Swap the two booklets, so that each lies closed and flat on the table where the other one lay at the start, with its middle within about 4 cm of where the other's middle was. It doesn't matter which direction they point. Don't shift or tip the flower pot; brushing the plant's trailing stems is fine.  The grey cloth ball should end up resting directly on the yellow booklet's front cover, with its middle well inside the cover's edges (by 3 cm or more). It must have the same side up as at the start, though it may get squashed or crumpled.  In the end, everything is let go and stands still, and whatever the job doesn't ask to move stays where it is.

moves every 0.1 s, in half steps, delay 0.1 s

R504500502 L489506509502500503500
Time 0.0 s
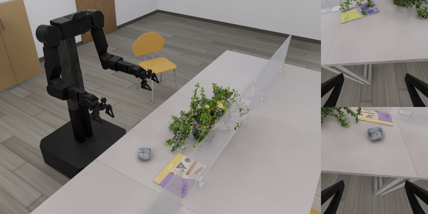C534 R421763607567551446446484417099e318743666 L492767719575554461446516418099e397743790

R503502501501498502500 L477518520503500508500
R507504507501494502500 L461528535502500511500
R512506511503492501500 L448540549504498514500
R514506510503492501500 L450540555507498514500
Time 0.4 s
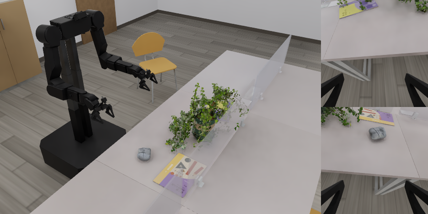C534 R422764609569551449448485416099e319743666 L486772724572559463445516418099e394743793

R518508510502492503500 L452534551504498514500
R522510512503490505500 L455530551504498514500
R525510512505490504500 L449536553505498516500
R515508505504494502500 L465524538504498509500
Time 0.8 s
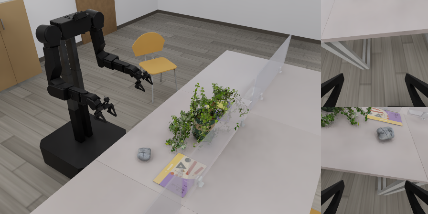C534 R426765612571553455454486412099e320742665 L477779733566567466444514418099e387742800

R514510507502492503500 L465524538504498509500
R520514513503488505500 L458526542503498512500
R525514512505488504500 L448538556505498516500
R516510502502494503500 L463528541505498511500
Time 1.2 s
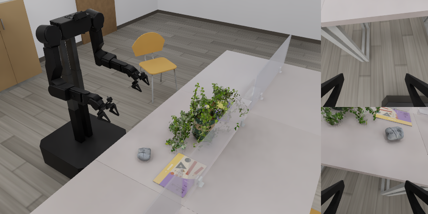C534 R431767616574555461461488409099e323742664 L469784740560573469443512418099e381741805

R512512504502492503500 L466524539504498509500
R517514511503488505500 L458526542503498512500
R521514510503488505500 L446538557507498514500
R514508500502494503500 L461528542505498511500
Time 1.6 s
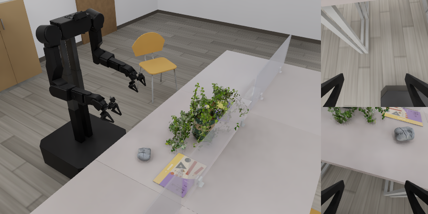C534 R435769619575557468468490406099e325741662 L461790748555579472443511419099e376739809

R514512503502494503500 L465524538502498511500
R518514510503490505500 L459526544503498512500
R523516513503488505500 L446538557507498514500
R515508505502492503500 L461528542505498511500
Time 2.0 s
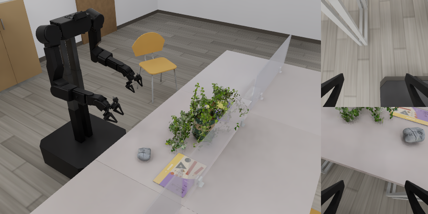C534 R439770622576559474474490404099e328741660 L454795755549583474443509419099e371737814

R513512506505492504500 L463526539505496511500
R518514510505490504500 L458532545504496514500
R524514511503488505500 L442542557507498517500
R516510506502492503500 L457534547506498513500
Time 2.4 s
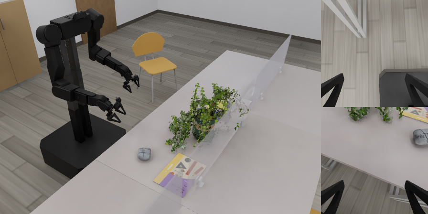C534 R443772625577561481482493402099e331740658 L446800762543587477442507419099e367734818

R514512507502492503500 L460532545506496513500
R518514512505490504500 L455534549505496516500
R525514512505488504500 L441544560508498519500
R518508505502492503500 L455534551509498513500
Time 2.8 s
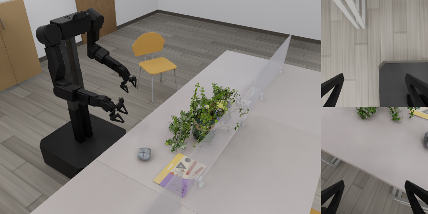C534 R447774628577563488489494401099e335738656 L439806769536591480442505418099e364732821

R516512506502494503500 L458532545506496513500
R519516514505490504500 L454534547504496514500
R525516520506488506500 L441542560507496517500
R520508513504492502500 L455532551506498513500
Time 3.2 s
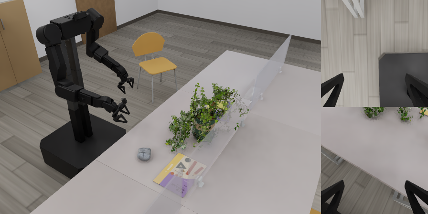C534 R450776631576565494496496400099e339737653 L431812776529594484443503418099e362730824

R518506512504494502500 L459530546506498513500
R514512515505492504500 L459530543506496513500
R518508512504492502500 L455532548506496513500
R515506509503496501500 L456528543505496511500
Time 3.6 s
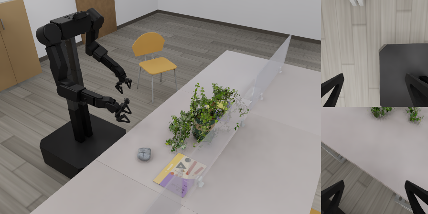C534 R453777633575566499501497400099e342735652 L424817783523596486443502418099e360728826

R513506508503496501500 L468522538505498508500
R508508509 L472518530504498509500
R508504505 L475514528503498508500
R506502506503498501500 L478512524502496506500
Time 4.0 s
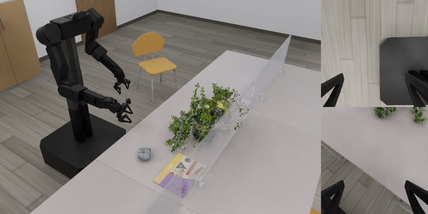C534 R455778634575566501503498400099e344734651 L421819787519597488443501418099e359727828

R506502506 L478512524504496507500
R507500503 L479512523503498505500
R508500505 L480512520502498506500
R506500506503498501500 L478512524503498508500
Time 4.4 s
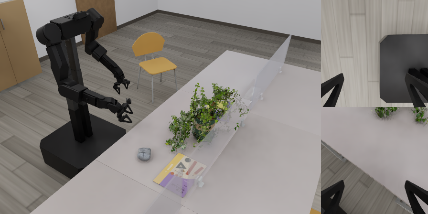C534 R455778634575567502503499400099e345734651 L419821789517598489443501418099e359726828

R505500504 L482508519503498505500
R504500502 L487506516
L486506512
L488504510
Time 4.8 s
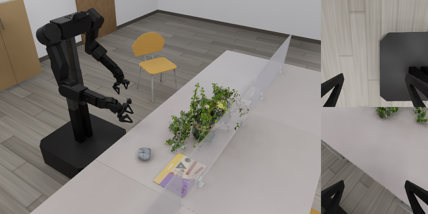C534 R456779635574567503504499400099e346734651 L418822790516598490443501418099e359726828

L488504510
L488504510
L489504509
L494502506
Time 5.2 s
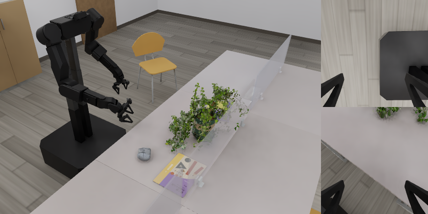C534 R456779635574567503504500400099e346734651 L417822791515598491443501418099e359726828

hold
B505500503
B510500506
B515500509
B519500510
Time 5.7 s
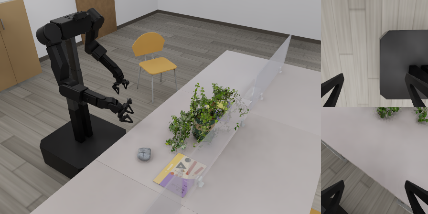C534 R458779635574567503505500400099e348734650 L417822791515598491444501417099e359726828

B520500511
B520500511
B520500511
B520500511
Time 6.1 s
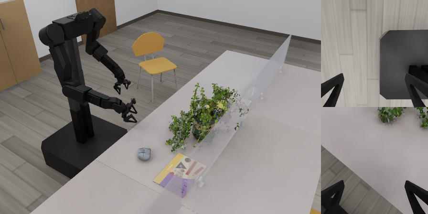C534 R464779635574567505507500400099e354734648 L420822790515598491446501416099e361726826

B520500511
B520500511
B520500511
B520500511
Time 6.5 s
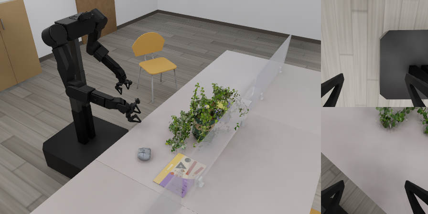C534 R471779636574567507509500400099e360734646 L423822790516598492448501415099e363726824

B520500511
B520500511
B520501511
B520501511
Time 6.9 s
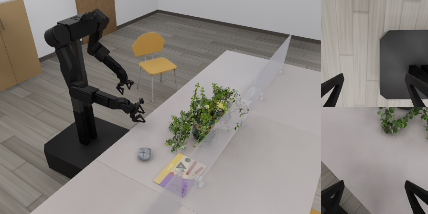C534 R477779636574567509512500401099e366734644 L426822789516598492450501413099e365726822

B520501511
B520501511
B520501511
B520501511
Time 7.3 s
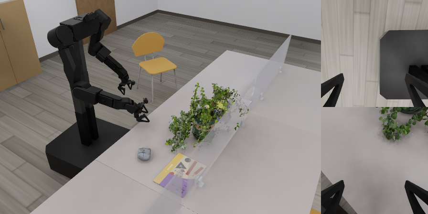C534 R484779637574567510514500401099e373734642 L429822789516598492452501412099e368726820

B520501511
B521501511
B521501511
B521501511
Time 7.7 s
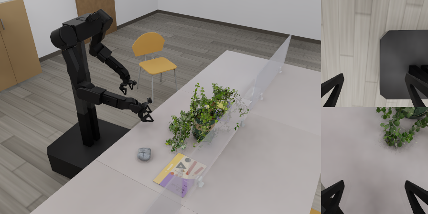C534 R490779638574567512516500401099e379734641 L432822788516598493454501411099e370726818

B520501511
B520501511
B520501511
B520502511
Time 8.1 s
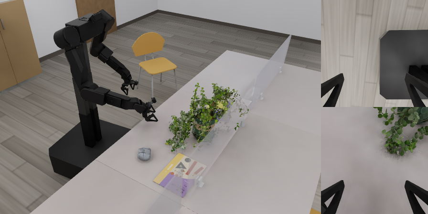C534 R497779639573567514518500402099e386734639 L435822788516598493456501410099e373726817

B520502511
B520502511
B520501511
B520501511
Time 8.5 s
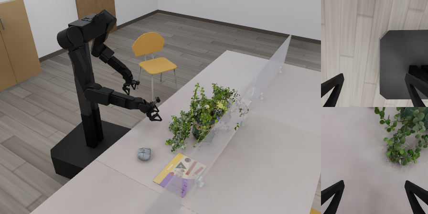C534 R504779641573567515521500402099e392734638 L438822788516598493458501409099e375726815

B521501511
B521501511
B521501511
B521501511
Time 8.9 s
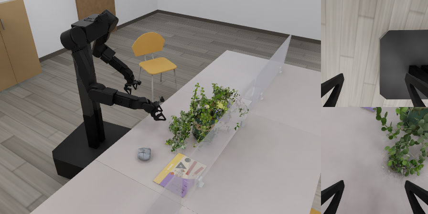C534 R510779642572567517523500403099e399734637 L442822788517598494460501408099e377726814

B520501511
B520501511
B520501511
B520501511
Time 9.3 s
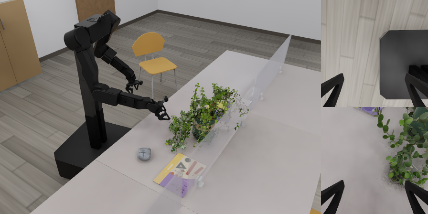C534 R516779644572567519525500403099e405734636 L445822788517598494463501407099e380726812

B520501511
B520501511
B520501511
B521501511
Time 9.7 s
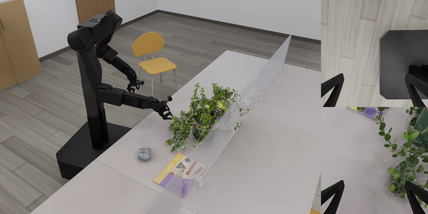C534 R523779645572567520527500404099e412734635 L448822788517598495465501406099e383726811

B521501511
B521501511
B521501511
B520501511
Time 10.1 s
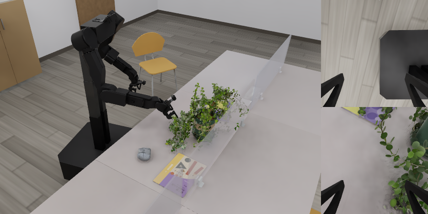C534 R529779647571567522530500405099e419734634 L451822788517598495467501406099e385726809

B520501511
B520501511
B520501511
B521501511
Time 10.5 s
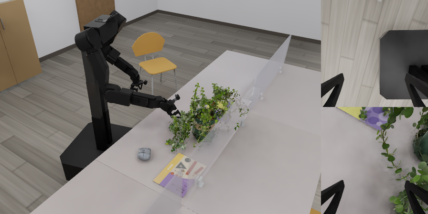C534 R536779649571567524532500405099e425734634 L454822788517598495469501405099e388726808

B521501511
B521501511
B521501511
B520501511
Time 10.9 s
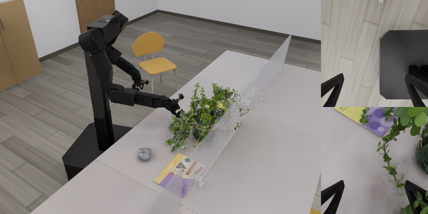C534 R542779651570567525534500406099e432734633 L457822788517598496471501404099e390726806

B520501511
B520501511
B520501511
B521501511
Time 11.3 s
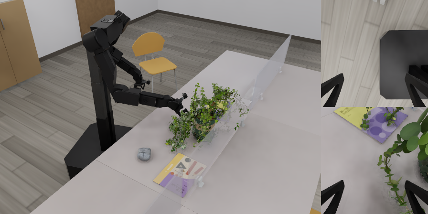C534 R548779654569567527536500407099e439734633 L460822788517598496474501404099e393726805

B521501511
B521501511
B521501511
B520501511
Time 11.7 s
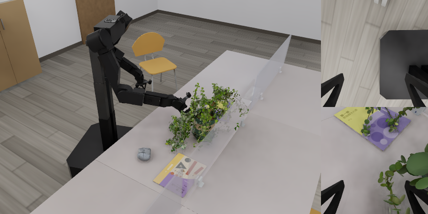C534 R554779656569567529538500408099e446734633 L463822789517598497476501403099e396726804

B520501511
B520501511
B520501511
B521501511
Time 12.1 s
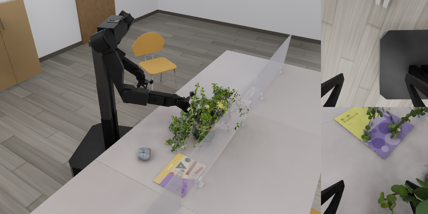C534 R560779659568567530541500409099e452734633 L466822789517598497478501402099e399726803

B521501511
B521501511
B521501511
B521501511
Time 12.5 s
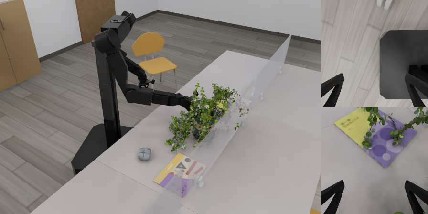C534 R567779662567567532543500410099e459734633 L469822790518598497480501402099e401726802

B520501511
B520501510
B520501510
B520500511
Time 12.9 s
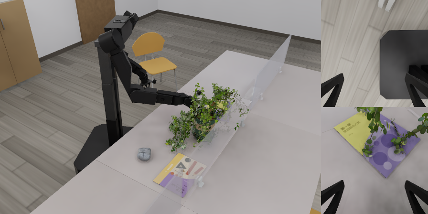C534 R573779664567567533545500411099e466734634 L473822790518598498483501402099e404726801

B521500511
B521500511
B521501511
B521501511
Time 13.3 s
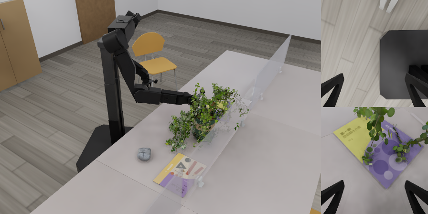C534 R578779667566567535547500412099e472734634 L476822791518598498485501401099e407726800

B521501511
B521501511
B521501511
B520501511
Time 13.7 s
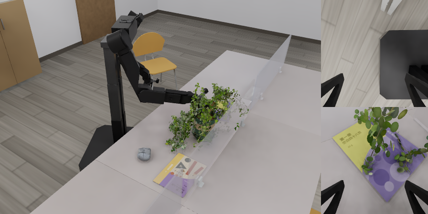C534 R584779670565567536549500413099e479734635 L479822792518598499487501401099e410726799

B520501511
B520501511
B521501511
B521501511
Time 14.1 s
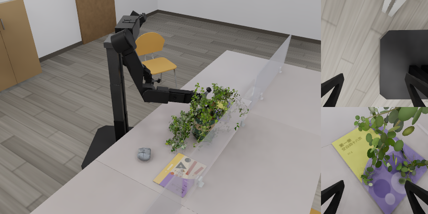C534 R590779674564567538551500414099e486734636 L482822793518598499489501401099e413726798

B521500511
B521500511
B521500511
B521501511
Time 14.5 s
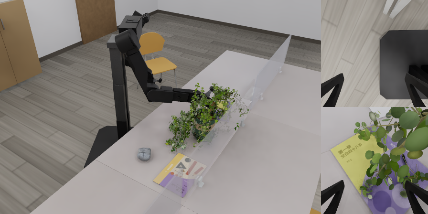C534 R596779677563567539553500415099e492734637 L485822793518598499492501400099e416726798

B521501511
B520501511
B520501511
B520501511
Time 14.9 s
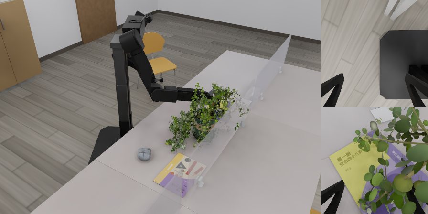C534 R602779681562567541555500416099e499734638 L488822794518598500494501400099e419726797

B520501511
B516500508
B511500504
B506500502
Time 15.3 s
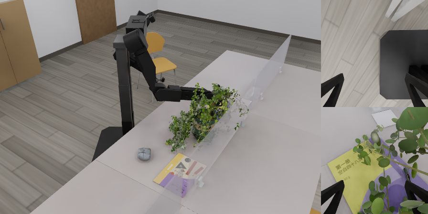C534 R606779684562567542556500417099e504734639 L490822795518598500496501400099e421726797

hold
hold
hold
R504504500
R508508502
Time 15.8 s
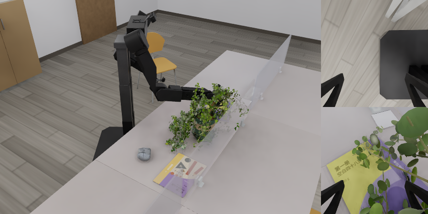C534 R607778684562566542556500417099e505734639 L491822795518598500496501400099e422726796

R508512502
R508514504
R506516504498502500500
R506516504
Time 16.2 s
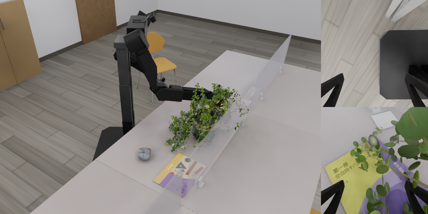C534 R609780684563566542556500417099e507733640 L491822795518598500496501400099e422726796

R504516506
R508516504
R508514502
R508516502498502502500
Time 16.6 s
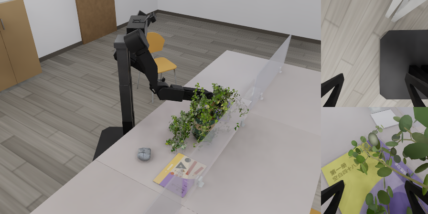C534 R610783685563566542556500417099e508732641 L491822795518598500496501400099e422726796

R506516502
R506514504
R508514504
R508516502498502502500
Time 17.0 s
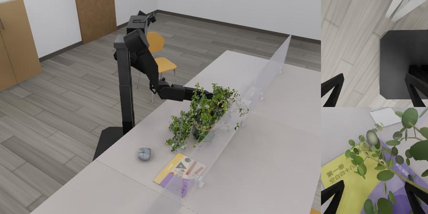C534 R611785686563566541555500416099e510732642 L491822795518598500496501400099e422726796

R506516502
R504516504
R506516504
R508514502
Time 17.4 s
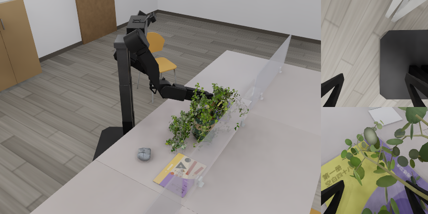C534 R612787687563566541554500416099e513730643 L491822795518598500496501400099e422726796

R508516502498502502500
R506518502
R504516504
R504516502
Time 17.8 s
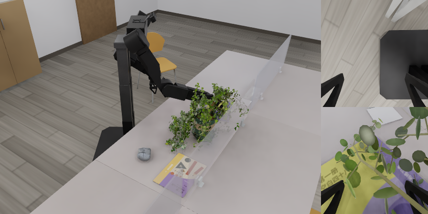C534 R614789687563566540553500415099e515729644 L491822795518598500496501400099e422726796

R504516500
R502516500
R500516500
R500518500498502502500
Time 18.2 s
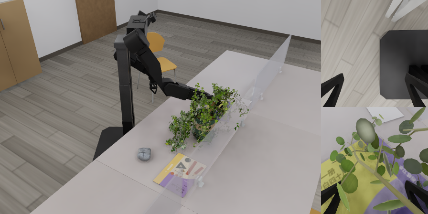C534 R615792688563566540553500415099e517728645 L491822795518598500496501400099e422726796

R500514498
R498514500
R500514500
R498520498
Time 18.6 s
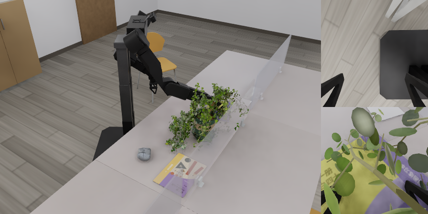C534 R615793688564566540552500415099e519727646 L491822795518598500496501400099e422726796

R500500500500500500500
R500500500
R504496498
hold
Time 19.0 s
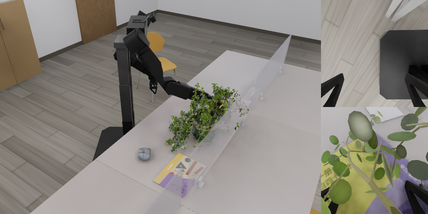C534 R616793688564566539552500415099e520726647 L491822795518598500496501400099e422726796

R500504498
R500506498498500502500
R494508498
R488506500
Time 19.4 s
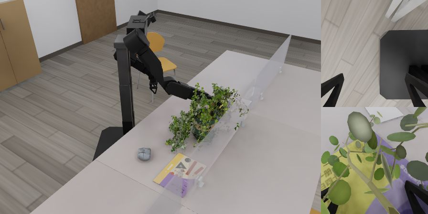C534 R616793688564565540552500415099e519727647 L491822795518598500496501400099e422726796

R474506503
R462510503500502500500
R446512501
R432512498500504502500
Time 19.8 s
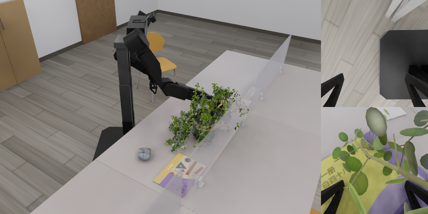C534 R611793690564566539552499415099e513731647 L491822795518598500496501400099e422726796

R422512492
R422508488
R426504486498504500500
R426504484498506500500
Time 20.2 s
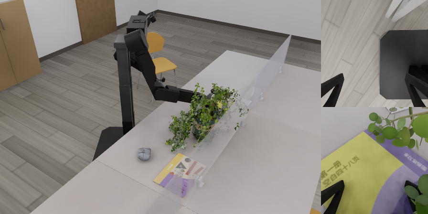C534 R598793692565566538551500414099e498738646 L491822795518598500496501400099e422726796

R424510488
R424510488498504500500
R424508486
R422512488498504502500
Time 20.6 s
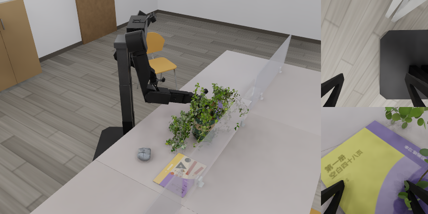C534 R584793693567565537549500413099e483743645 L491822795518598500496501400099e422726796

R422512484
R424512488496504502500
R422512482496504502500
R420514486
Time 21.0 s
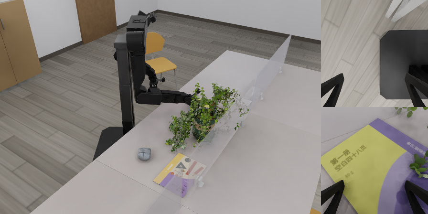C534 R571793694568564536546500411099e470745645 L491822795518598500496501400099e422726796

R421516478496504504500
R421518474496506504500
R419518468496506504500
R419518458496506504500
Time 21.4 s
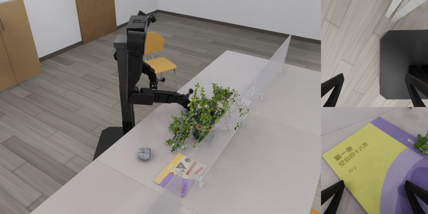C534 R559793693569563535544501410099e457744644 L491822795518598500496501400099e422726796

R421520446494506506500
R421520440494508506500
R424520434494510506500
R426522434494510506500
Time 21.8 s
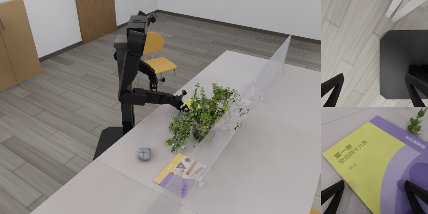C534 R547793686571563531540501408099e444742641 L491822795518598500496501400099e422726796

R430522432496508506500
R428520430496508508500
R426522424494510508500
R428524428494512508500
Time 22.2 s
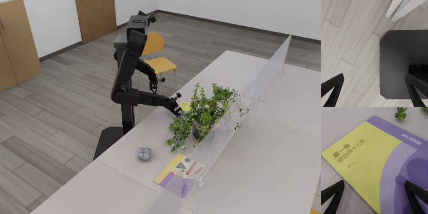C534 R537793677573562528535501406099e434737637 L491822795518598500496501400099e421726796

R430524425494512508500
R432524423494514510500
R432524417494516510500
R436526417494518510500
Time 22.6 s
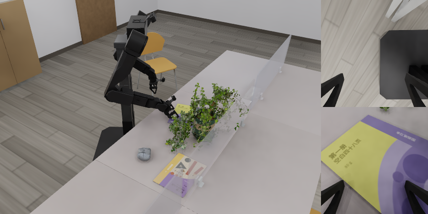C534 R529793667576562522527502404099e425733635 L490822795518598500496501400099e421726796

R436526413494520510500
R436524411494522510500
R436524407494522510500
R438522409496524512500
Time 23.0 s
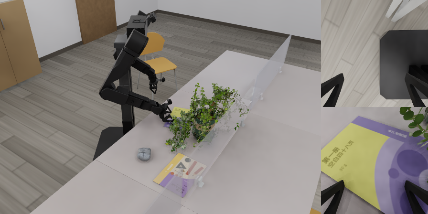C534 R522793654578561512513502401099e417728634 L490822795518598500496501400099e421726796

R440522407494526512500
R446524409494526510500
R448524415496526510500
R450524415498528510500
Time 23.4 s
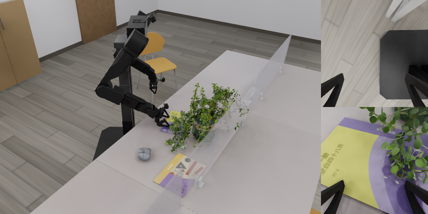C534 R517793639578562498496501400099e412725634 L490822795518598500496501400099e421726796

R446522417498528510500
R444522419498528510500
R449522425498528510500
R451524431498524510500
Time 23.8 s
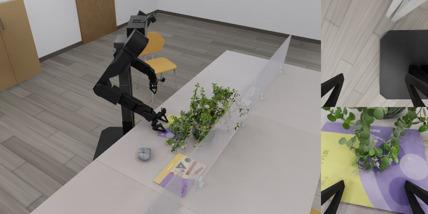C534 R512793625576563484479501402099e409723635 L490822795518598500496501400099e421726796

R459526449500518508500
R459526453498516508500
R457524459500516510500
R457524463500514510500
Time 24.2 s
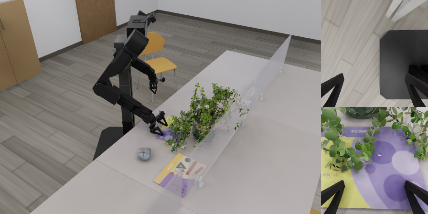C534 R510793618575562477470501405099e409722636 L490822795518598500496501400099e421726796

R459524469500512510500
R459522473500510510500
R460522475500510510500
R460522477500510510500
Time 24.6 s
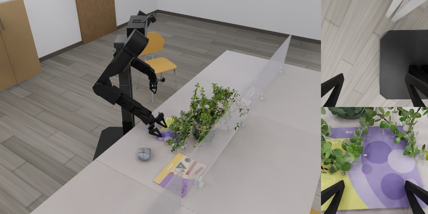C534 R509793614573563474466501406099e408722637 L490822795518598500496501400099e421726796

R462522477502510508500
R462520477502510508500
R462522479500508510500
R466522485500506510500
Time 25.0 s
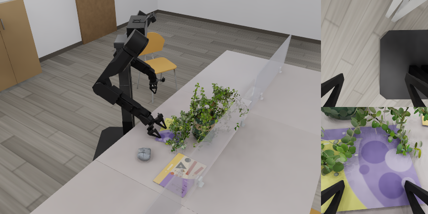C534 R507793611572563472462502407099e408722637 L490822795518598500496501400099e421726796

R470520491500504508500
R468520491500504508500
R468520491500504508500
R500500500500500500500
R500500500
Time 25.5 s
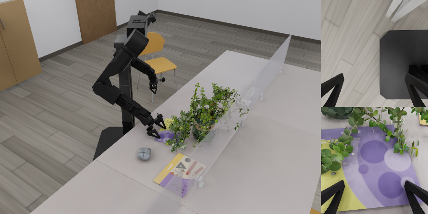C534 R507793611572563471462501407099e407722637 L490822795518598500496501400099e421726796

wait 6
R498490498
R500478498
R496446494502504502500
R492418488502508502500
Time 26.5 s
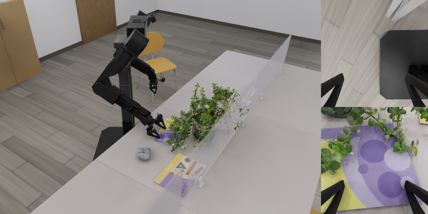C534 R505792610568567471460502408099e406721637 L490822795518598500496501400099e421726796

R492408474504518498500
R495418464508526500500
R491440458508528502500
R489454456508528502500
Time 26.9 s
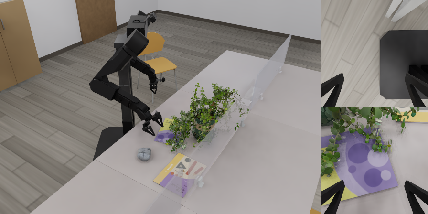C534 R499782603558573465444505418099e402718640 L490822795518598500496501400099e421726796

R487466456508528504500
R491468456508528502500
R497468456508530502500
R497468456508530502500
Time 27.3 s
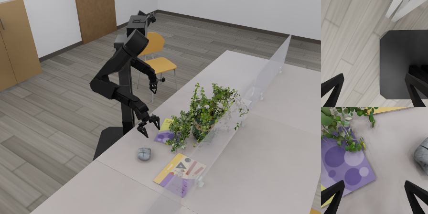C534 R490781594541582459425505434099e403719641 L490822795518598500496501400099e421726796

R499468458508528502500
R495470454508528502500
R499468450508526502500
R495468446506528504500
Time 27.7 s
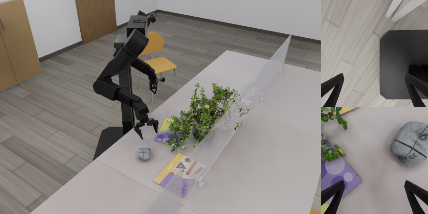C534 R485780587526588461411505454099e407723641 L490822795518598500496501400099e421726796

R495470442504528504500
R497474448504524504500
R501480460502514504500
R501482464500512502500
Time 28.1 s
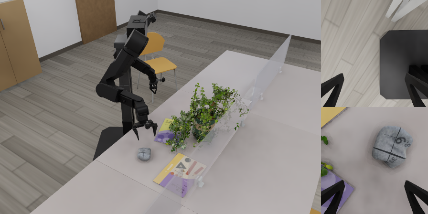C534 R482777579515592463405504471099e411725636 L490822795518598500496501400099e421726796

R497484468502514504500
R499482466500512504500
R505480466498508500500
R505484472498508500500
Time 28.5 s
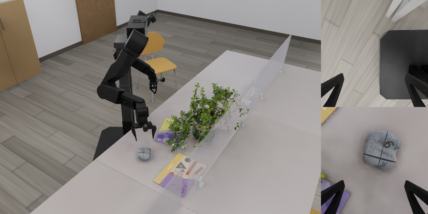C534 R479776575508593465402501480099e413725633 L490822795518598500496501400099e421726796

R504486476500508502500
R508484476498506502500
R505482472496506500500
R508484478498504500500
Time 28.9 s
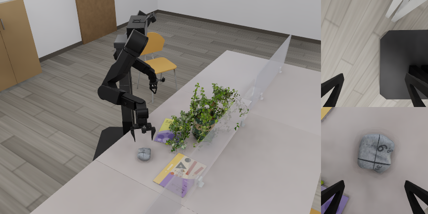C534 R477776573504594467401499486099e414725630 L490822795518598500496501400099e421726796

R510486484
R514484486
R514486490
R514486490
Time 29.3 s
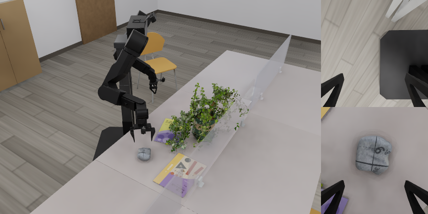C534 R477776572503595468401499487099e415725629 L490822795518598500496501400099e421726796

R512488492
R508492496
R504494498
R504496500
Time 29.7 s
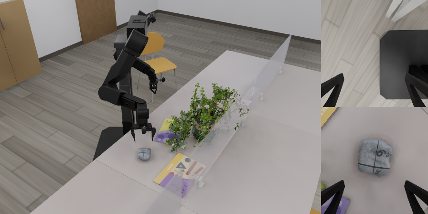C534 R478775571503594466401499487099e416725629 L490822795518598500496501400099e421726796

R502496500
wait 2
R502506494500504498500
R502512488500508498500
R504528478500516498500
R497546470502520500500
R495556472504516502500
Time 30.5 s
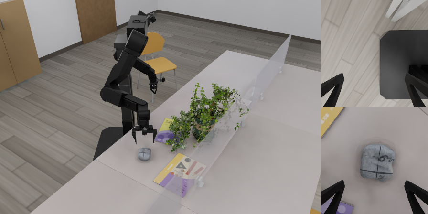C534 R480778567503593464400501494099e420728629 L490822795518598500496501400099e421726796

R492552478504510502500
R488538488504506502500
R488532492
R492530492
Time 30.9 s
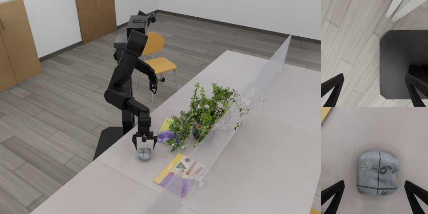C534 R480785563501594465400500498099e425730628 L490822795518598500496501400099e421726796

R492528494
R492524496
R492522498
R494516500
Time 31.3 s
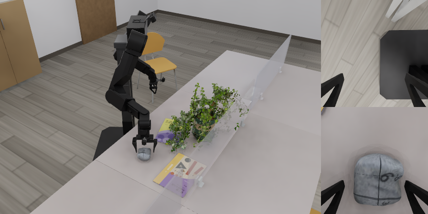C534 R480789562501594465400500498099e426731628 L490822795518598500496501400099e421726796

R494516500
R494518498
R492520498
R492514498
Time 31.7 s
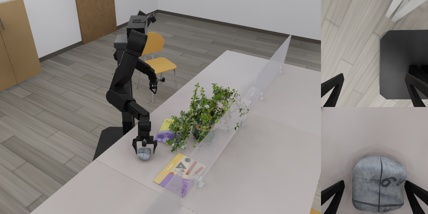C534 R480791561501594465400500498099e427732628 L490822795518598500496501400099e421726796

R492508500
R494506500
R496504502
R496504502
R496504502
R496504502
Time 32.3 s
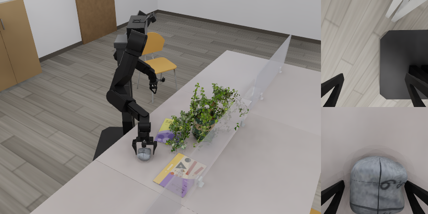C534 R479792561500594466400500499099e427732628 L490822795518598500496501400099e421726796

R496502500
hold
hold
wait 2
R500500502500500500468
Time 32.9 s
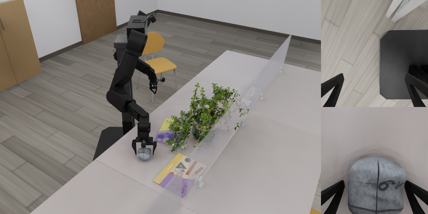C534 R479792561500594466400500499099e427732628 L490822795518598500496501400099e421726796

R500500502500500500468
R500500502500500500482
hold
hold
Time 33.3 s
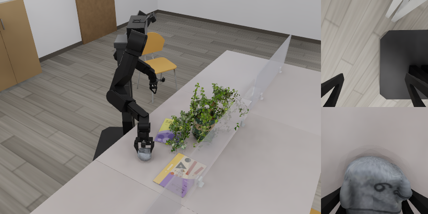C534 R479792561500594466400500500072e427732628 L490822795518598500496501400099e421726796

R502500502500498500496
R502500500500498500506
hold
hold
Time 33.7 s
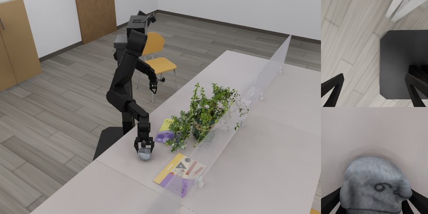C534 R479792561500594466400500499072e427732628 L490822795518598500496501400099e421726796

hold
R498488500
R498478500
R506448504
R512418504496494500500
R534420515492482498500
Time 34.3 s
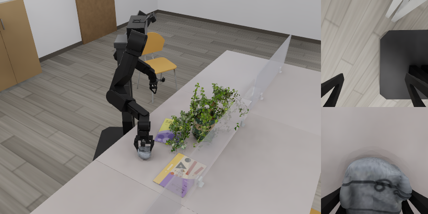C534 R479787563499595470400500501072e426731628 L490822795518598500496501400099e421726796

R551440529492476498500
R555462543496476498500
R551474547496478498500
R551486553498476500500
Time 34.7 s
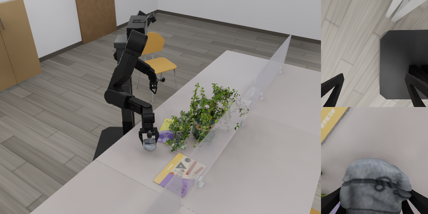C534 R488779569505594466401500487072e425730626 L490822795518598500496501400099e421726796

R555494559500474500500
R537496541500484498500
R537494543500484498500
R549494549498480498500e510500492
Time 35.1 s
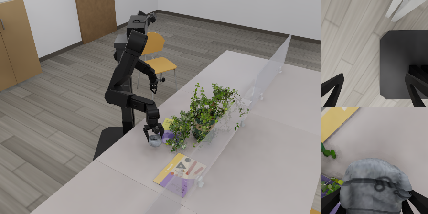C534 R495779577507594467403498475072e426730626 L490822795518598500496501400099e421726796

R565494563500474496500e516502490
R547490541500482496500
R547484533498484496500
R553486543498478498500
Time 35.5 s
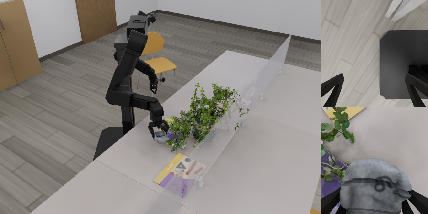C534 R502780586510594469407498464072e429731626 L490822795518598500496501400099e421726796

R567488557500474496500
R547486535498484496500
R545486535498484496500
R551488545498478498500
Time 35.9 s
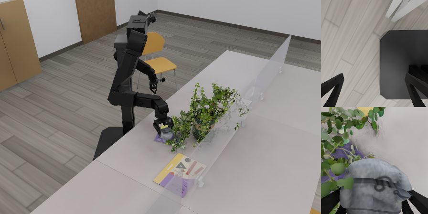C534 R511780594514595471412499453071e433733625 L490822795518598500496501400099e421726796

R565488557498474496500e536504483
R547486535498482496500e526500481
R543496531498482496500
R545506535498482496500
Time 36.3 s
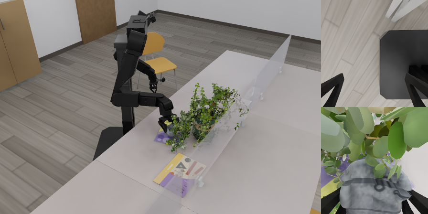C534 R520781603519594473419499441071e438734624 L490822795518598500496501400099e421726796

R547512543500482498500
R527508525498490500500
R510522516
R506530512500496502500
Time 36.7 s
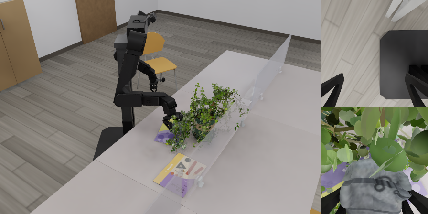C534 R527782607523593473424500435072e441735624 L490822795518598500496501400099e421726796

R506532516e508504506
R504526514
R506522512
R504516510502498500500
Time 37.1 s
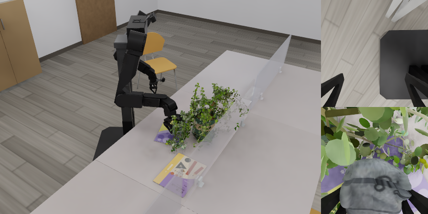C534 R528787608523594473425499434072e442736625 L490822795518598500496501400099e421726796

R502516510
R500516508
R500518508
R500516508
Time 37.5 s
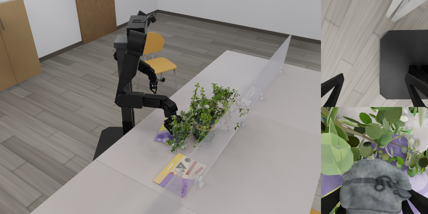C534 R528789609523594474426500433072e443736625 L490822795518598500496501400099e421726796

R502510508
R500504508
R502502508
R502502506
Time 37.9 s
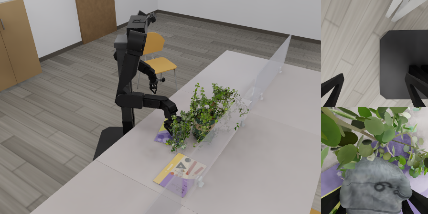C534 R528790609523594474426500433072e443737626 L490822795518598500496501400099e421726796

R502502506
R502502506
R500502506
R500502504
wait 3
R500500502500500500528
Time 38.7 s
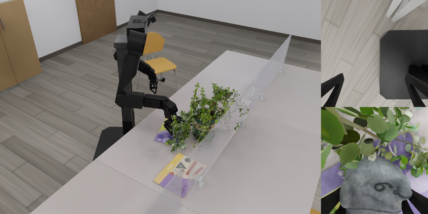C534 R528791609523594474426500433072e443737626 L490822795518598500496501400099e421726796

R500500502500500500528
R500498500500500500517
hold
hold
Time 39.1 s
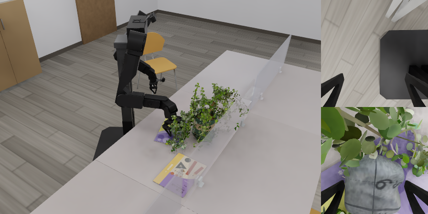C534 R528791610523594475426500433098e443737627 L490822795518598500496501400099e421726796

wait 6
R502486498
R500476500
R502446496
R506416496
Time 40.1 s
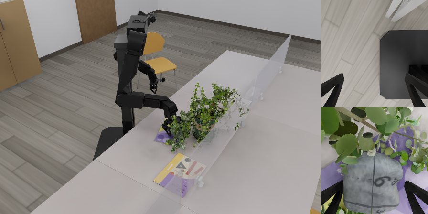C534 R527789611520595477425499434098e443736625 L490822795518598500496501400099e421726796

R515402470492494490500
R519406452490494488500
R517442432490496488500
R518472420488498486500
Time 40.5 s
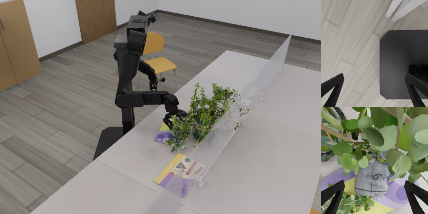C534 R531773603527592473428501431098e444733618 L490822795518598500496501400099e421726796

R506492418490500492500
R502506418492500494500
R500512410488502494500
R498516412490502496500
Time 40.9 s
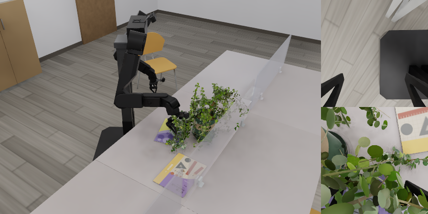C534 R536772589537587468430503428098e443730613 L490822795518598500496501400099e421726796

R493514442494502500500
R495508438492504500500
R505508430492500494500
R502512412490502494500
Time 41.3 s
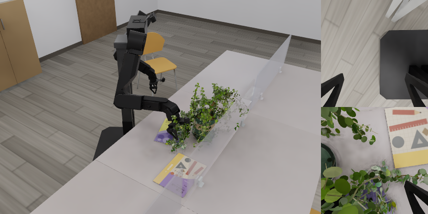C534 R537775580541584465432502427098e443728610 L490822795518598500496501400099e421726796

R497504434492504498500
R501506442496502496500
R511506432494500492500
R506506408490504494500
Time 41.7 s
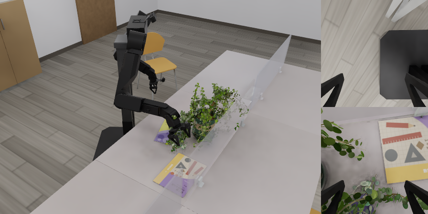C534 R539777568545581462433502426098e445726607 L490822795518598500496501400099e421726796

R501502434492504496500
R499506438494502498500
R507510432494498494500
R506506408490502494500
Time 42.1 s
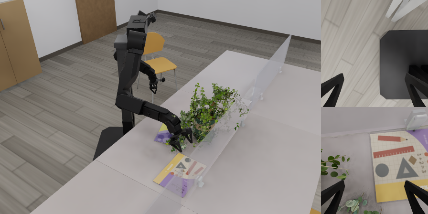C534 R542778557550576459435501424098e448724604 L490822795518598500496501400099e421726796

R497502434494506496500
R495508444496504498500
R503508444494500494500
R501506436494504496500
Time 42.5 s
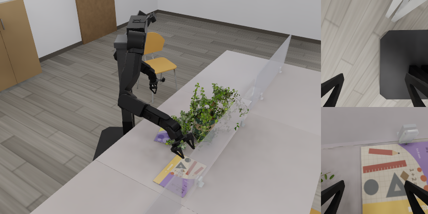C534 R544779546554572455436501423098e452722600 L490822795518598500496501400099e421726796

R499502444496504498500
R499506456498502498500
R495504470
R493504474498502500500
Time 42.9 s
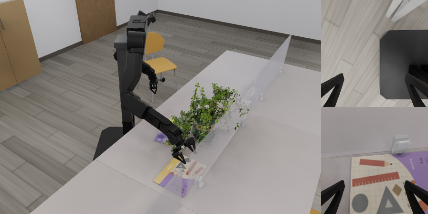C534 R545780538555569453435500424098e456720597 L490822795518598500496501400099e421726796

R500502478
R500500476498500500500
R500498478
R498500478498502498500
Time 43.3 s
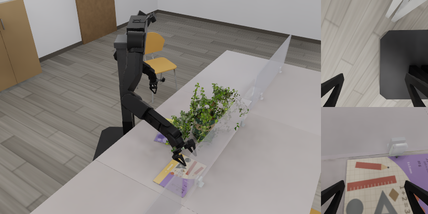C534 R546780535556568453436500423098e457719596 L490822795518598500496501400099e421726796

R500502478
R498502482
R498498484
R498496490
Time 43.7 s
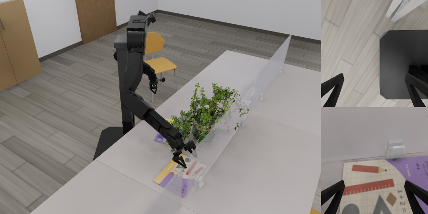C534 R546781533556567452435500424098e459719595 L490822795518598500496501400099e421726796

R498496494
R498496494
R498496494
R498496494
hold
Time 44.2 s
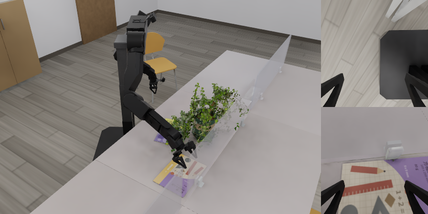C534 R546780532556567452435500424098e459718595 L490822795518598500496501400099e421726796

hold
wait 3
R500510500
R504524500
R506548500498502502500
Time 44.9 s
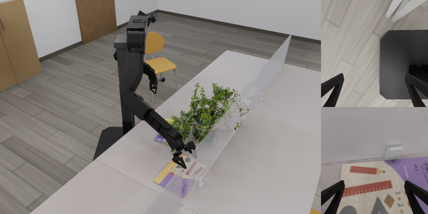C534 R546782532557567452435500424098e461718595 L490822795518598500496501400099e421726796

R506562502
R500560508
R496554510504502504500
R498544510
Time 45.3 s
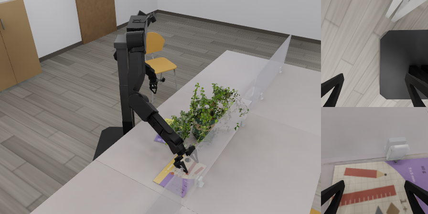C534 R548790530557565450435499424098e468718595 L490822795518598500496501400099e421726796

R502536508
R504534508
R502532508
R496524506
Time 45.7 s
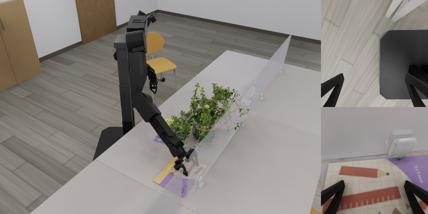C534 R550793529558564450435500424098e473718595 L490822795518598500496501400099e421726796

R482520506504502504500
R464518505502504506500
R456514501502506504500
R436514493502508504500
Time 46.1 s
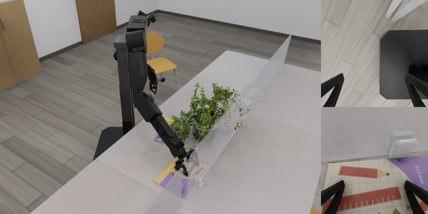C534 R548793529557565449434500425099e472717595 L490822795518598500496501400099e421726796

R428518487502510504500
R420516483502510504500
R414516484502512504500
R410516484502512506500
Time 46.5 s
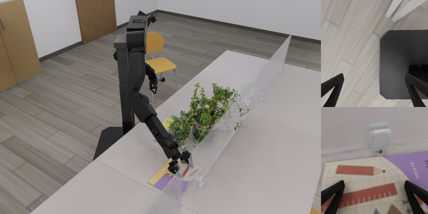C534 R536793525554564446429500430099e465718595 L490822795518598500496501400099e421726796

R414518486504512504500
R414518486502512504500
R410516488502514506500
R408518492504514506500
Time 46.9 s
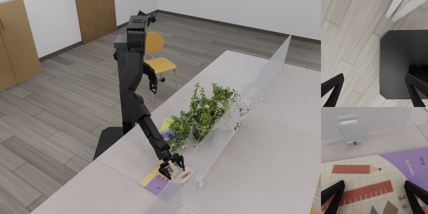C534 R523793520549565442424500435099e456717595 L490822795518598500497501400099e421726796

R412518498504512504500
R412518506502512504500
R410518512502512502500
R418520519504510502500
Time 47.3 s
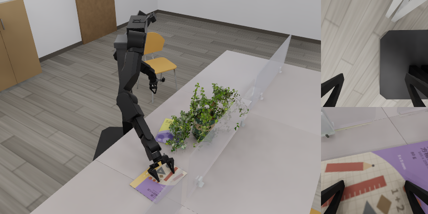C534 R508793517544565438419499442099e447717596 L490822795518598500496501400099e421726796

R418520521504510502500
R416520526504510502500
R413522530504510502500
R413520532504510504500
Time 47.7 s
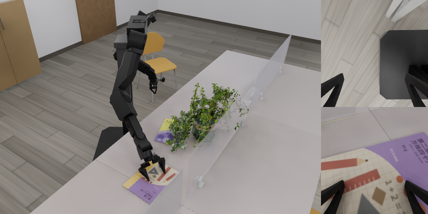C534 R495793519541564435416500447099e438717599 L490822795518598500496501400099e421726796

R411520532504512504500
R411522532506512502500
R411522532506512502500
R407526530506512504500
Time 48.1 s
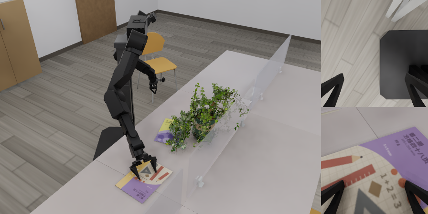C534 R482793521537564433412500452099e429716603 L490822795518598500496501400099e421726796

R405526532506512504500
R403526532506514504500
R399528536506514504500e453506547
R399528536506514504500
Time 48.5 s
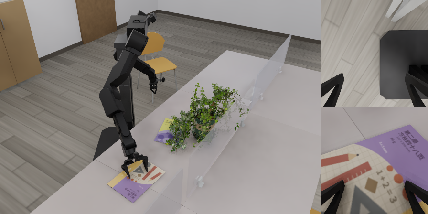C534 R470793522533564430410500457099e422715607 L490822795518598500496501400099e421726796

R397532536506516504500
R395532534508514506500
R393532538508514506500
R383532540508516506500
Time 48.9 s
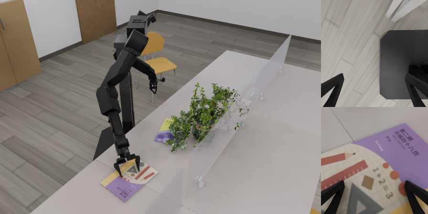C534 R459793523530563428408501462099e416715612 L490822795518598500496501400099e421726796

R379534544510518506500
R381532544510518508500
R391532542508516506500
R407532542508514506500
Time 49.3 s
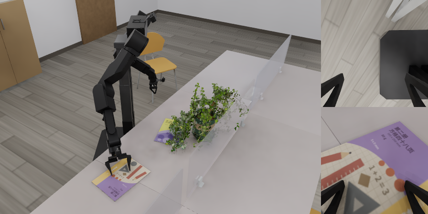C534 R446793525526562426405502468099e411713615 L490822795518598500497501400099e421726796

R413534536510514506500
R417534535510514506500
R413534538508514508500
R415532542510512508500
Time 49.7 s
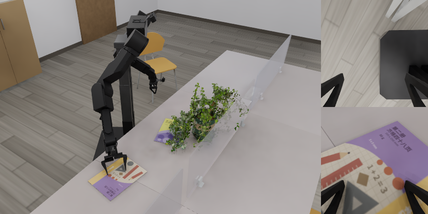C534 R441793526525562426405502470098e409712617 L490822795518598500497501400099e421726796

R421532541510512508500
R427532539510512508500
R433530539510512506500
R433530541510510506500
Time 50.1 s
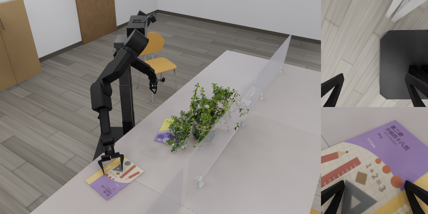C534 R437793527523563426404502472098e407711618 L490822795518598500497501400099e421726796

R429528543508510506500
R437528539508510506500
R447528537508510506500
R453526537510508506500
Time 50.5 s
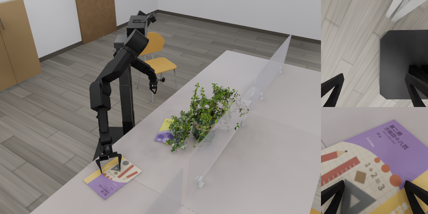C534 R434793528521563425404501473098e406711619 L490822795518598500497501400099e421726796

R455526537510508504500
R500500500500500500500
R500500500
R494502502
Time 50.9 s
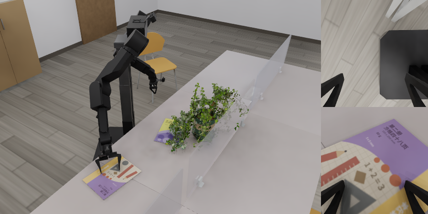C534 R433793528521563425404501474098e406711619 L490822795518598500496501400099e421726796

R488502504
R488502504
R488502504
R490502504
R490502504
R494500502
R496502502
R498502502
R496502502
R496502502
R496502502
R496502502
R496502502
hold
R496490502
R498478502
R512452516500496498500
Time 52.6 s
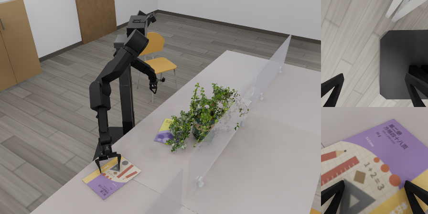C534 R432793528519565426403500475098e404710620 L490822795518598500496501400099e421726796

R525428530500490498500
R555436541496480496500
R577456545494474492500
R579476554496474494500
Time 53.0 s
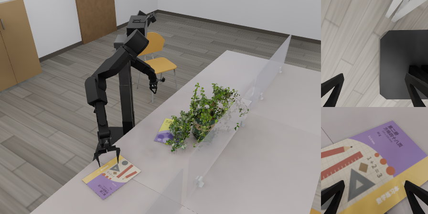C534 R434785535523565428405499468098e398707626 L490822795518598500496501400099e421726796

R555486541498482496500
R549486541500482496500
R555484547498478498500
R567486563498474498500
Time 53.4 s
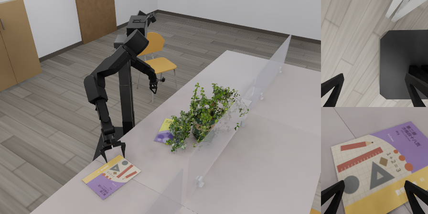C534 R442785544531565431409498458098e396706630 L490822795518598500496501400099e421726796

R551488547500482496500
R551486545500482496500
R557482549498478498500
R567486567500476496500
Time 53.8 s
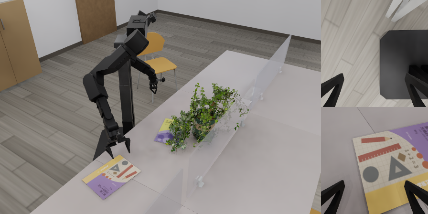C534 R449785553538566435415498447098e394706633 L490822795518598500496501400099e421726796

R549486547500484496500
R549484545500482496500
R555482553498478498500
R565486569500476496500
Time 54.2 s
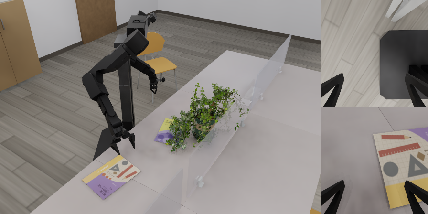C534 R456784562545566440422497438098e393705635 L490822795518598500496501400099e421726796

R551488549502484494500
R547484545500482496500
R553482553498478498500
R563484569500476496500e496502516
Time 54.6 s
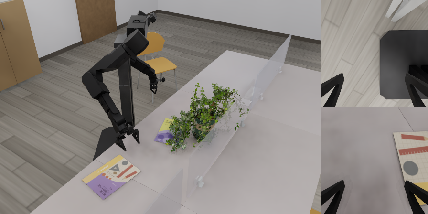C534 R463784571551567446429497430098e392705637 L490822795518598500496501400099e421726796

R549484549502484494500e498504514
R549484547502486494500
R559484555500478496500
R571482571502474494500
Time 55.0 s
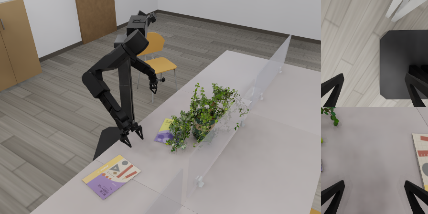C534 R470784580557567452437497422098e392705639 L490822795518598500496501400099e421726796

R551484549500484494500
R549482549500484494500
R557484559502480496500
R567482571502476494500
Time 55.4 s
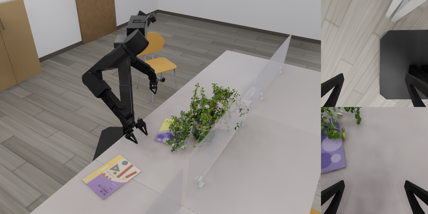C534 R477784590561568459446498416098e392706639 L490822795518598500496501400099e421726796

R551480549500484494500
R551480549502484494500
R561480559500480494500
R573480571502476492500
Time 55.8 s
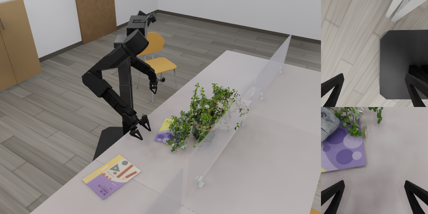C534 R482785599564569467457497410098e393707639 L490822795518598500496501400099e421726796

R559478549502484490500
R555478547500484492500
R557480557500480496500
R573478571502476494500
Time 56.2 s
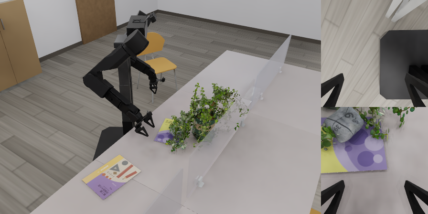C534 R490785609567570475467498406098e395709638 L490822795518598500496501400099e421726796

R559474545500484490500
R555474545502484492500
R557478555500480494500
R573474571502476492500
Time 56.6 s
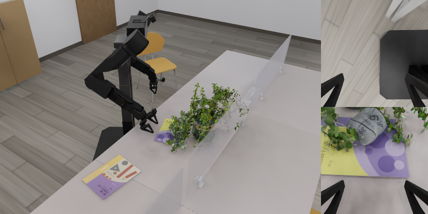C534 R497785618569570482477499403098e397712638 L490822795518598500496501400099e421726796

R557472545502484492500
R551470539500482492500
R549476541498480494500
R557474547500482492500
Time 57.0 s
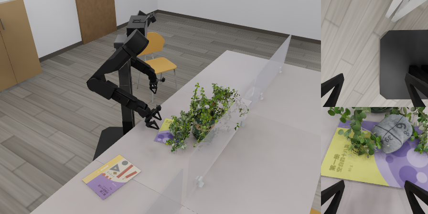C534 R504785627570570491487500401098e401715637 L490822795518598500496501400099e421726796

R551472541500486492500
R541474533500486492500
R530476521500490492500
R528476515498492494500
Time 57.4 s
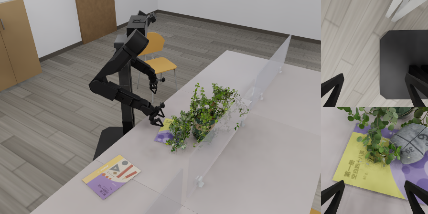C534 R509784633572570496494501400098e404718636 L490822795518598500496501400099e421726796

R528476517498492494500
R532474519500492492500
R532474517500492492500
R528476517500492494500
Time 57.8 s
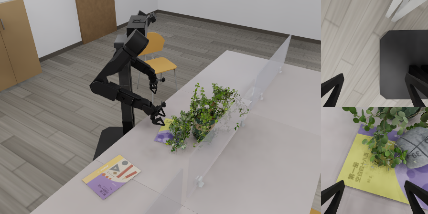C534 R510784635572570497496500400098e405719636 L490822795518598500496501400099e421726796

R528476517500490494500
R528474515500492494500
R524474510498494494500
R522474508498496492500
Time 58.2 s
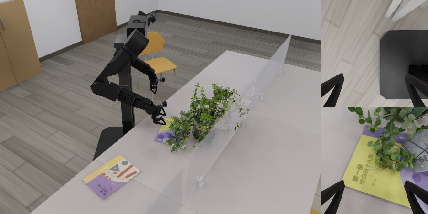C534 R512784637571570500499501400098e406720635 L490822795518598500496501400099e421726796

R518476506500496492500
R518476506500496494500
R518476504500496494500
R518476506500496492500
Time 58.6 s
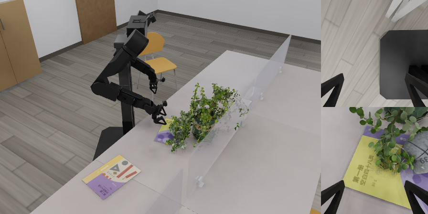C534 R512784637572570500499500400098e406720635 L490822795518598500496501400099e421726796

R514482504500498494500
R508490504
R504494502
R502496500
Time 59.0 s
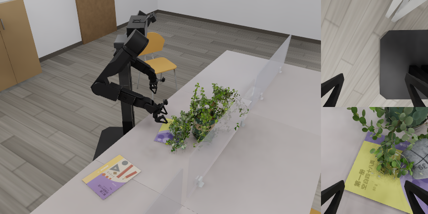C534 R514782638573568500500500400098e407720635 L490822795518598500496501400099e421726796

hold
hold
R500508500
R502520500
R502544498
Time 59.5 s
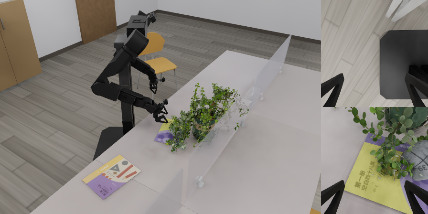C534 R516781638575566501501501400098e407721634 L490822795518598500496501400099e421726796

R498566496498500504500
R488566496498500506500
R488552498500500506500
R492540498
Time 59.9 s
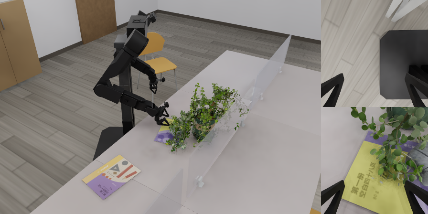C534 R517789638576565501502500400098e411724634 L490822795518598500496501400099e421726796

R498536498
R498532498
R494532498
R494528494500502504500
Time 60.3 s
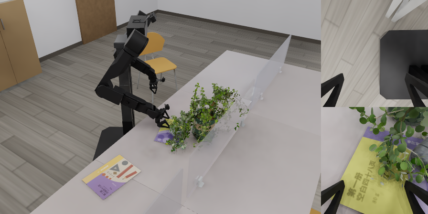C534 R518792638576565501502500400098e413725634 L490822795518598500496501400099e421726796

R494524490500506504500
R494520476500512504500
R489520466500518506500
R485522450500526506500
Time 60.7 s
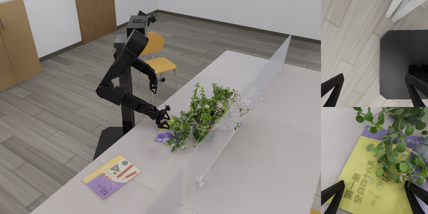C534 R519793635576565498498500400099e414726635 L490822795518598500496501400099e421726796

R483524440500530504500
R479524434500532506500
R473524431500534508500
R469524431502536506500
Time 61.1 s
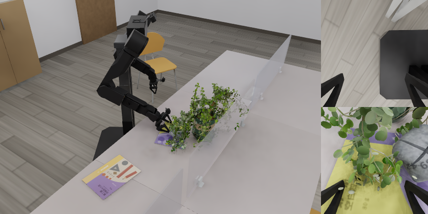C534 R519793624574565484479500402099e414728638 L490822795518598500496501400099e421726796

R469524433502536506500
R471524435502534508500
R471526437502534506500
R471524437502532506500
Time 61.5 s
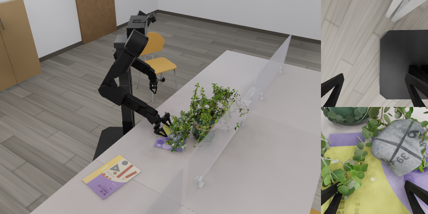C534 R518793611569564468458500409099e416730642 L490822795518598500496501400099e421726796

R471524441502530506500
R471524441502528506500
R475524444504526506500
R479524444504524506500
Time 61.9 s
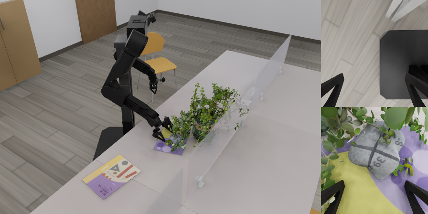C534 R517793600563564457444500417099e419732643 L490822795518598500496501400099e421726796

R483524444502522506500
R483526444502518508500
R483526446504516508500
R483526444502514508500
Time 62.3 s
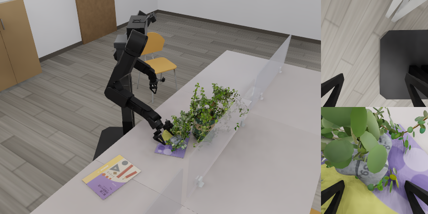C534 R518793591559565451435501424099e424734642 L490822795518598500496501400099e421726796

R485528444502514508500
R485524448502512508500
R485522450504510508500
R485524454504510506500
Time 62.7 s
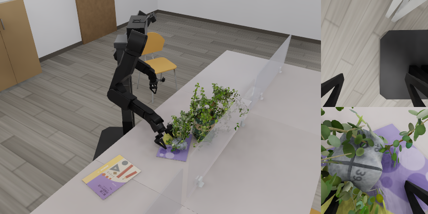C534 R520793582556565449432501427099e428735637 L490822795518598500496501400099e421726796

R487524454502510506500
R485526464502508506500
R483524472502508506500
R480522478504508508500
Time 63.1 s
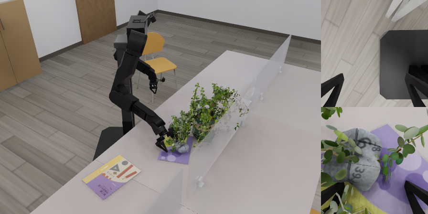C534 R522793575555564446430501429099e431735634 L490822795518598500496501400099e421726796

R480522482504506506500
R480520480502506506500
R480522480502508506500
R482522478504506506500
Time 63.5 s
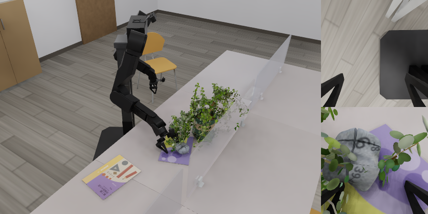C534 R523793573554565446429501430099e433736632 L490822795518598500496501400099e421726796

R482520480504506506500
R478520484502506506500
R480522490502506506500
R480524492502504506500
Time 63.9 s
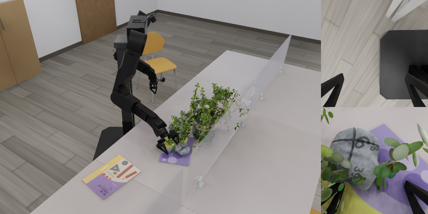C534 R523793571553565446428501431099e434736631 L490822795518598500496501400099e421726796

R480522492502504504500
R500500500500500500500
hold
hold
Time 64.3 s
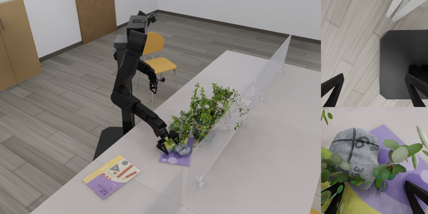C534 R523793571553565445428501431099e434736631 L490822795518598500496501400099e421726796

R494506498
R494508498
R496506500
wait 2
R496500496
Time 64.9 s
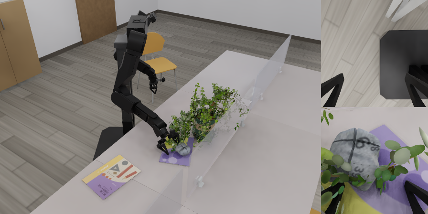C534 R524793571553565445428501431099e434736631 L490822795518598500496501400099e421726796

R496500498
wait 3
R494488502
R490478504
R494454524500496500500
R499432544498492498500
R517448560498490498500
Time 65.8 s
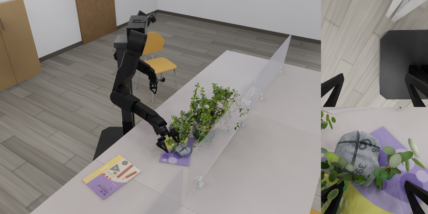C534 R523786573552566446429500430099e432735632 L490822795518598500496501400099e421726796

R533474563500488498500
R539490563504486498500
R531494551502490500500
R529490541500492498500
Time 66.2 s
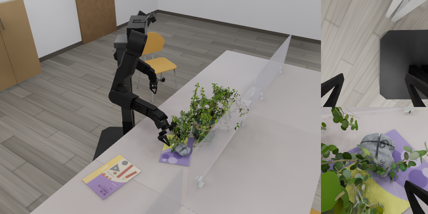C534 R526784581554567449433498426099e430735635 L491822795518598500496501400099e421726796

R523492532502494496500
R519492528502494498500
R519494528502494500500
R523492530502494498500
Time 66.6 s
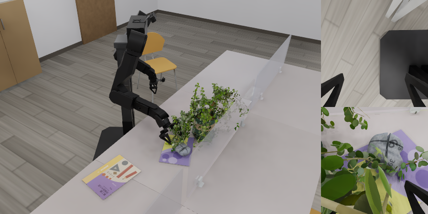C534 R528784585555567451435498424099e431736635 L491822795518598500496501400099e421726796

R523490528502494496500
R519492528502494498500
R519494528
R519492528
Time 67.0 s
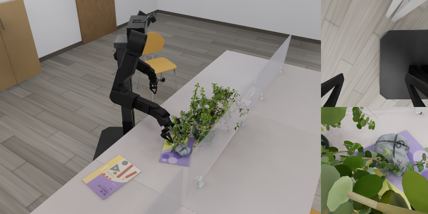C534 R530783587556568452436498423099e432736636 L491822795518598500496501400099e421726796

R516494524
R512494520
R510494516
R510494516
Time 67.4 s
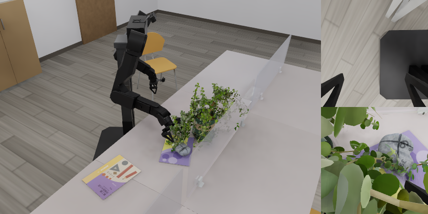C534 R531783588556568452436499423099e432737636 L491822795518598500496501400099e421726796

R510494516
R510494516
R508496510
R504496504
hold
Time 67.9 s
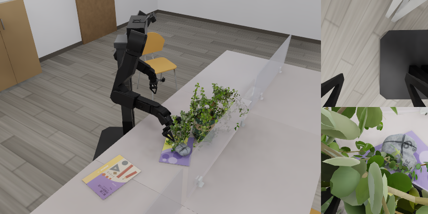C534 R532783590557567453437500423099e433737637 L491822795518598500496501400099e421726796

hold
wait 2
R496508502
R492518504500498500500
R484540508
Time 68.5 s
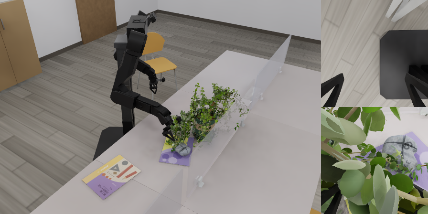C534 R533782590559566453437500422099e433737637 L491822795518598500496501400099e421726796

R474558511
R472564509504500506500
R476556504504500506500
R482542496502500506500
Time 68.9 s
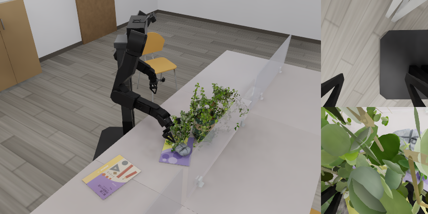C534 R532788592561564453439501421099e433737638 L491822795518598500496501400099e421726796

R484538496502502506500
R488534496
R490532496
R496526492
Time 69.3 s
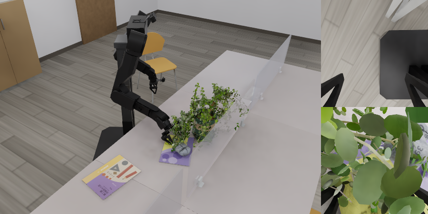C534 R531793591559565453438500421099e433737638 L491822795518598500496501400099e421726796

R498520488
R496518478502504504500
R491520472502506504500
R489518460502508504500
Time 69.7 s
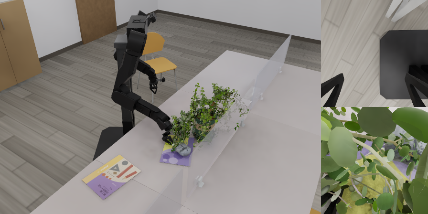C534 R533793590560565453438501422099e435738637 L491822795518598500496501400099e422726796

R483518454502510506500
R479520444502510508500
R481522440502510506500
R481524434500512506500
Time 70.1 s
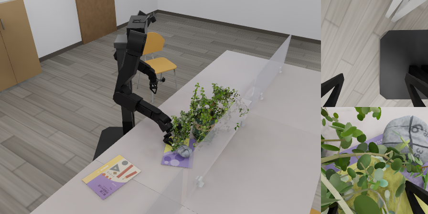C534 R534793584559565451435502424099e438738635 L491822795518598500496501400099e422726796

R479524438500514508500
R477524442502514508500
R475524443504512506500
R475524441502512506500
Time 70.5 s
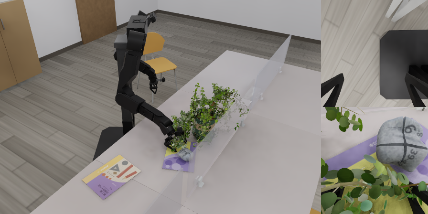C534 R535793575556564448431502428099e442738631 L491822795518598500496501400099e422726796

R473528439502514508500
R473524445504514508500
R469522449504514508500
R467522449502512508500
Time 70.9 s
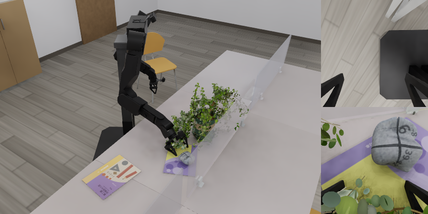C534 R536793567553564445427502431099e446738627 L491822795518598500496501400099e422726796

R471522445502512508500
R473524441502514506500
R475524443504514506500
R473524447504514506500
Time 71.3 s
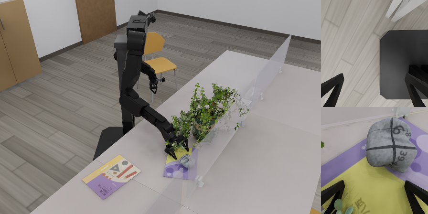C534 R536793558550564442424501435099e449737623 L491822795518598500496501400099e422726796

R469522449504514508500
R467518449504514508500
R469518449504514506500
R471518447502514504500
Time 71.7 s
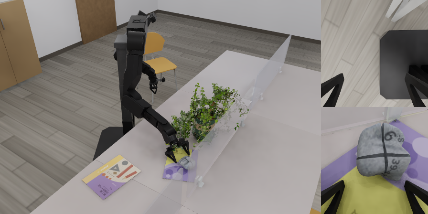C534 R536793551546565440420501439099e453736620 L491822795518598500496501400099e422726796

R469516439504516504500e519490476
R471516433504516506500
R471516447502512506500
R479516464502510504500
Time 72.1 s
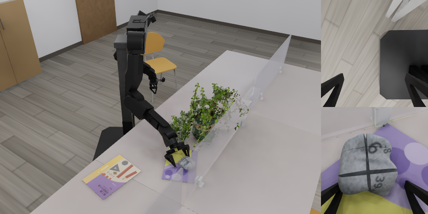C534 R535793543542565437417500444098e456735617 L491822795518598500496501400099e421726796

R479518466504508504500
R477518470504508504500
R473514473504508504500e506492488
R473516467504510504500
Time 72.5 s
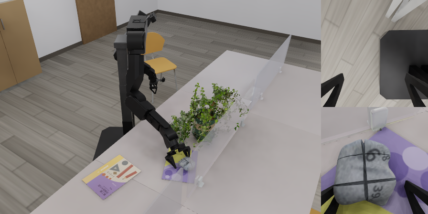C534 R535793540541565436416500446098e459734615 L491822795518598500496501400099e421726796

R472512477502508504500
R474512479502508504500
R478512478502506504500
R478512480502506504500
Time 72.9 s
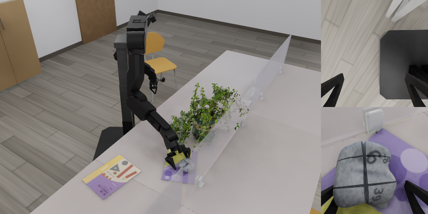C534 R535793538540565435415500448098e460733614 L490822795518598500496501400099e421726796

R476512484502506504500
R478512488504504502500
R478512488
R500500500500500500500
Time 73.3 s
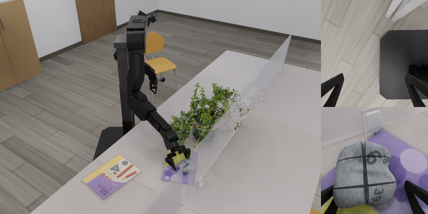C534 R535793536540565436415501448098e461733613 L490822795518598500496501400099e421726796

R500500500
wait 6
R496492506
R492484512
R487464528
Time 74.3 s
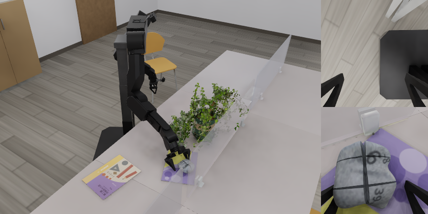C534 R534792537539566436414500448099e458733614 L490822795518598500496501400099e421726796

R479446542
R491438554496488496500
R511434558496476494500
R525450550496468496500
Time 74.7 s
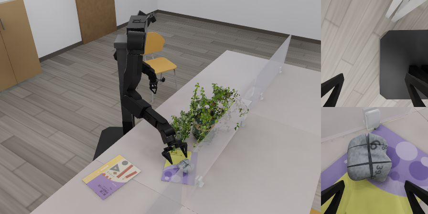C534 R531785546542568440418500443099e450734617 L490822795518598500496501400099e421726796

R535470541496466496500
R537490539500466500500
R533488527498468500500
R520484512496478500500
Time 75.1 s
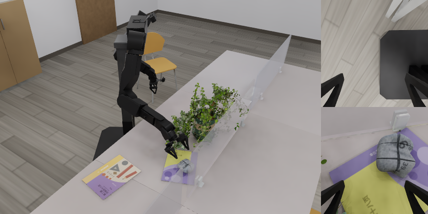C534 R538783555556567452434502425099e446732616 L490822795518598500496501400099e421726796

R514492512496484502500
R514498518498482500500
R514496516500482500500
R508494506498488502500
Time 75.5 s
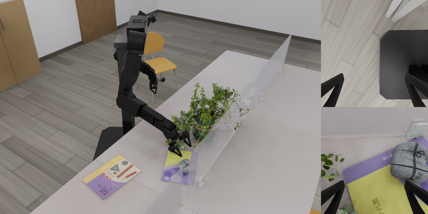C534 R542782558562566459443502418099e445730613 L490822795518598500496501400099e421726796

R506496504498490502500
R506500510498488502500
R506502510498488502500
R504502506500490502500
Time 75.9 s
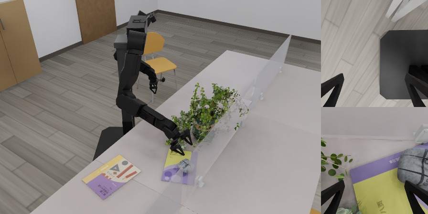C534 R544781560565566463450501414099e445729611 L490822795518598500496501400099e421726796

hold
R494502498
R496502500
R496500500
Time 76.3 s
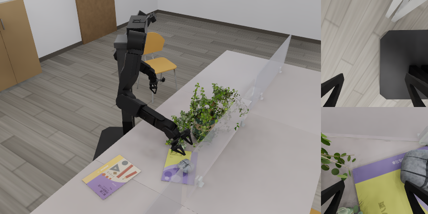C534 R544782560566567464451501413099e445729610 L490822795518598500496501400099e421726796

R496500500
R496500500
hold
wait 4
R500506500498500500460
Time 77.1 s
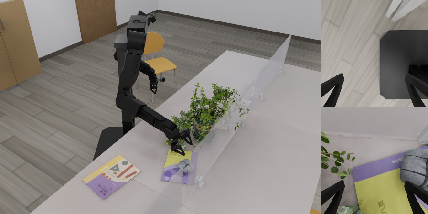C534 R544782560565567465452501412099e445728610 L490822795518598500496501400099e421726796

R500518498498500500460
R498540498500502502461
R496552496500502504482
R498544500
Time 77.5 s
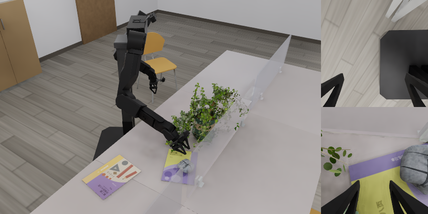C534 R542787559565566463452499412044e446728610 L490822795518598500496501400099e421726796

R502528502
R504520502
R508522502
R510522504
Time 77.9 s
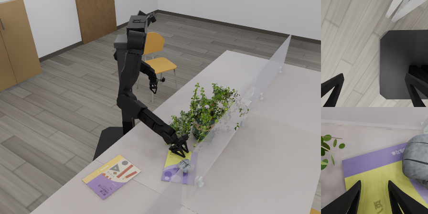C534 R542792559565567463452499413044e447729610 L490822795518598500496501400099e421726796

R510520502
R510514498502502500500
R508512496
R504514490502504502500
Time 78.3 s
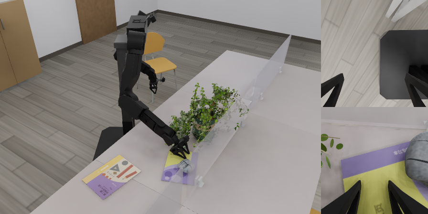C534 R543793558566566463451500413044e450729609 L491822795518598500496501400099e421726796

R498514484
R494514476502506502500
R487516468502508504500
R485516464502510504500
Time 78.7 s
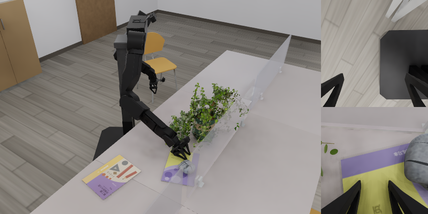C534 R544793555566565462451500413044e452728608 L491822795518598500496501400099e421726796

R483516462502510504500
R481520462502510504500
R477520460504512504500
R475518460504512504500
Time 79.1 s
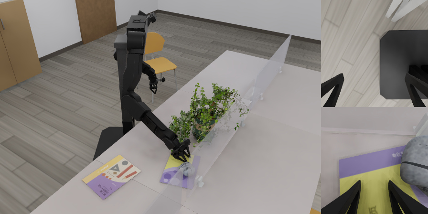C534 R544793548565565460448499415045e455727605 L490822795518598500496501400099e421726796

R475518462504512504500
R477516462504510504500
R477518466504510506500
R476516474502510506500
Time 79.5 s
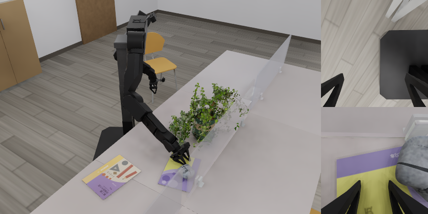C534 R543793542563565458445499417045e457725603 L490822795518598500496501400099e421726796

R480516482504508504500
R486514482504508502500
R484516478502508502500
R482518480504508504500
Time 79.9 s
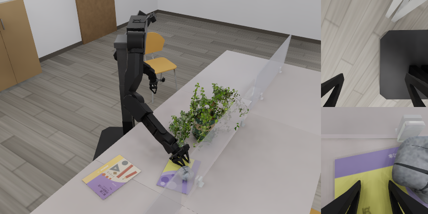C534 R542793539562565456443499418045e458724601 L490822795518598500496501400099e421726796

R482520484504508504500
R482520486504508504500
R484520494504506504500
R484520500504506504500
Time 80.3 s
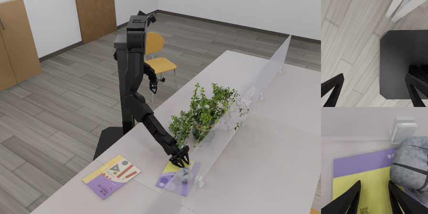C534 R541793536562565455442499419045e460723600 L490822795518598500496501400099e421726796

R486516502504504504500
R488514500504504504500
R500500500500500500500
hold
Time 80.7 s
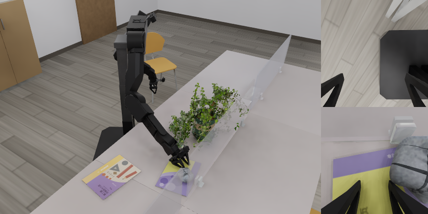C534 R541793536561565455441499419045e460723600 L490822795518598500496501400099e421726796

hold
R498504502
R498504502
hold
hold
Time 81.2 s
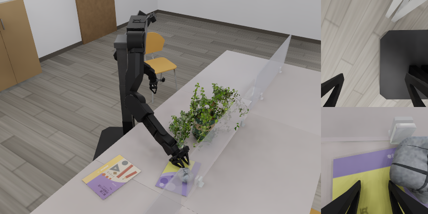C534 R541793536561565455441499419045e458723600 L490822795518598500496501400099e421726796

hold
R494490504
R488482510
R470460527
R469436541
R467428533498498492500
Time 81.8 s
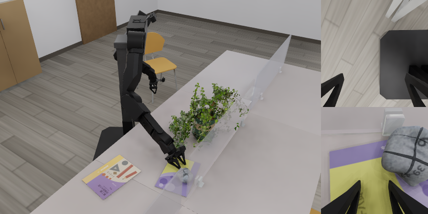C534 R532790538557569455439498421045e450724603 L490822795518598500496501400099e421726796

R466432517496502492500
R466444511498504492500
R458464505500508492500
R448480497498510496500
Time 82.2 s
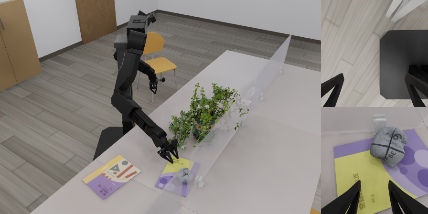C534 R521782538556567451435499424045e437723607 L490822795518598500496501400099e421726796

R440488491500512496500
R464488497500508496500
R464488495500508496500
R458486493500508496500
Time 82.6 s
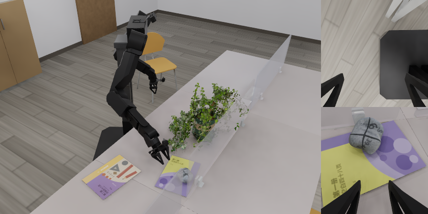C534 R510782536551567447428499430045e431723610 L490822795518598500496501400099e421726796

R438488487498512498500
R460490495498508496500
R466490497500508496500
R456486489500510496500
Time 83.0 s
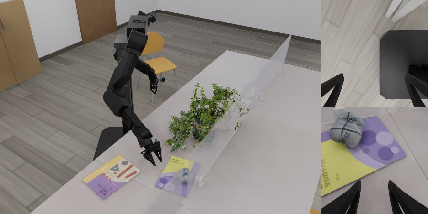C534 R499782533546567442423499436045e425721612 L490822795518598500496501400099e421726796

R438488483500512496500
R458492493500508498500
R458496495500510498500
R450494489500512496500
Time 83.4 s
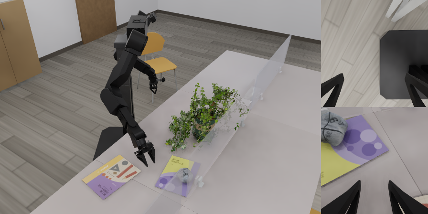C534 R489781529542567439418499442045e421720614 L490822795518598500496501400099e421726796

R430496485500514498500
R452498491500510500500
R450502491502510500500
R442500489502512498500
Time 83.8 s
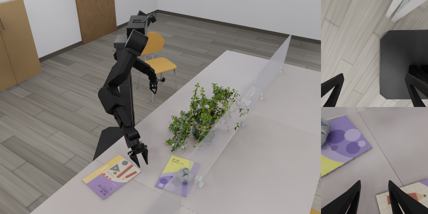C534 R479780526538567436414500449045e418719615 L490822795518598500496501400099e421726796

R422500482500516500500
R446504493500512500500
R450504493502510500500
R444500489502512498500
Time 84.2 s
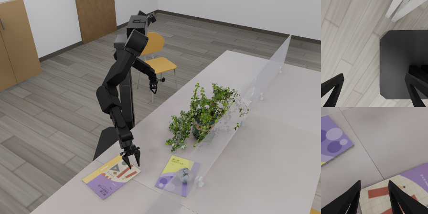C534 R467781523532567433410500457045e415717616 L490822795518598500496501400099e421726796

R422498480500516500500
R448498487500510500500
R452500489500510500500
R446496483500512498500
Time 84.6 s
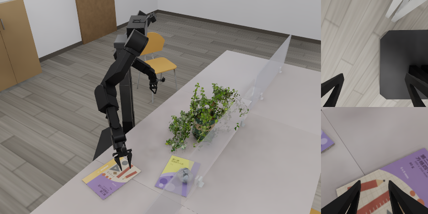C534 R455781520526567430406499465045e413716617 L490822795518598500496501400099e421726796

R428496477500516498500
R446496485500510500500
R456492483500508500500
R460488477498510498500
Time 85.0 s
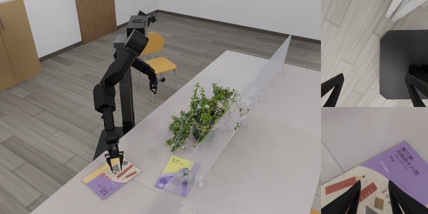C534 R443783518520568429404500473045e411714617 L490822795518598500496501400099e421726796

R451486475498510500500
R460490481498508500500
R468490485498506500500
R488490490
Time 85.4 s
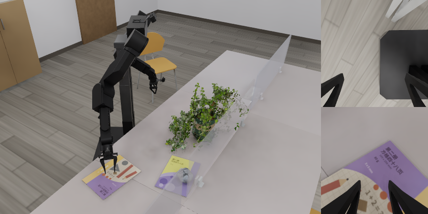C534 R434783515515568428402500480045e410713616 L490822795518598500496501400099e421726796

R490488488498502498500
R492488486498502498500
R488488486
R490486486498502500500
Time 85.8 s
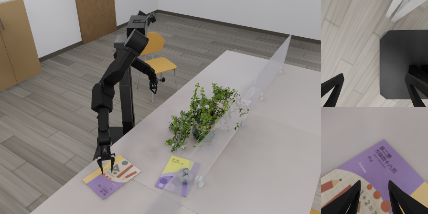C534 R431783514514568428402500481045e410712615 L490822795518598500496501400099e421726796

R488486486
R492488488498502498500
R490488488
R496488490
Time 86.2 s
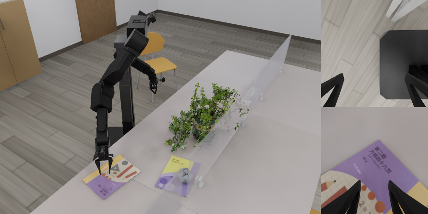C534 R428783514512568428401500484045e410712614 L490822795518598500496501400099e421726796

R502486490
R506486490
R508486490
R508486490
R508486492
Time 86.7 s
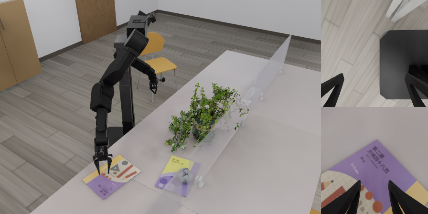C534 R428783513512568428401500484045e410711614 L490822795518598500496501400099e421726796

R506488494
R506492496
R504494498
R504496498
R502498498
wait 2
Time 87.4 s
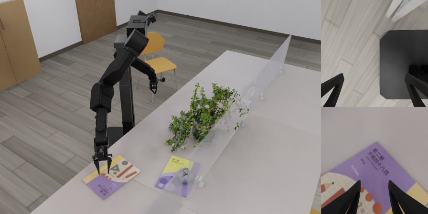C534 R428782512512568427401500484045e410711614 L490822795518598500496501400099e421726796

hold
hold
R502510502500502500500
R504522502
R508544502500504500500
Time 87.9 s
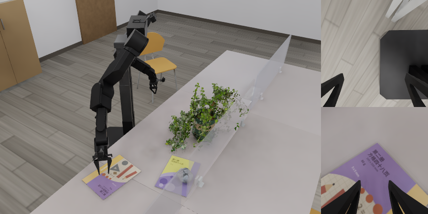C534 R427781512512566426401500484045e411711613 L490822795518598500496501400099e421726796

R508566504502508502500
R512566510506504502500
R506550508506502502500
R498536502
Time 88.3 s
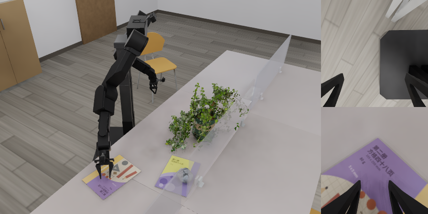C534 R428790511509566425401500487045e416713610 L490822795518598500496501400099e421726796

R504534502
R506532502
R502530502
R504526508
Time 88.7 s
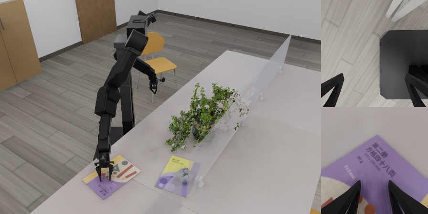C534 R429793510509566425401500487045e420713607 L490822795518598500496501400099e421726796

R508522514504498502500
R521522530504492500500
R529520539504490502500
R537524563506484502500
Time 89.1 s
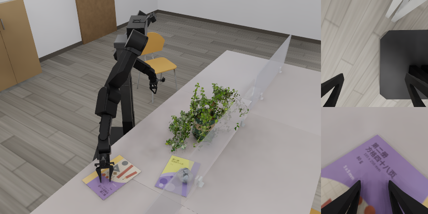C534 R431793510510565425401500486045e420714608 L491822795518598500496501400099e421726796

R544526575506480500500
R544528579506480502500
R546530579506480502500
R550530583506478502500
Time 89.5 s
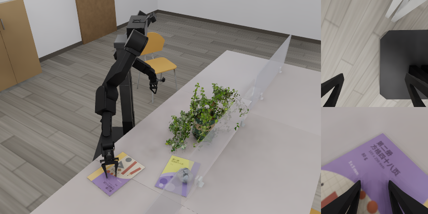C534 R438793519519565426403500475045e414717616 L491822795518598500496501400099e422726796

R548530589508480502500
R546532591508480502500
R548534589508478502500
R548530587508478502500
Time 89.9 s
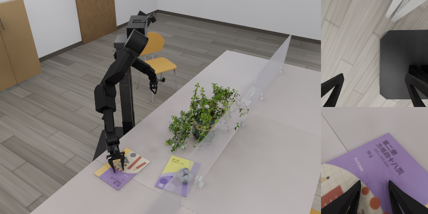C534 R448793530529564429407500462045e410719624 L491822795518598500496501400099e422726796

R546528587508480502500
R544532593508480502500
R546532593508480502500
R546530593508480502500
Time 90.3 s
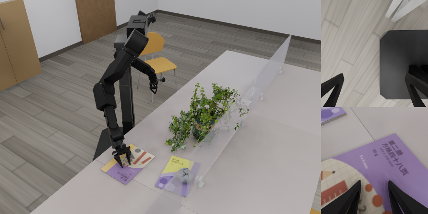C534 R456793541537564432413499451044e408720630 L491822795518598500496501400099e422726796

R544528595508480502500
R544530593508480502500
R544530593508480504500
R546530595510480504500
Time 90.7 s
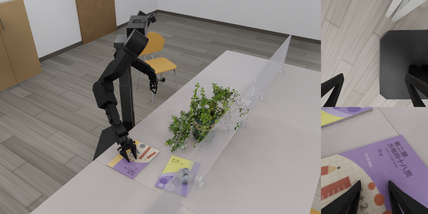C534 R465793552545563437419498441044e406720635 L491822795518598500496501400099e422726796

R546530599510478502500
R542530599508478502500
R538528599508480504500
R540530601510482504500
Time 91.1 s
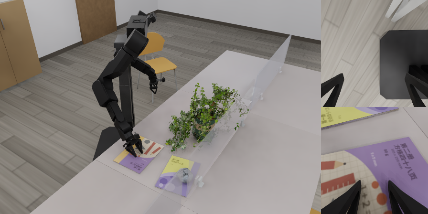C534 R473793563552563443427497431044e405720639 L491822795518598500496501400099e422726796

R540528601510480502500
R540528601510480502500
R536526601510480504500
R536524603510480504500
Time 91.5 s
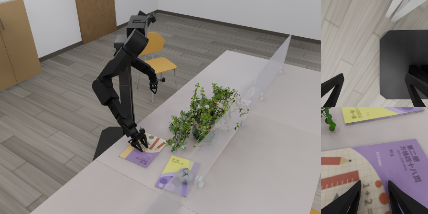C534 R481793575559563450436498423044e404721642 L491822795518598500496501400099e422726796

R536524601510480504500
R534524599508482504500
R538526597508482504500
R538524599510482502500
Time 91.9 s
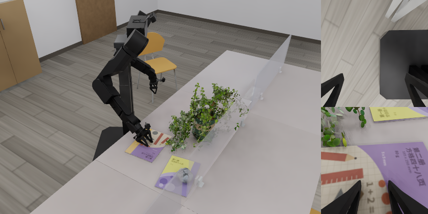C534 R489793587564564456446497416044e404721645 L491822795518598500496501400099e422726796

R542526597510480504500
R540524599510480504500
R538524603510480504500
R536526605510480504500
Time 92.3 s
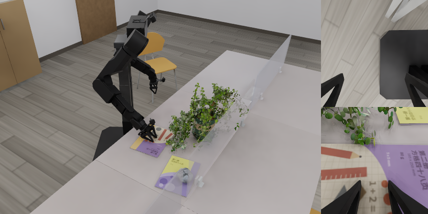C534 R495793599568564465457496410044e404722647 L491822795518598500496501400099e422726796

R538524603510482504500
R536522603510482504500
R539520607510480502500
R539520613510478504500e512512520
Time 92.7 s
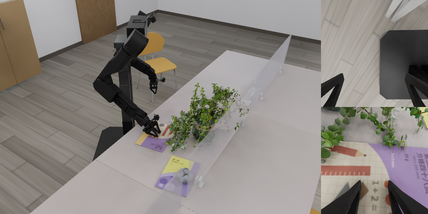C534 R501793609570565471466495406044e405723648 L491822795518598500496501400099e422726796

R549518619512478502500
R544518603508480502500
R546520593506480502500
R544518595508482504500
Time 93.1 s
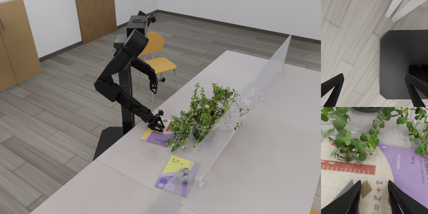C534 R510793624574565482479496402044e407725649 L491822795518598500496501400099e422726796

R538516597508482504500
R553530625508474508500e536528505
R565520631514476502500e542530503
R544518599508480504500
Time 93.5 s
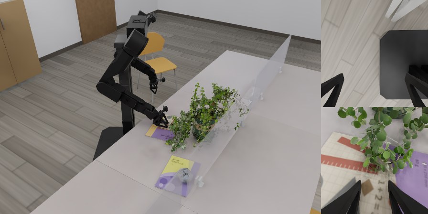C534 R519793638576565492491498400044e412728649 L491822795518598500496501400099e422726796

R532518575504482504500
R536520583504480504500
R536518587504480504500
R530516583506482506500
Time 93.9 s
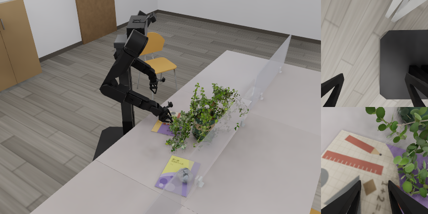C534 R526793649576565501503497400044e417732649 L491822795518598500496501400099e422726796

R526516577506484506500
R521518564504488504500
R519518556504490504500e526514497
R509514550502490504500e520510494
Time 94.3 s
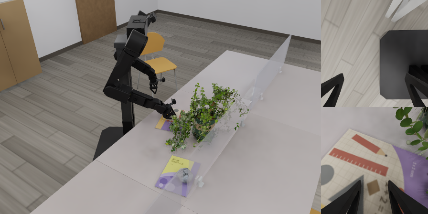C534 R531793658576565506510499400044e422735649 L491822795518598500496501400099e422726796

R507514546502488504500
R507516530500492504500
R509514528500492504500
R507514526500494506500
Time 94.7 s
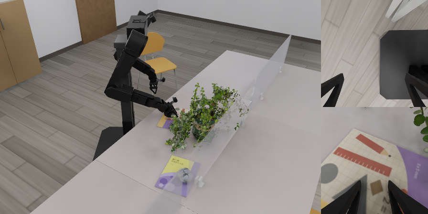C534 R533793663575565511514499401044e424736648 L491822795518598500496501400099e422726796

R507516526500494506500
R509516528500494504500
R507516530502494504500
R503516524502494504500e514504494
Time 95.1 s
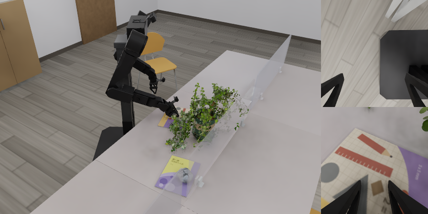C534 R535793665575565512516499401044e426736648 L491822795518598500496501400099e422726796

R498516520500496504500e512504492
R496516518500496504500
R496516514500496506500
R496514514502496506500
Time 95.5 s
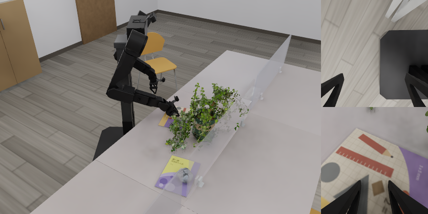C534 R535793666575565512517499401044e426737647 L491822795518598500496501400099e422726796

R500500500500500500500
hold
hold
R504498504
R504498504
R502500504
R502500504
R500500504
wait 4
R498492500
R494484498
R482462490
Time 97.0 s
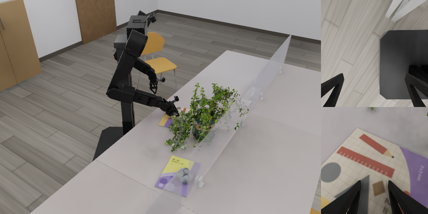C534 R535793666574566513517499402044e425736647 L491822795518598500496501400099e422726796

R468446483502498500500
R457456473
R463472463498500498500
R467484469
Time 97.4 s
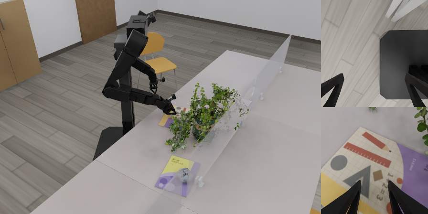C534 R527788664573567515519500402044e419732644 L491822795518598500496501400099e422726796

R473484475
R480484478
R488486480
R490486482500500498500
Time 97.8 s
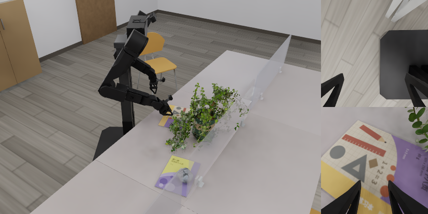C534 R522788661572568514519500402044e415729642 L491822795518598500496501400099e422726796

R490486486
R488486482
R488488484
R490488484500500500500
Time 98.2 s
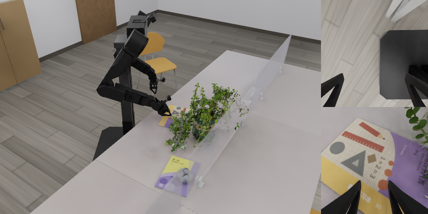C534 R519788659572568515520501402044e413728640 L491822795518598500496501400099e422726796

R494488484
R500486486
R502486490
R500488492
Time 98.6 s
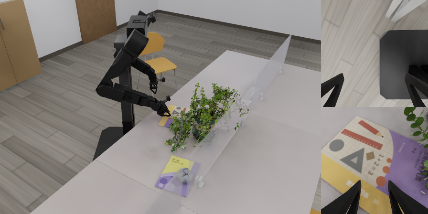C534 R519787659572568516521501402044e412727639 L491822795518598500496501400099e422726796

R500488492
R500488492
R502492494
R502496496
R500498498
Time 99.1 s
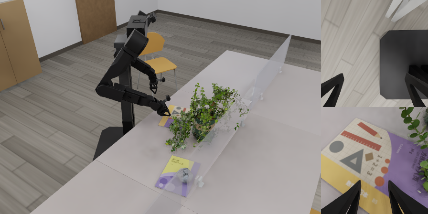C534 R519786658572568515520501402044e412726639 L491822795518598500496501400099e422726796

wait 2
R498508500
R498520498500502498500
R496532498
R494542500
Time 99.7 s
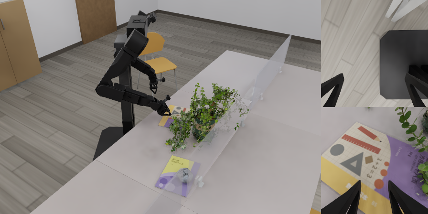C534 R519786658574565515520500402044e412726639 L491822795518598500496501400099e422726796

R496540502
R502536504
R510528506
R510526508
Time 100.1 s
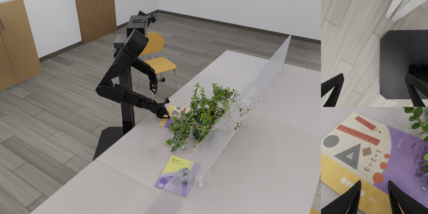C534 R518792656573566515519500402044e413727639 L491822795518598500496501400099e422726796

R510522512
R512520516
R521514528502498500500
R525514535
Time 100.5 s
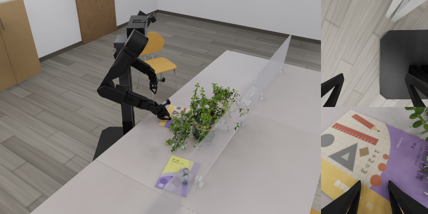C534 R520793656574566514520499402044e416729640 L491822795518598500496501400099e422726796

R533516547502496500500
R533514551502494502500
R535518555504494504500
R533516555502494504500
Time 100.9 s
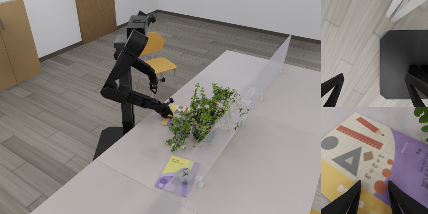C534 R527793662574565516522499402044e421733642 L491822795518598500496501400099e422726796

R533516557502494504500
R533518559504494502500
R535520557504494502500
R533518557502494504500
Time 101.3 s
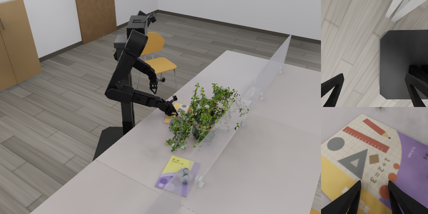C534 R534793670574564519525499403044e427736645 L491822795518598500496501400099e422726796

R531520555502494506500
R529520557502494506500
R533520555502494504500
R533520555502492504500
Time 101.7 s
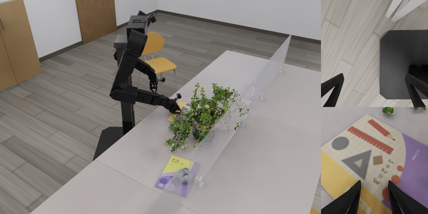C534 R541793677574564521528499404044e434740648 L491822795518598500496501400099e422726796

R533518549502492506500
R535518545502494506500
R541520543502494504500e560514503
R545520541500492504500e564514497
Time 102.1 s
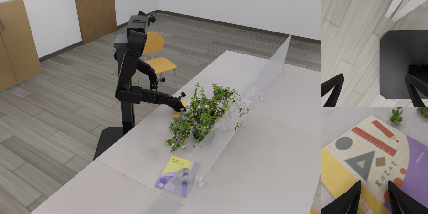C534 R550793682573564523530499405044e442743650 L491822795518598500496501400099e422726796

R547522535500490506500
R546522519498492506500
R546522511498492506500
R542520509498492506500
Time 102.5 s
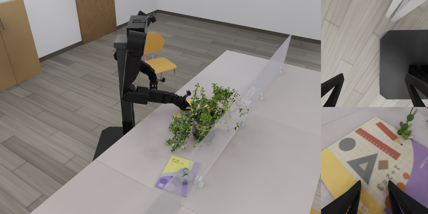C534 R560793687572564527535500406044e453745649 L491822795518598500496501400099e422726796

R544522503498494504500
R544520501498494504500
R542518499498494506500
R540516495498494506500
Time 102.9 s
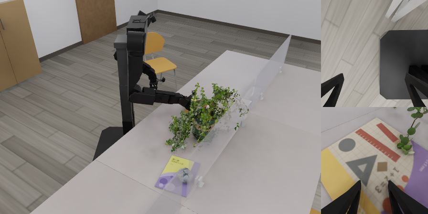C534 R569793687571564529538500408044e463745648 L491822795518598500496501400099e422726796

R542518495498494504500
R550520495498496504500
R552522497498496504500
R548522497496496506500
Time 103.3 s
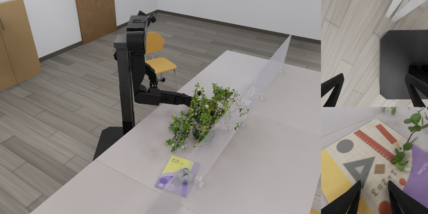C534 R579793686570564532541500409044e474745647 L491822795518598500496501400099e422726796

R546524497496494506500
R546522497498494506500e566484484
R546524495498494506500
R544526495496494506500
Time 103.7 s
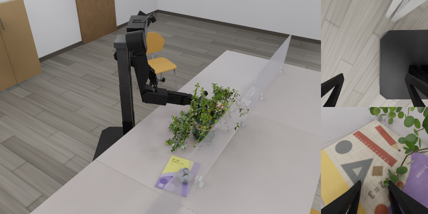C534 R590793686569563534544500410044e485742645 L491822795518598500496501400099e422726796

R542528497496496506500
R532526497496496506500
R518526500496496508500
R516526500496496508500
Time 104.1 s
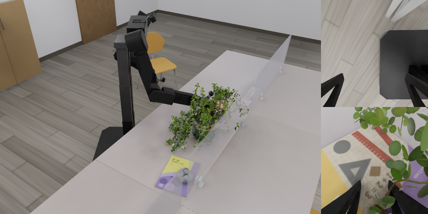C534 R599793685569563536546500411044e495739645 L491822795518598500496501400099e422726796

R514528502496496506500
R508528498496496508500
R502526500496496508500
R504522498496498506500
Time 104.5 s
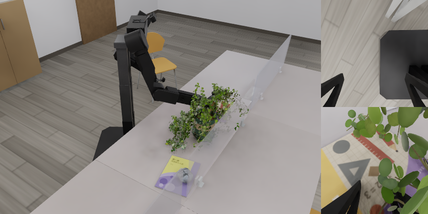C534 R603793685568563537547500412044e500737644 L491822795518598500496501400099e422726796

R498522498496498506500
R496526498496498508500
R500522498496498506500
R498526498496498506500
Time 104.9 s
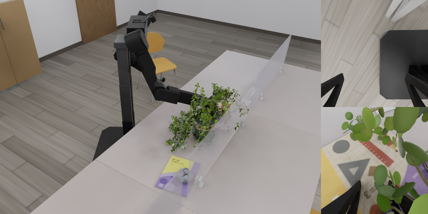C534 R605793685568563537548500412044e502736644 L491822795518598500496501400099e422726796

R492526500496498506500
R490524500496498508500
R492522500496498506500
R492522500496498506500
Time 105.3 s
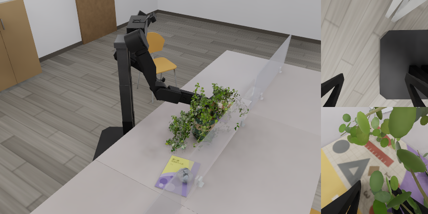C534 R605793685568563537548500412044e504736644 L491822795518598500496501400099e422726796

R500500500500500500500
R500500500
hold
hold
R498504500
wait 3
R498488498500500500540
R492478498500500500540
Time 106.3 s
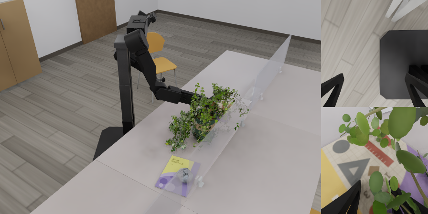C534 R605793685567564537548501412059e502736644 L491822795518598500496501400099e422726796

R476456491500500498540
R462432491502500498521
R452432491502502494509
R448440495502502490500
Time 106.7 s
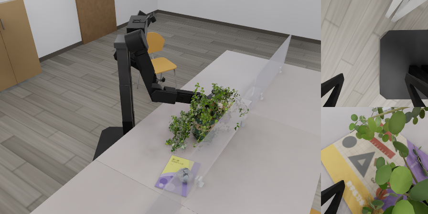C534 R598786683565567536548501412099e493739642 L491822795518598500496501400099e422726796

R440456501502502494500
R436466497
R436466495502504496500
R434466493500504496500
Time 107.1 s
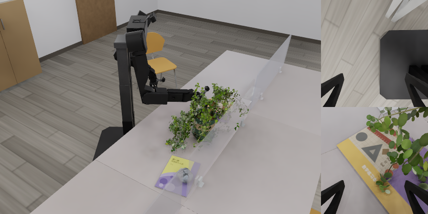C534 R584781682566566535546500411099e479743641 L491822795518598500496501400099e422726796

R432468498502504496500
R432468498502504496500
R432468496
R432468496500504496500
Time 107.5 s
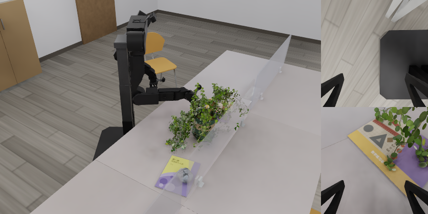C534 R570778682566567534545501411099e464744641 L491822795518598500496501400099e422726796

R432470492
R430470496500504498500
R434472491
R444472493
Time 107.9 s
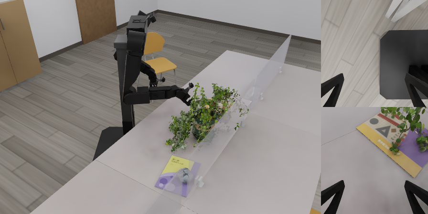C534 R555774682567567533543502410099e450743641 L491822795518598500496501400099e422726796

R456476493498504496500
R466480491
R470482495
R484486494
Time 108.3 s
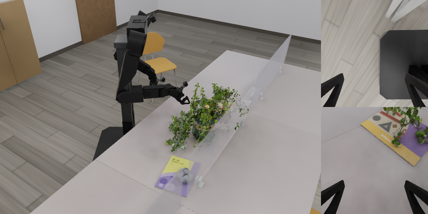C534 R547772682567567532542501409099e442741641 L491822795518598500496501400099e422726796

R488488494
R488488492
R482490492
R484490492498504500500
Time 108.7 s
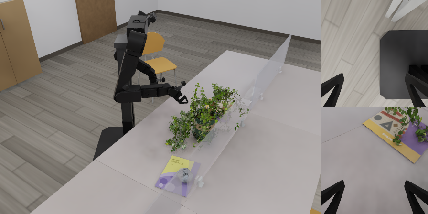C534 R544771682567567532542501409099e438740641 L491822795518598500496501400099e422726796

R488488492
R488486496
R488490496
R494492496
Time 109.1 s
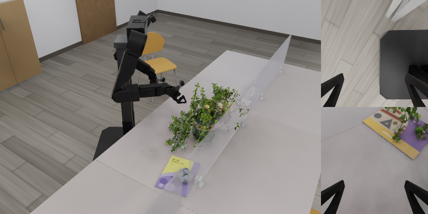C534 R542770681567568531541501409099e436739641 L491822795518598500496501400099e422726796

R500492496
R502492496
R502492496
R500494500
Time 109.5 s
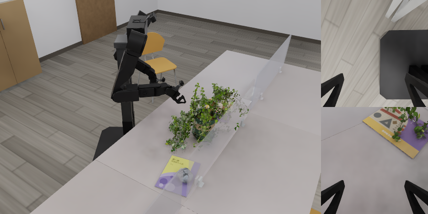C534 R542770680568567530540500409099e435739641 L491822795518598500496501400099e422726796

hold
hold
hold
hold
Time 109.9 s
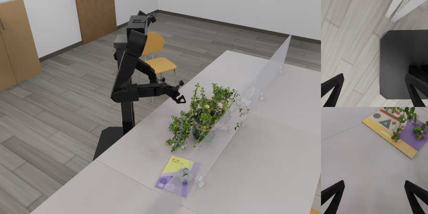C534 R542770680568567530540500408099e435739641 L491822795518598500496501400099e422726796

hold
hold
hold
hold
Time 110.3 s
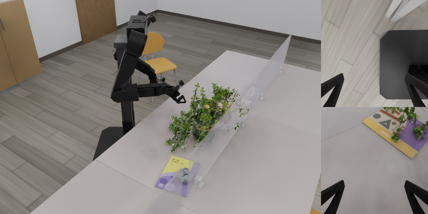C534 R542770681568567530540500408099e435739641 L491822795518598500496501400099e422726796

hold
hold
hold
hold
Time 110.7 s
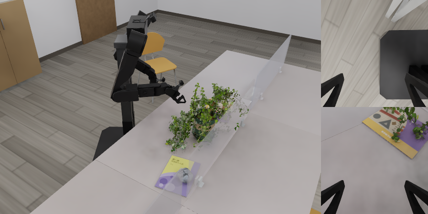C534 R542770681568567530540500408099e435739641 L491822795518598500496501400099e422726796

hold
hold
hold
hold
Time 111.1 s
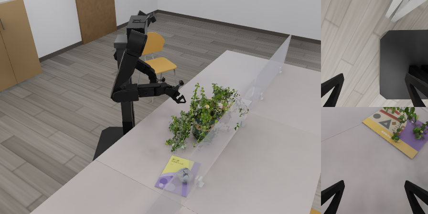C534 R542770681568567530540500408099e435739641 L491822795518598500496501400099e422726796

done
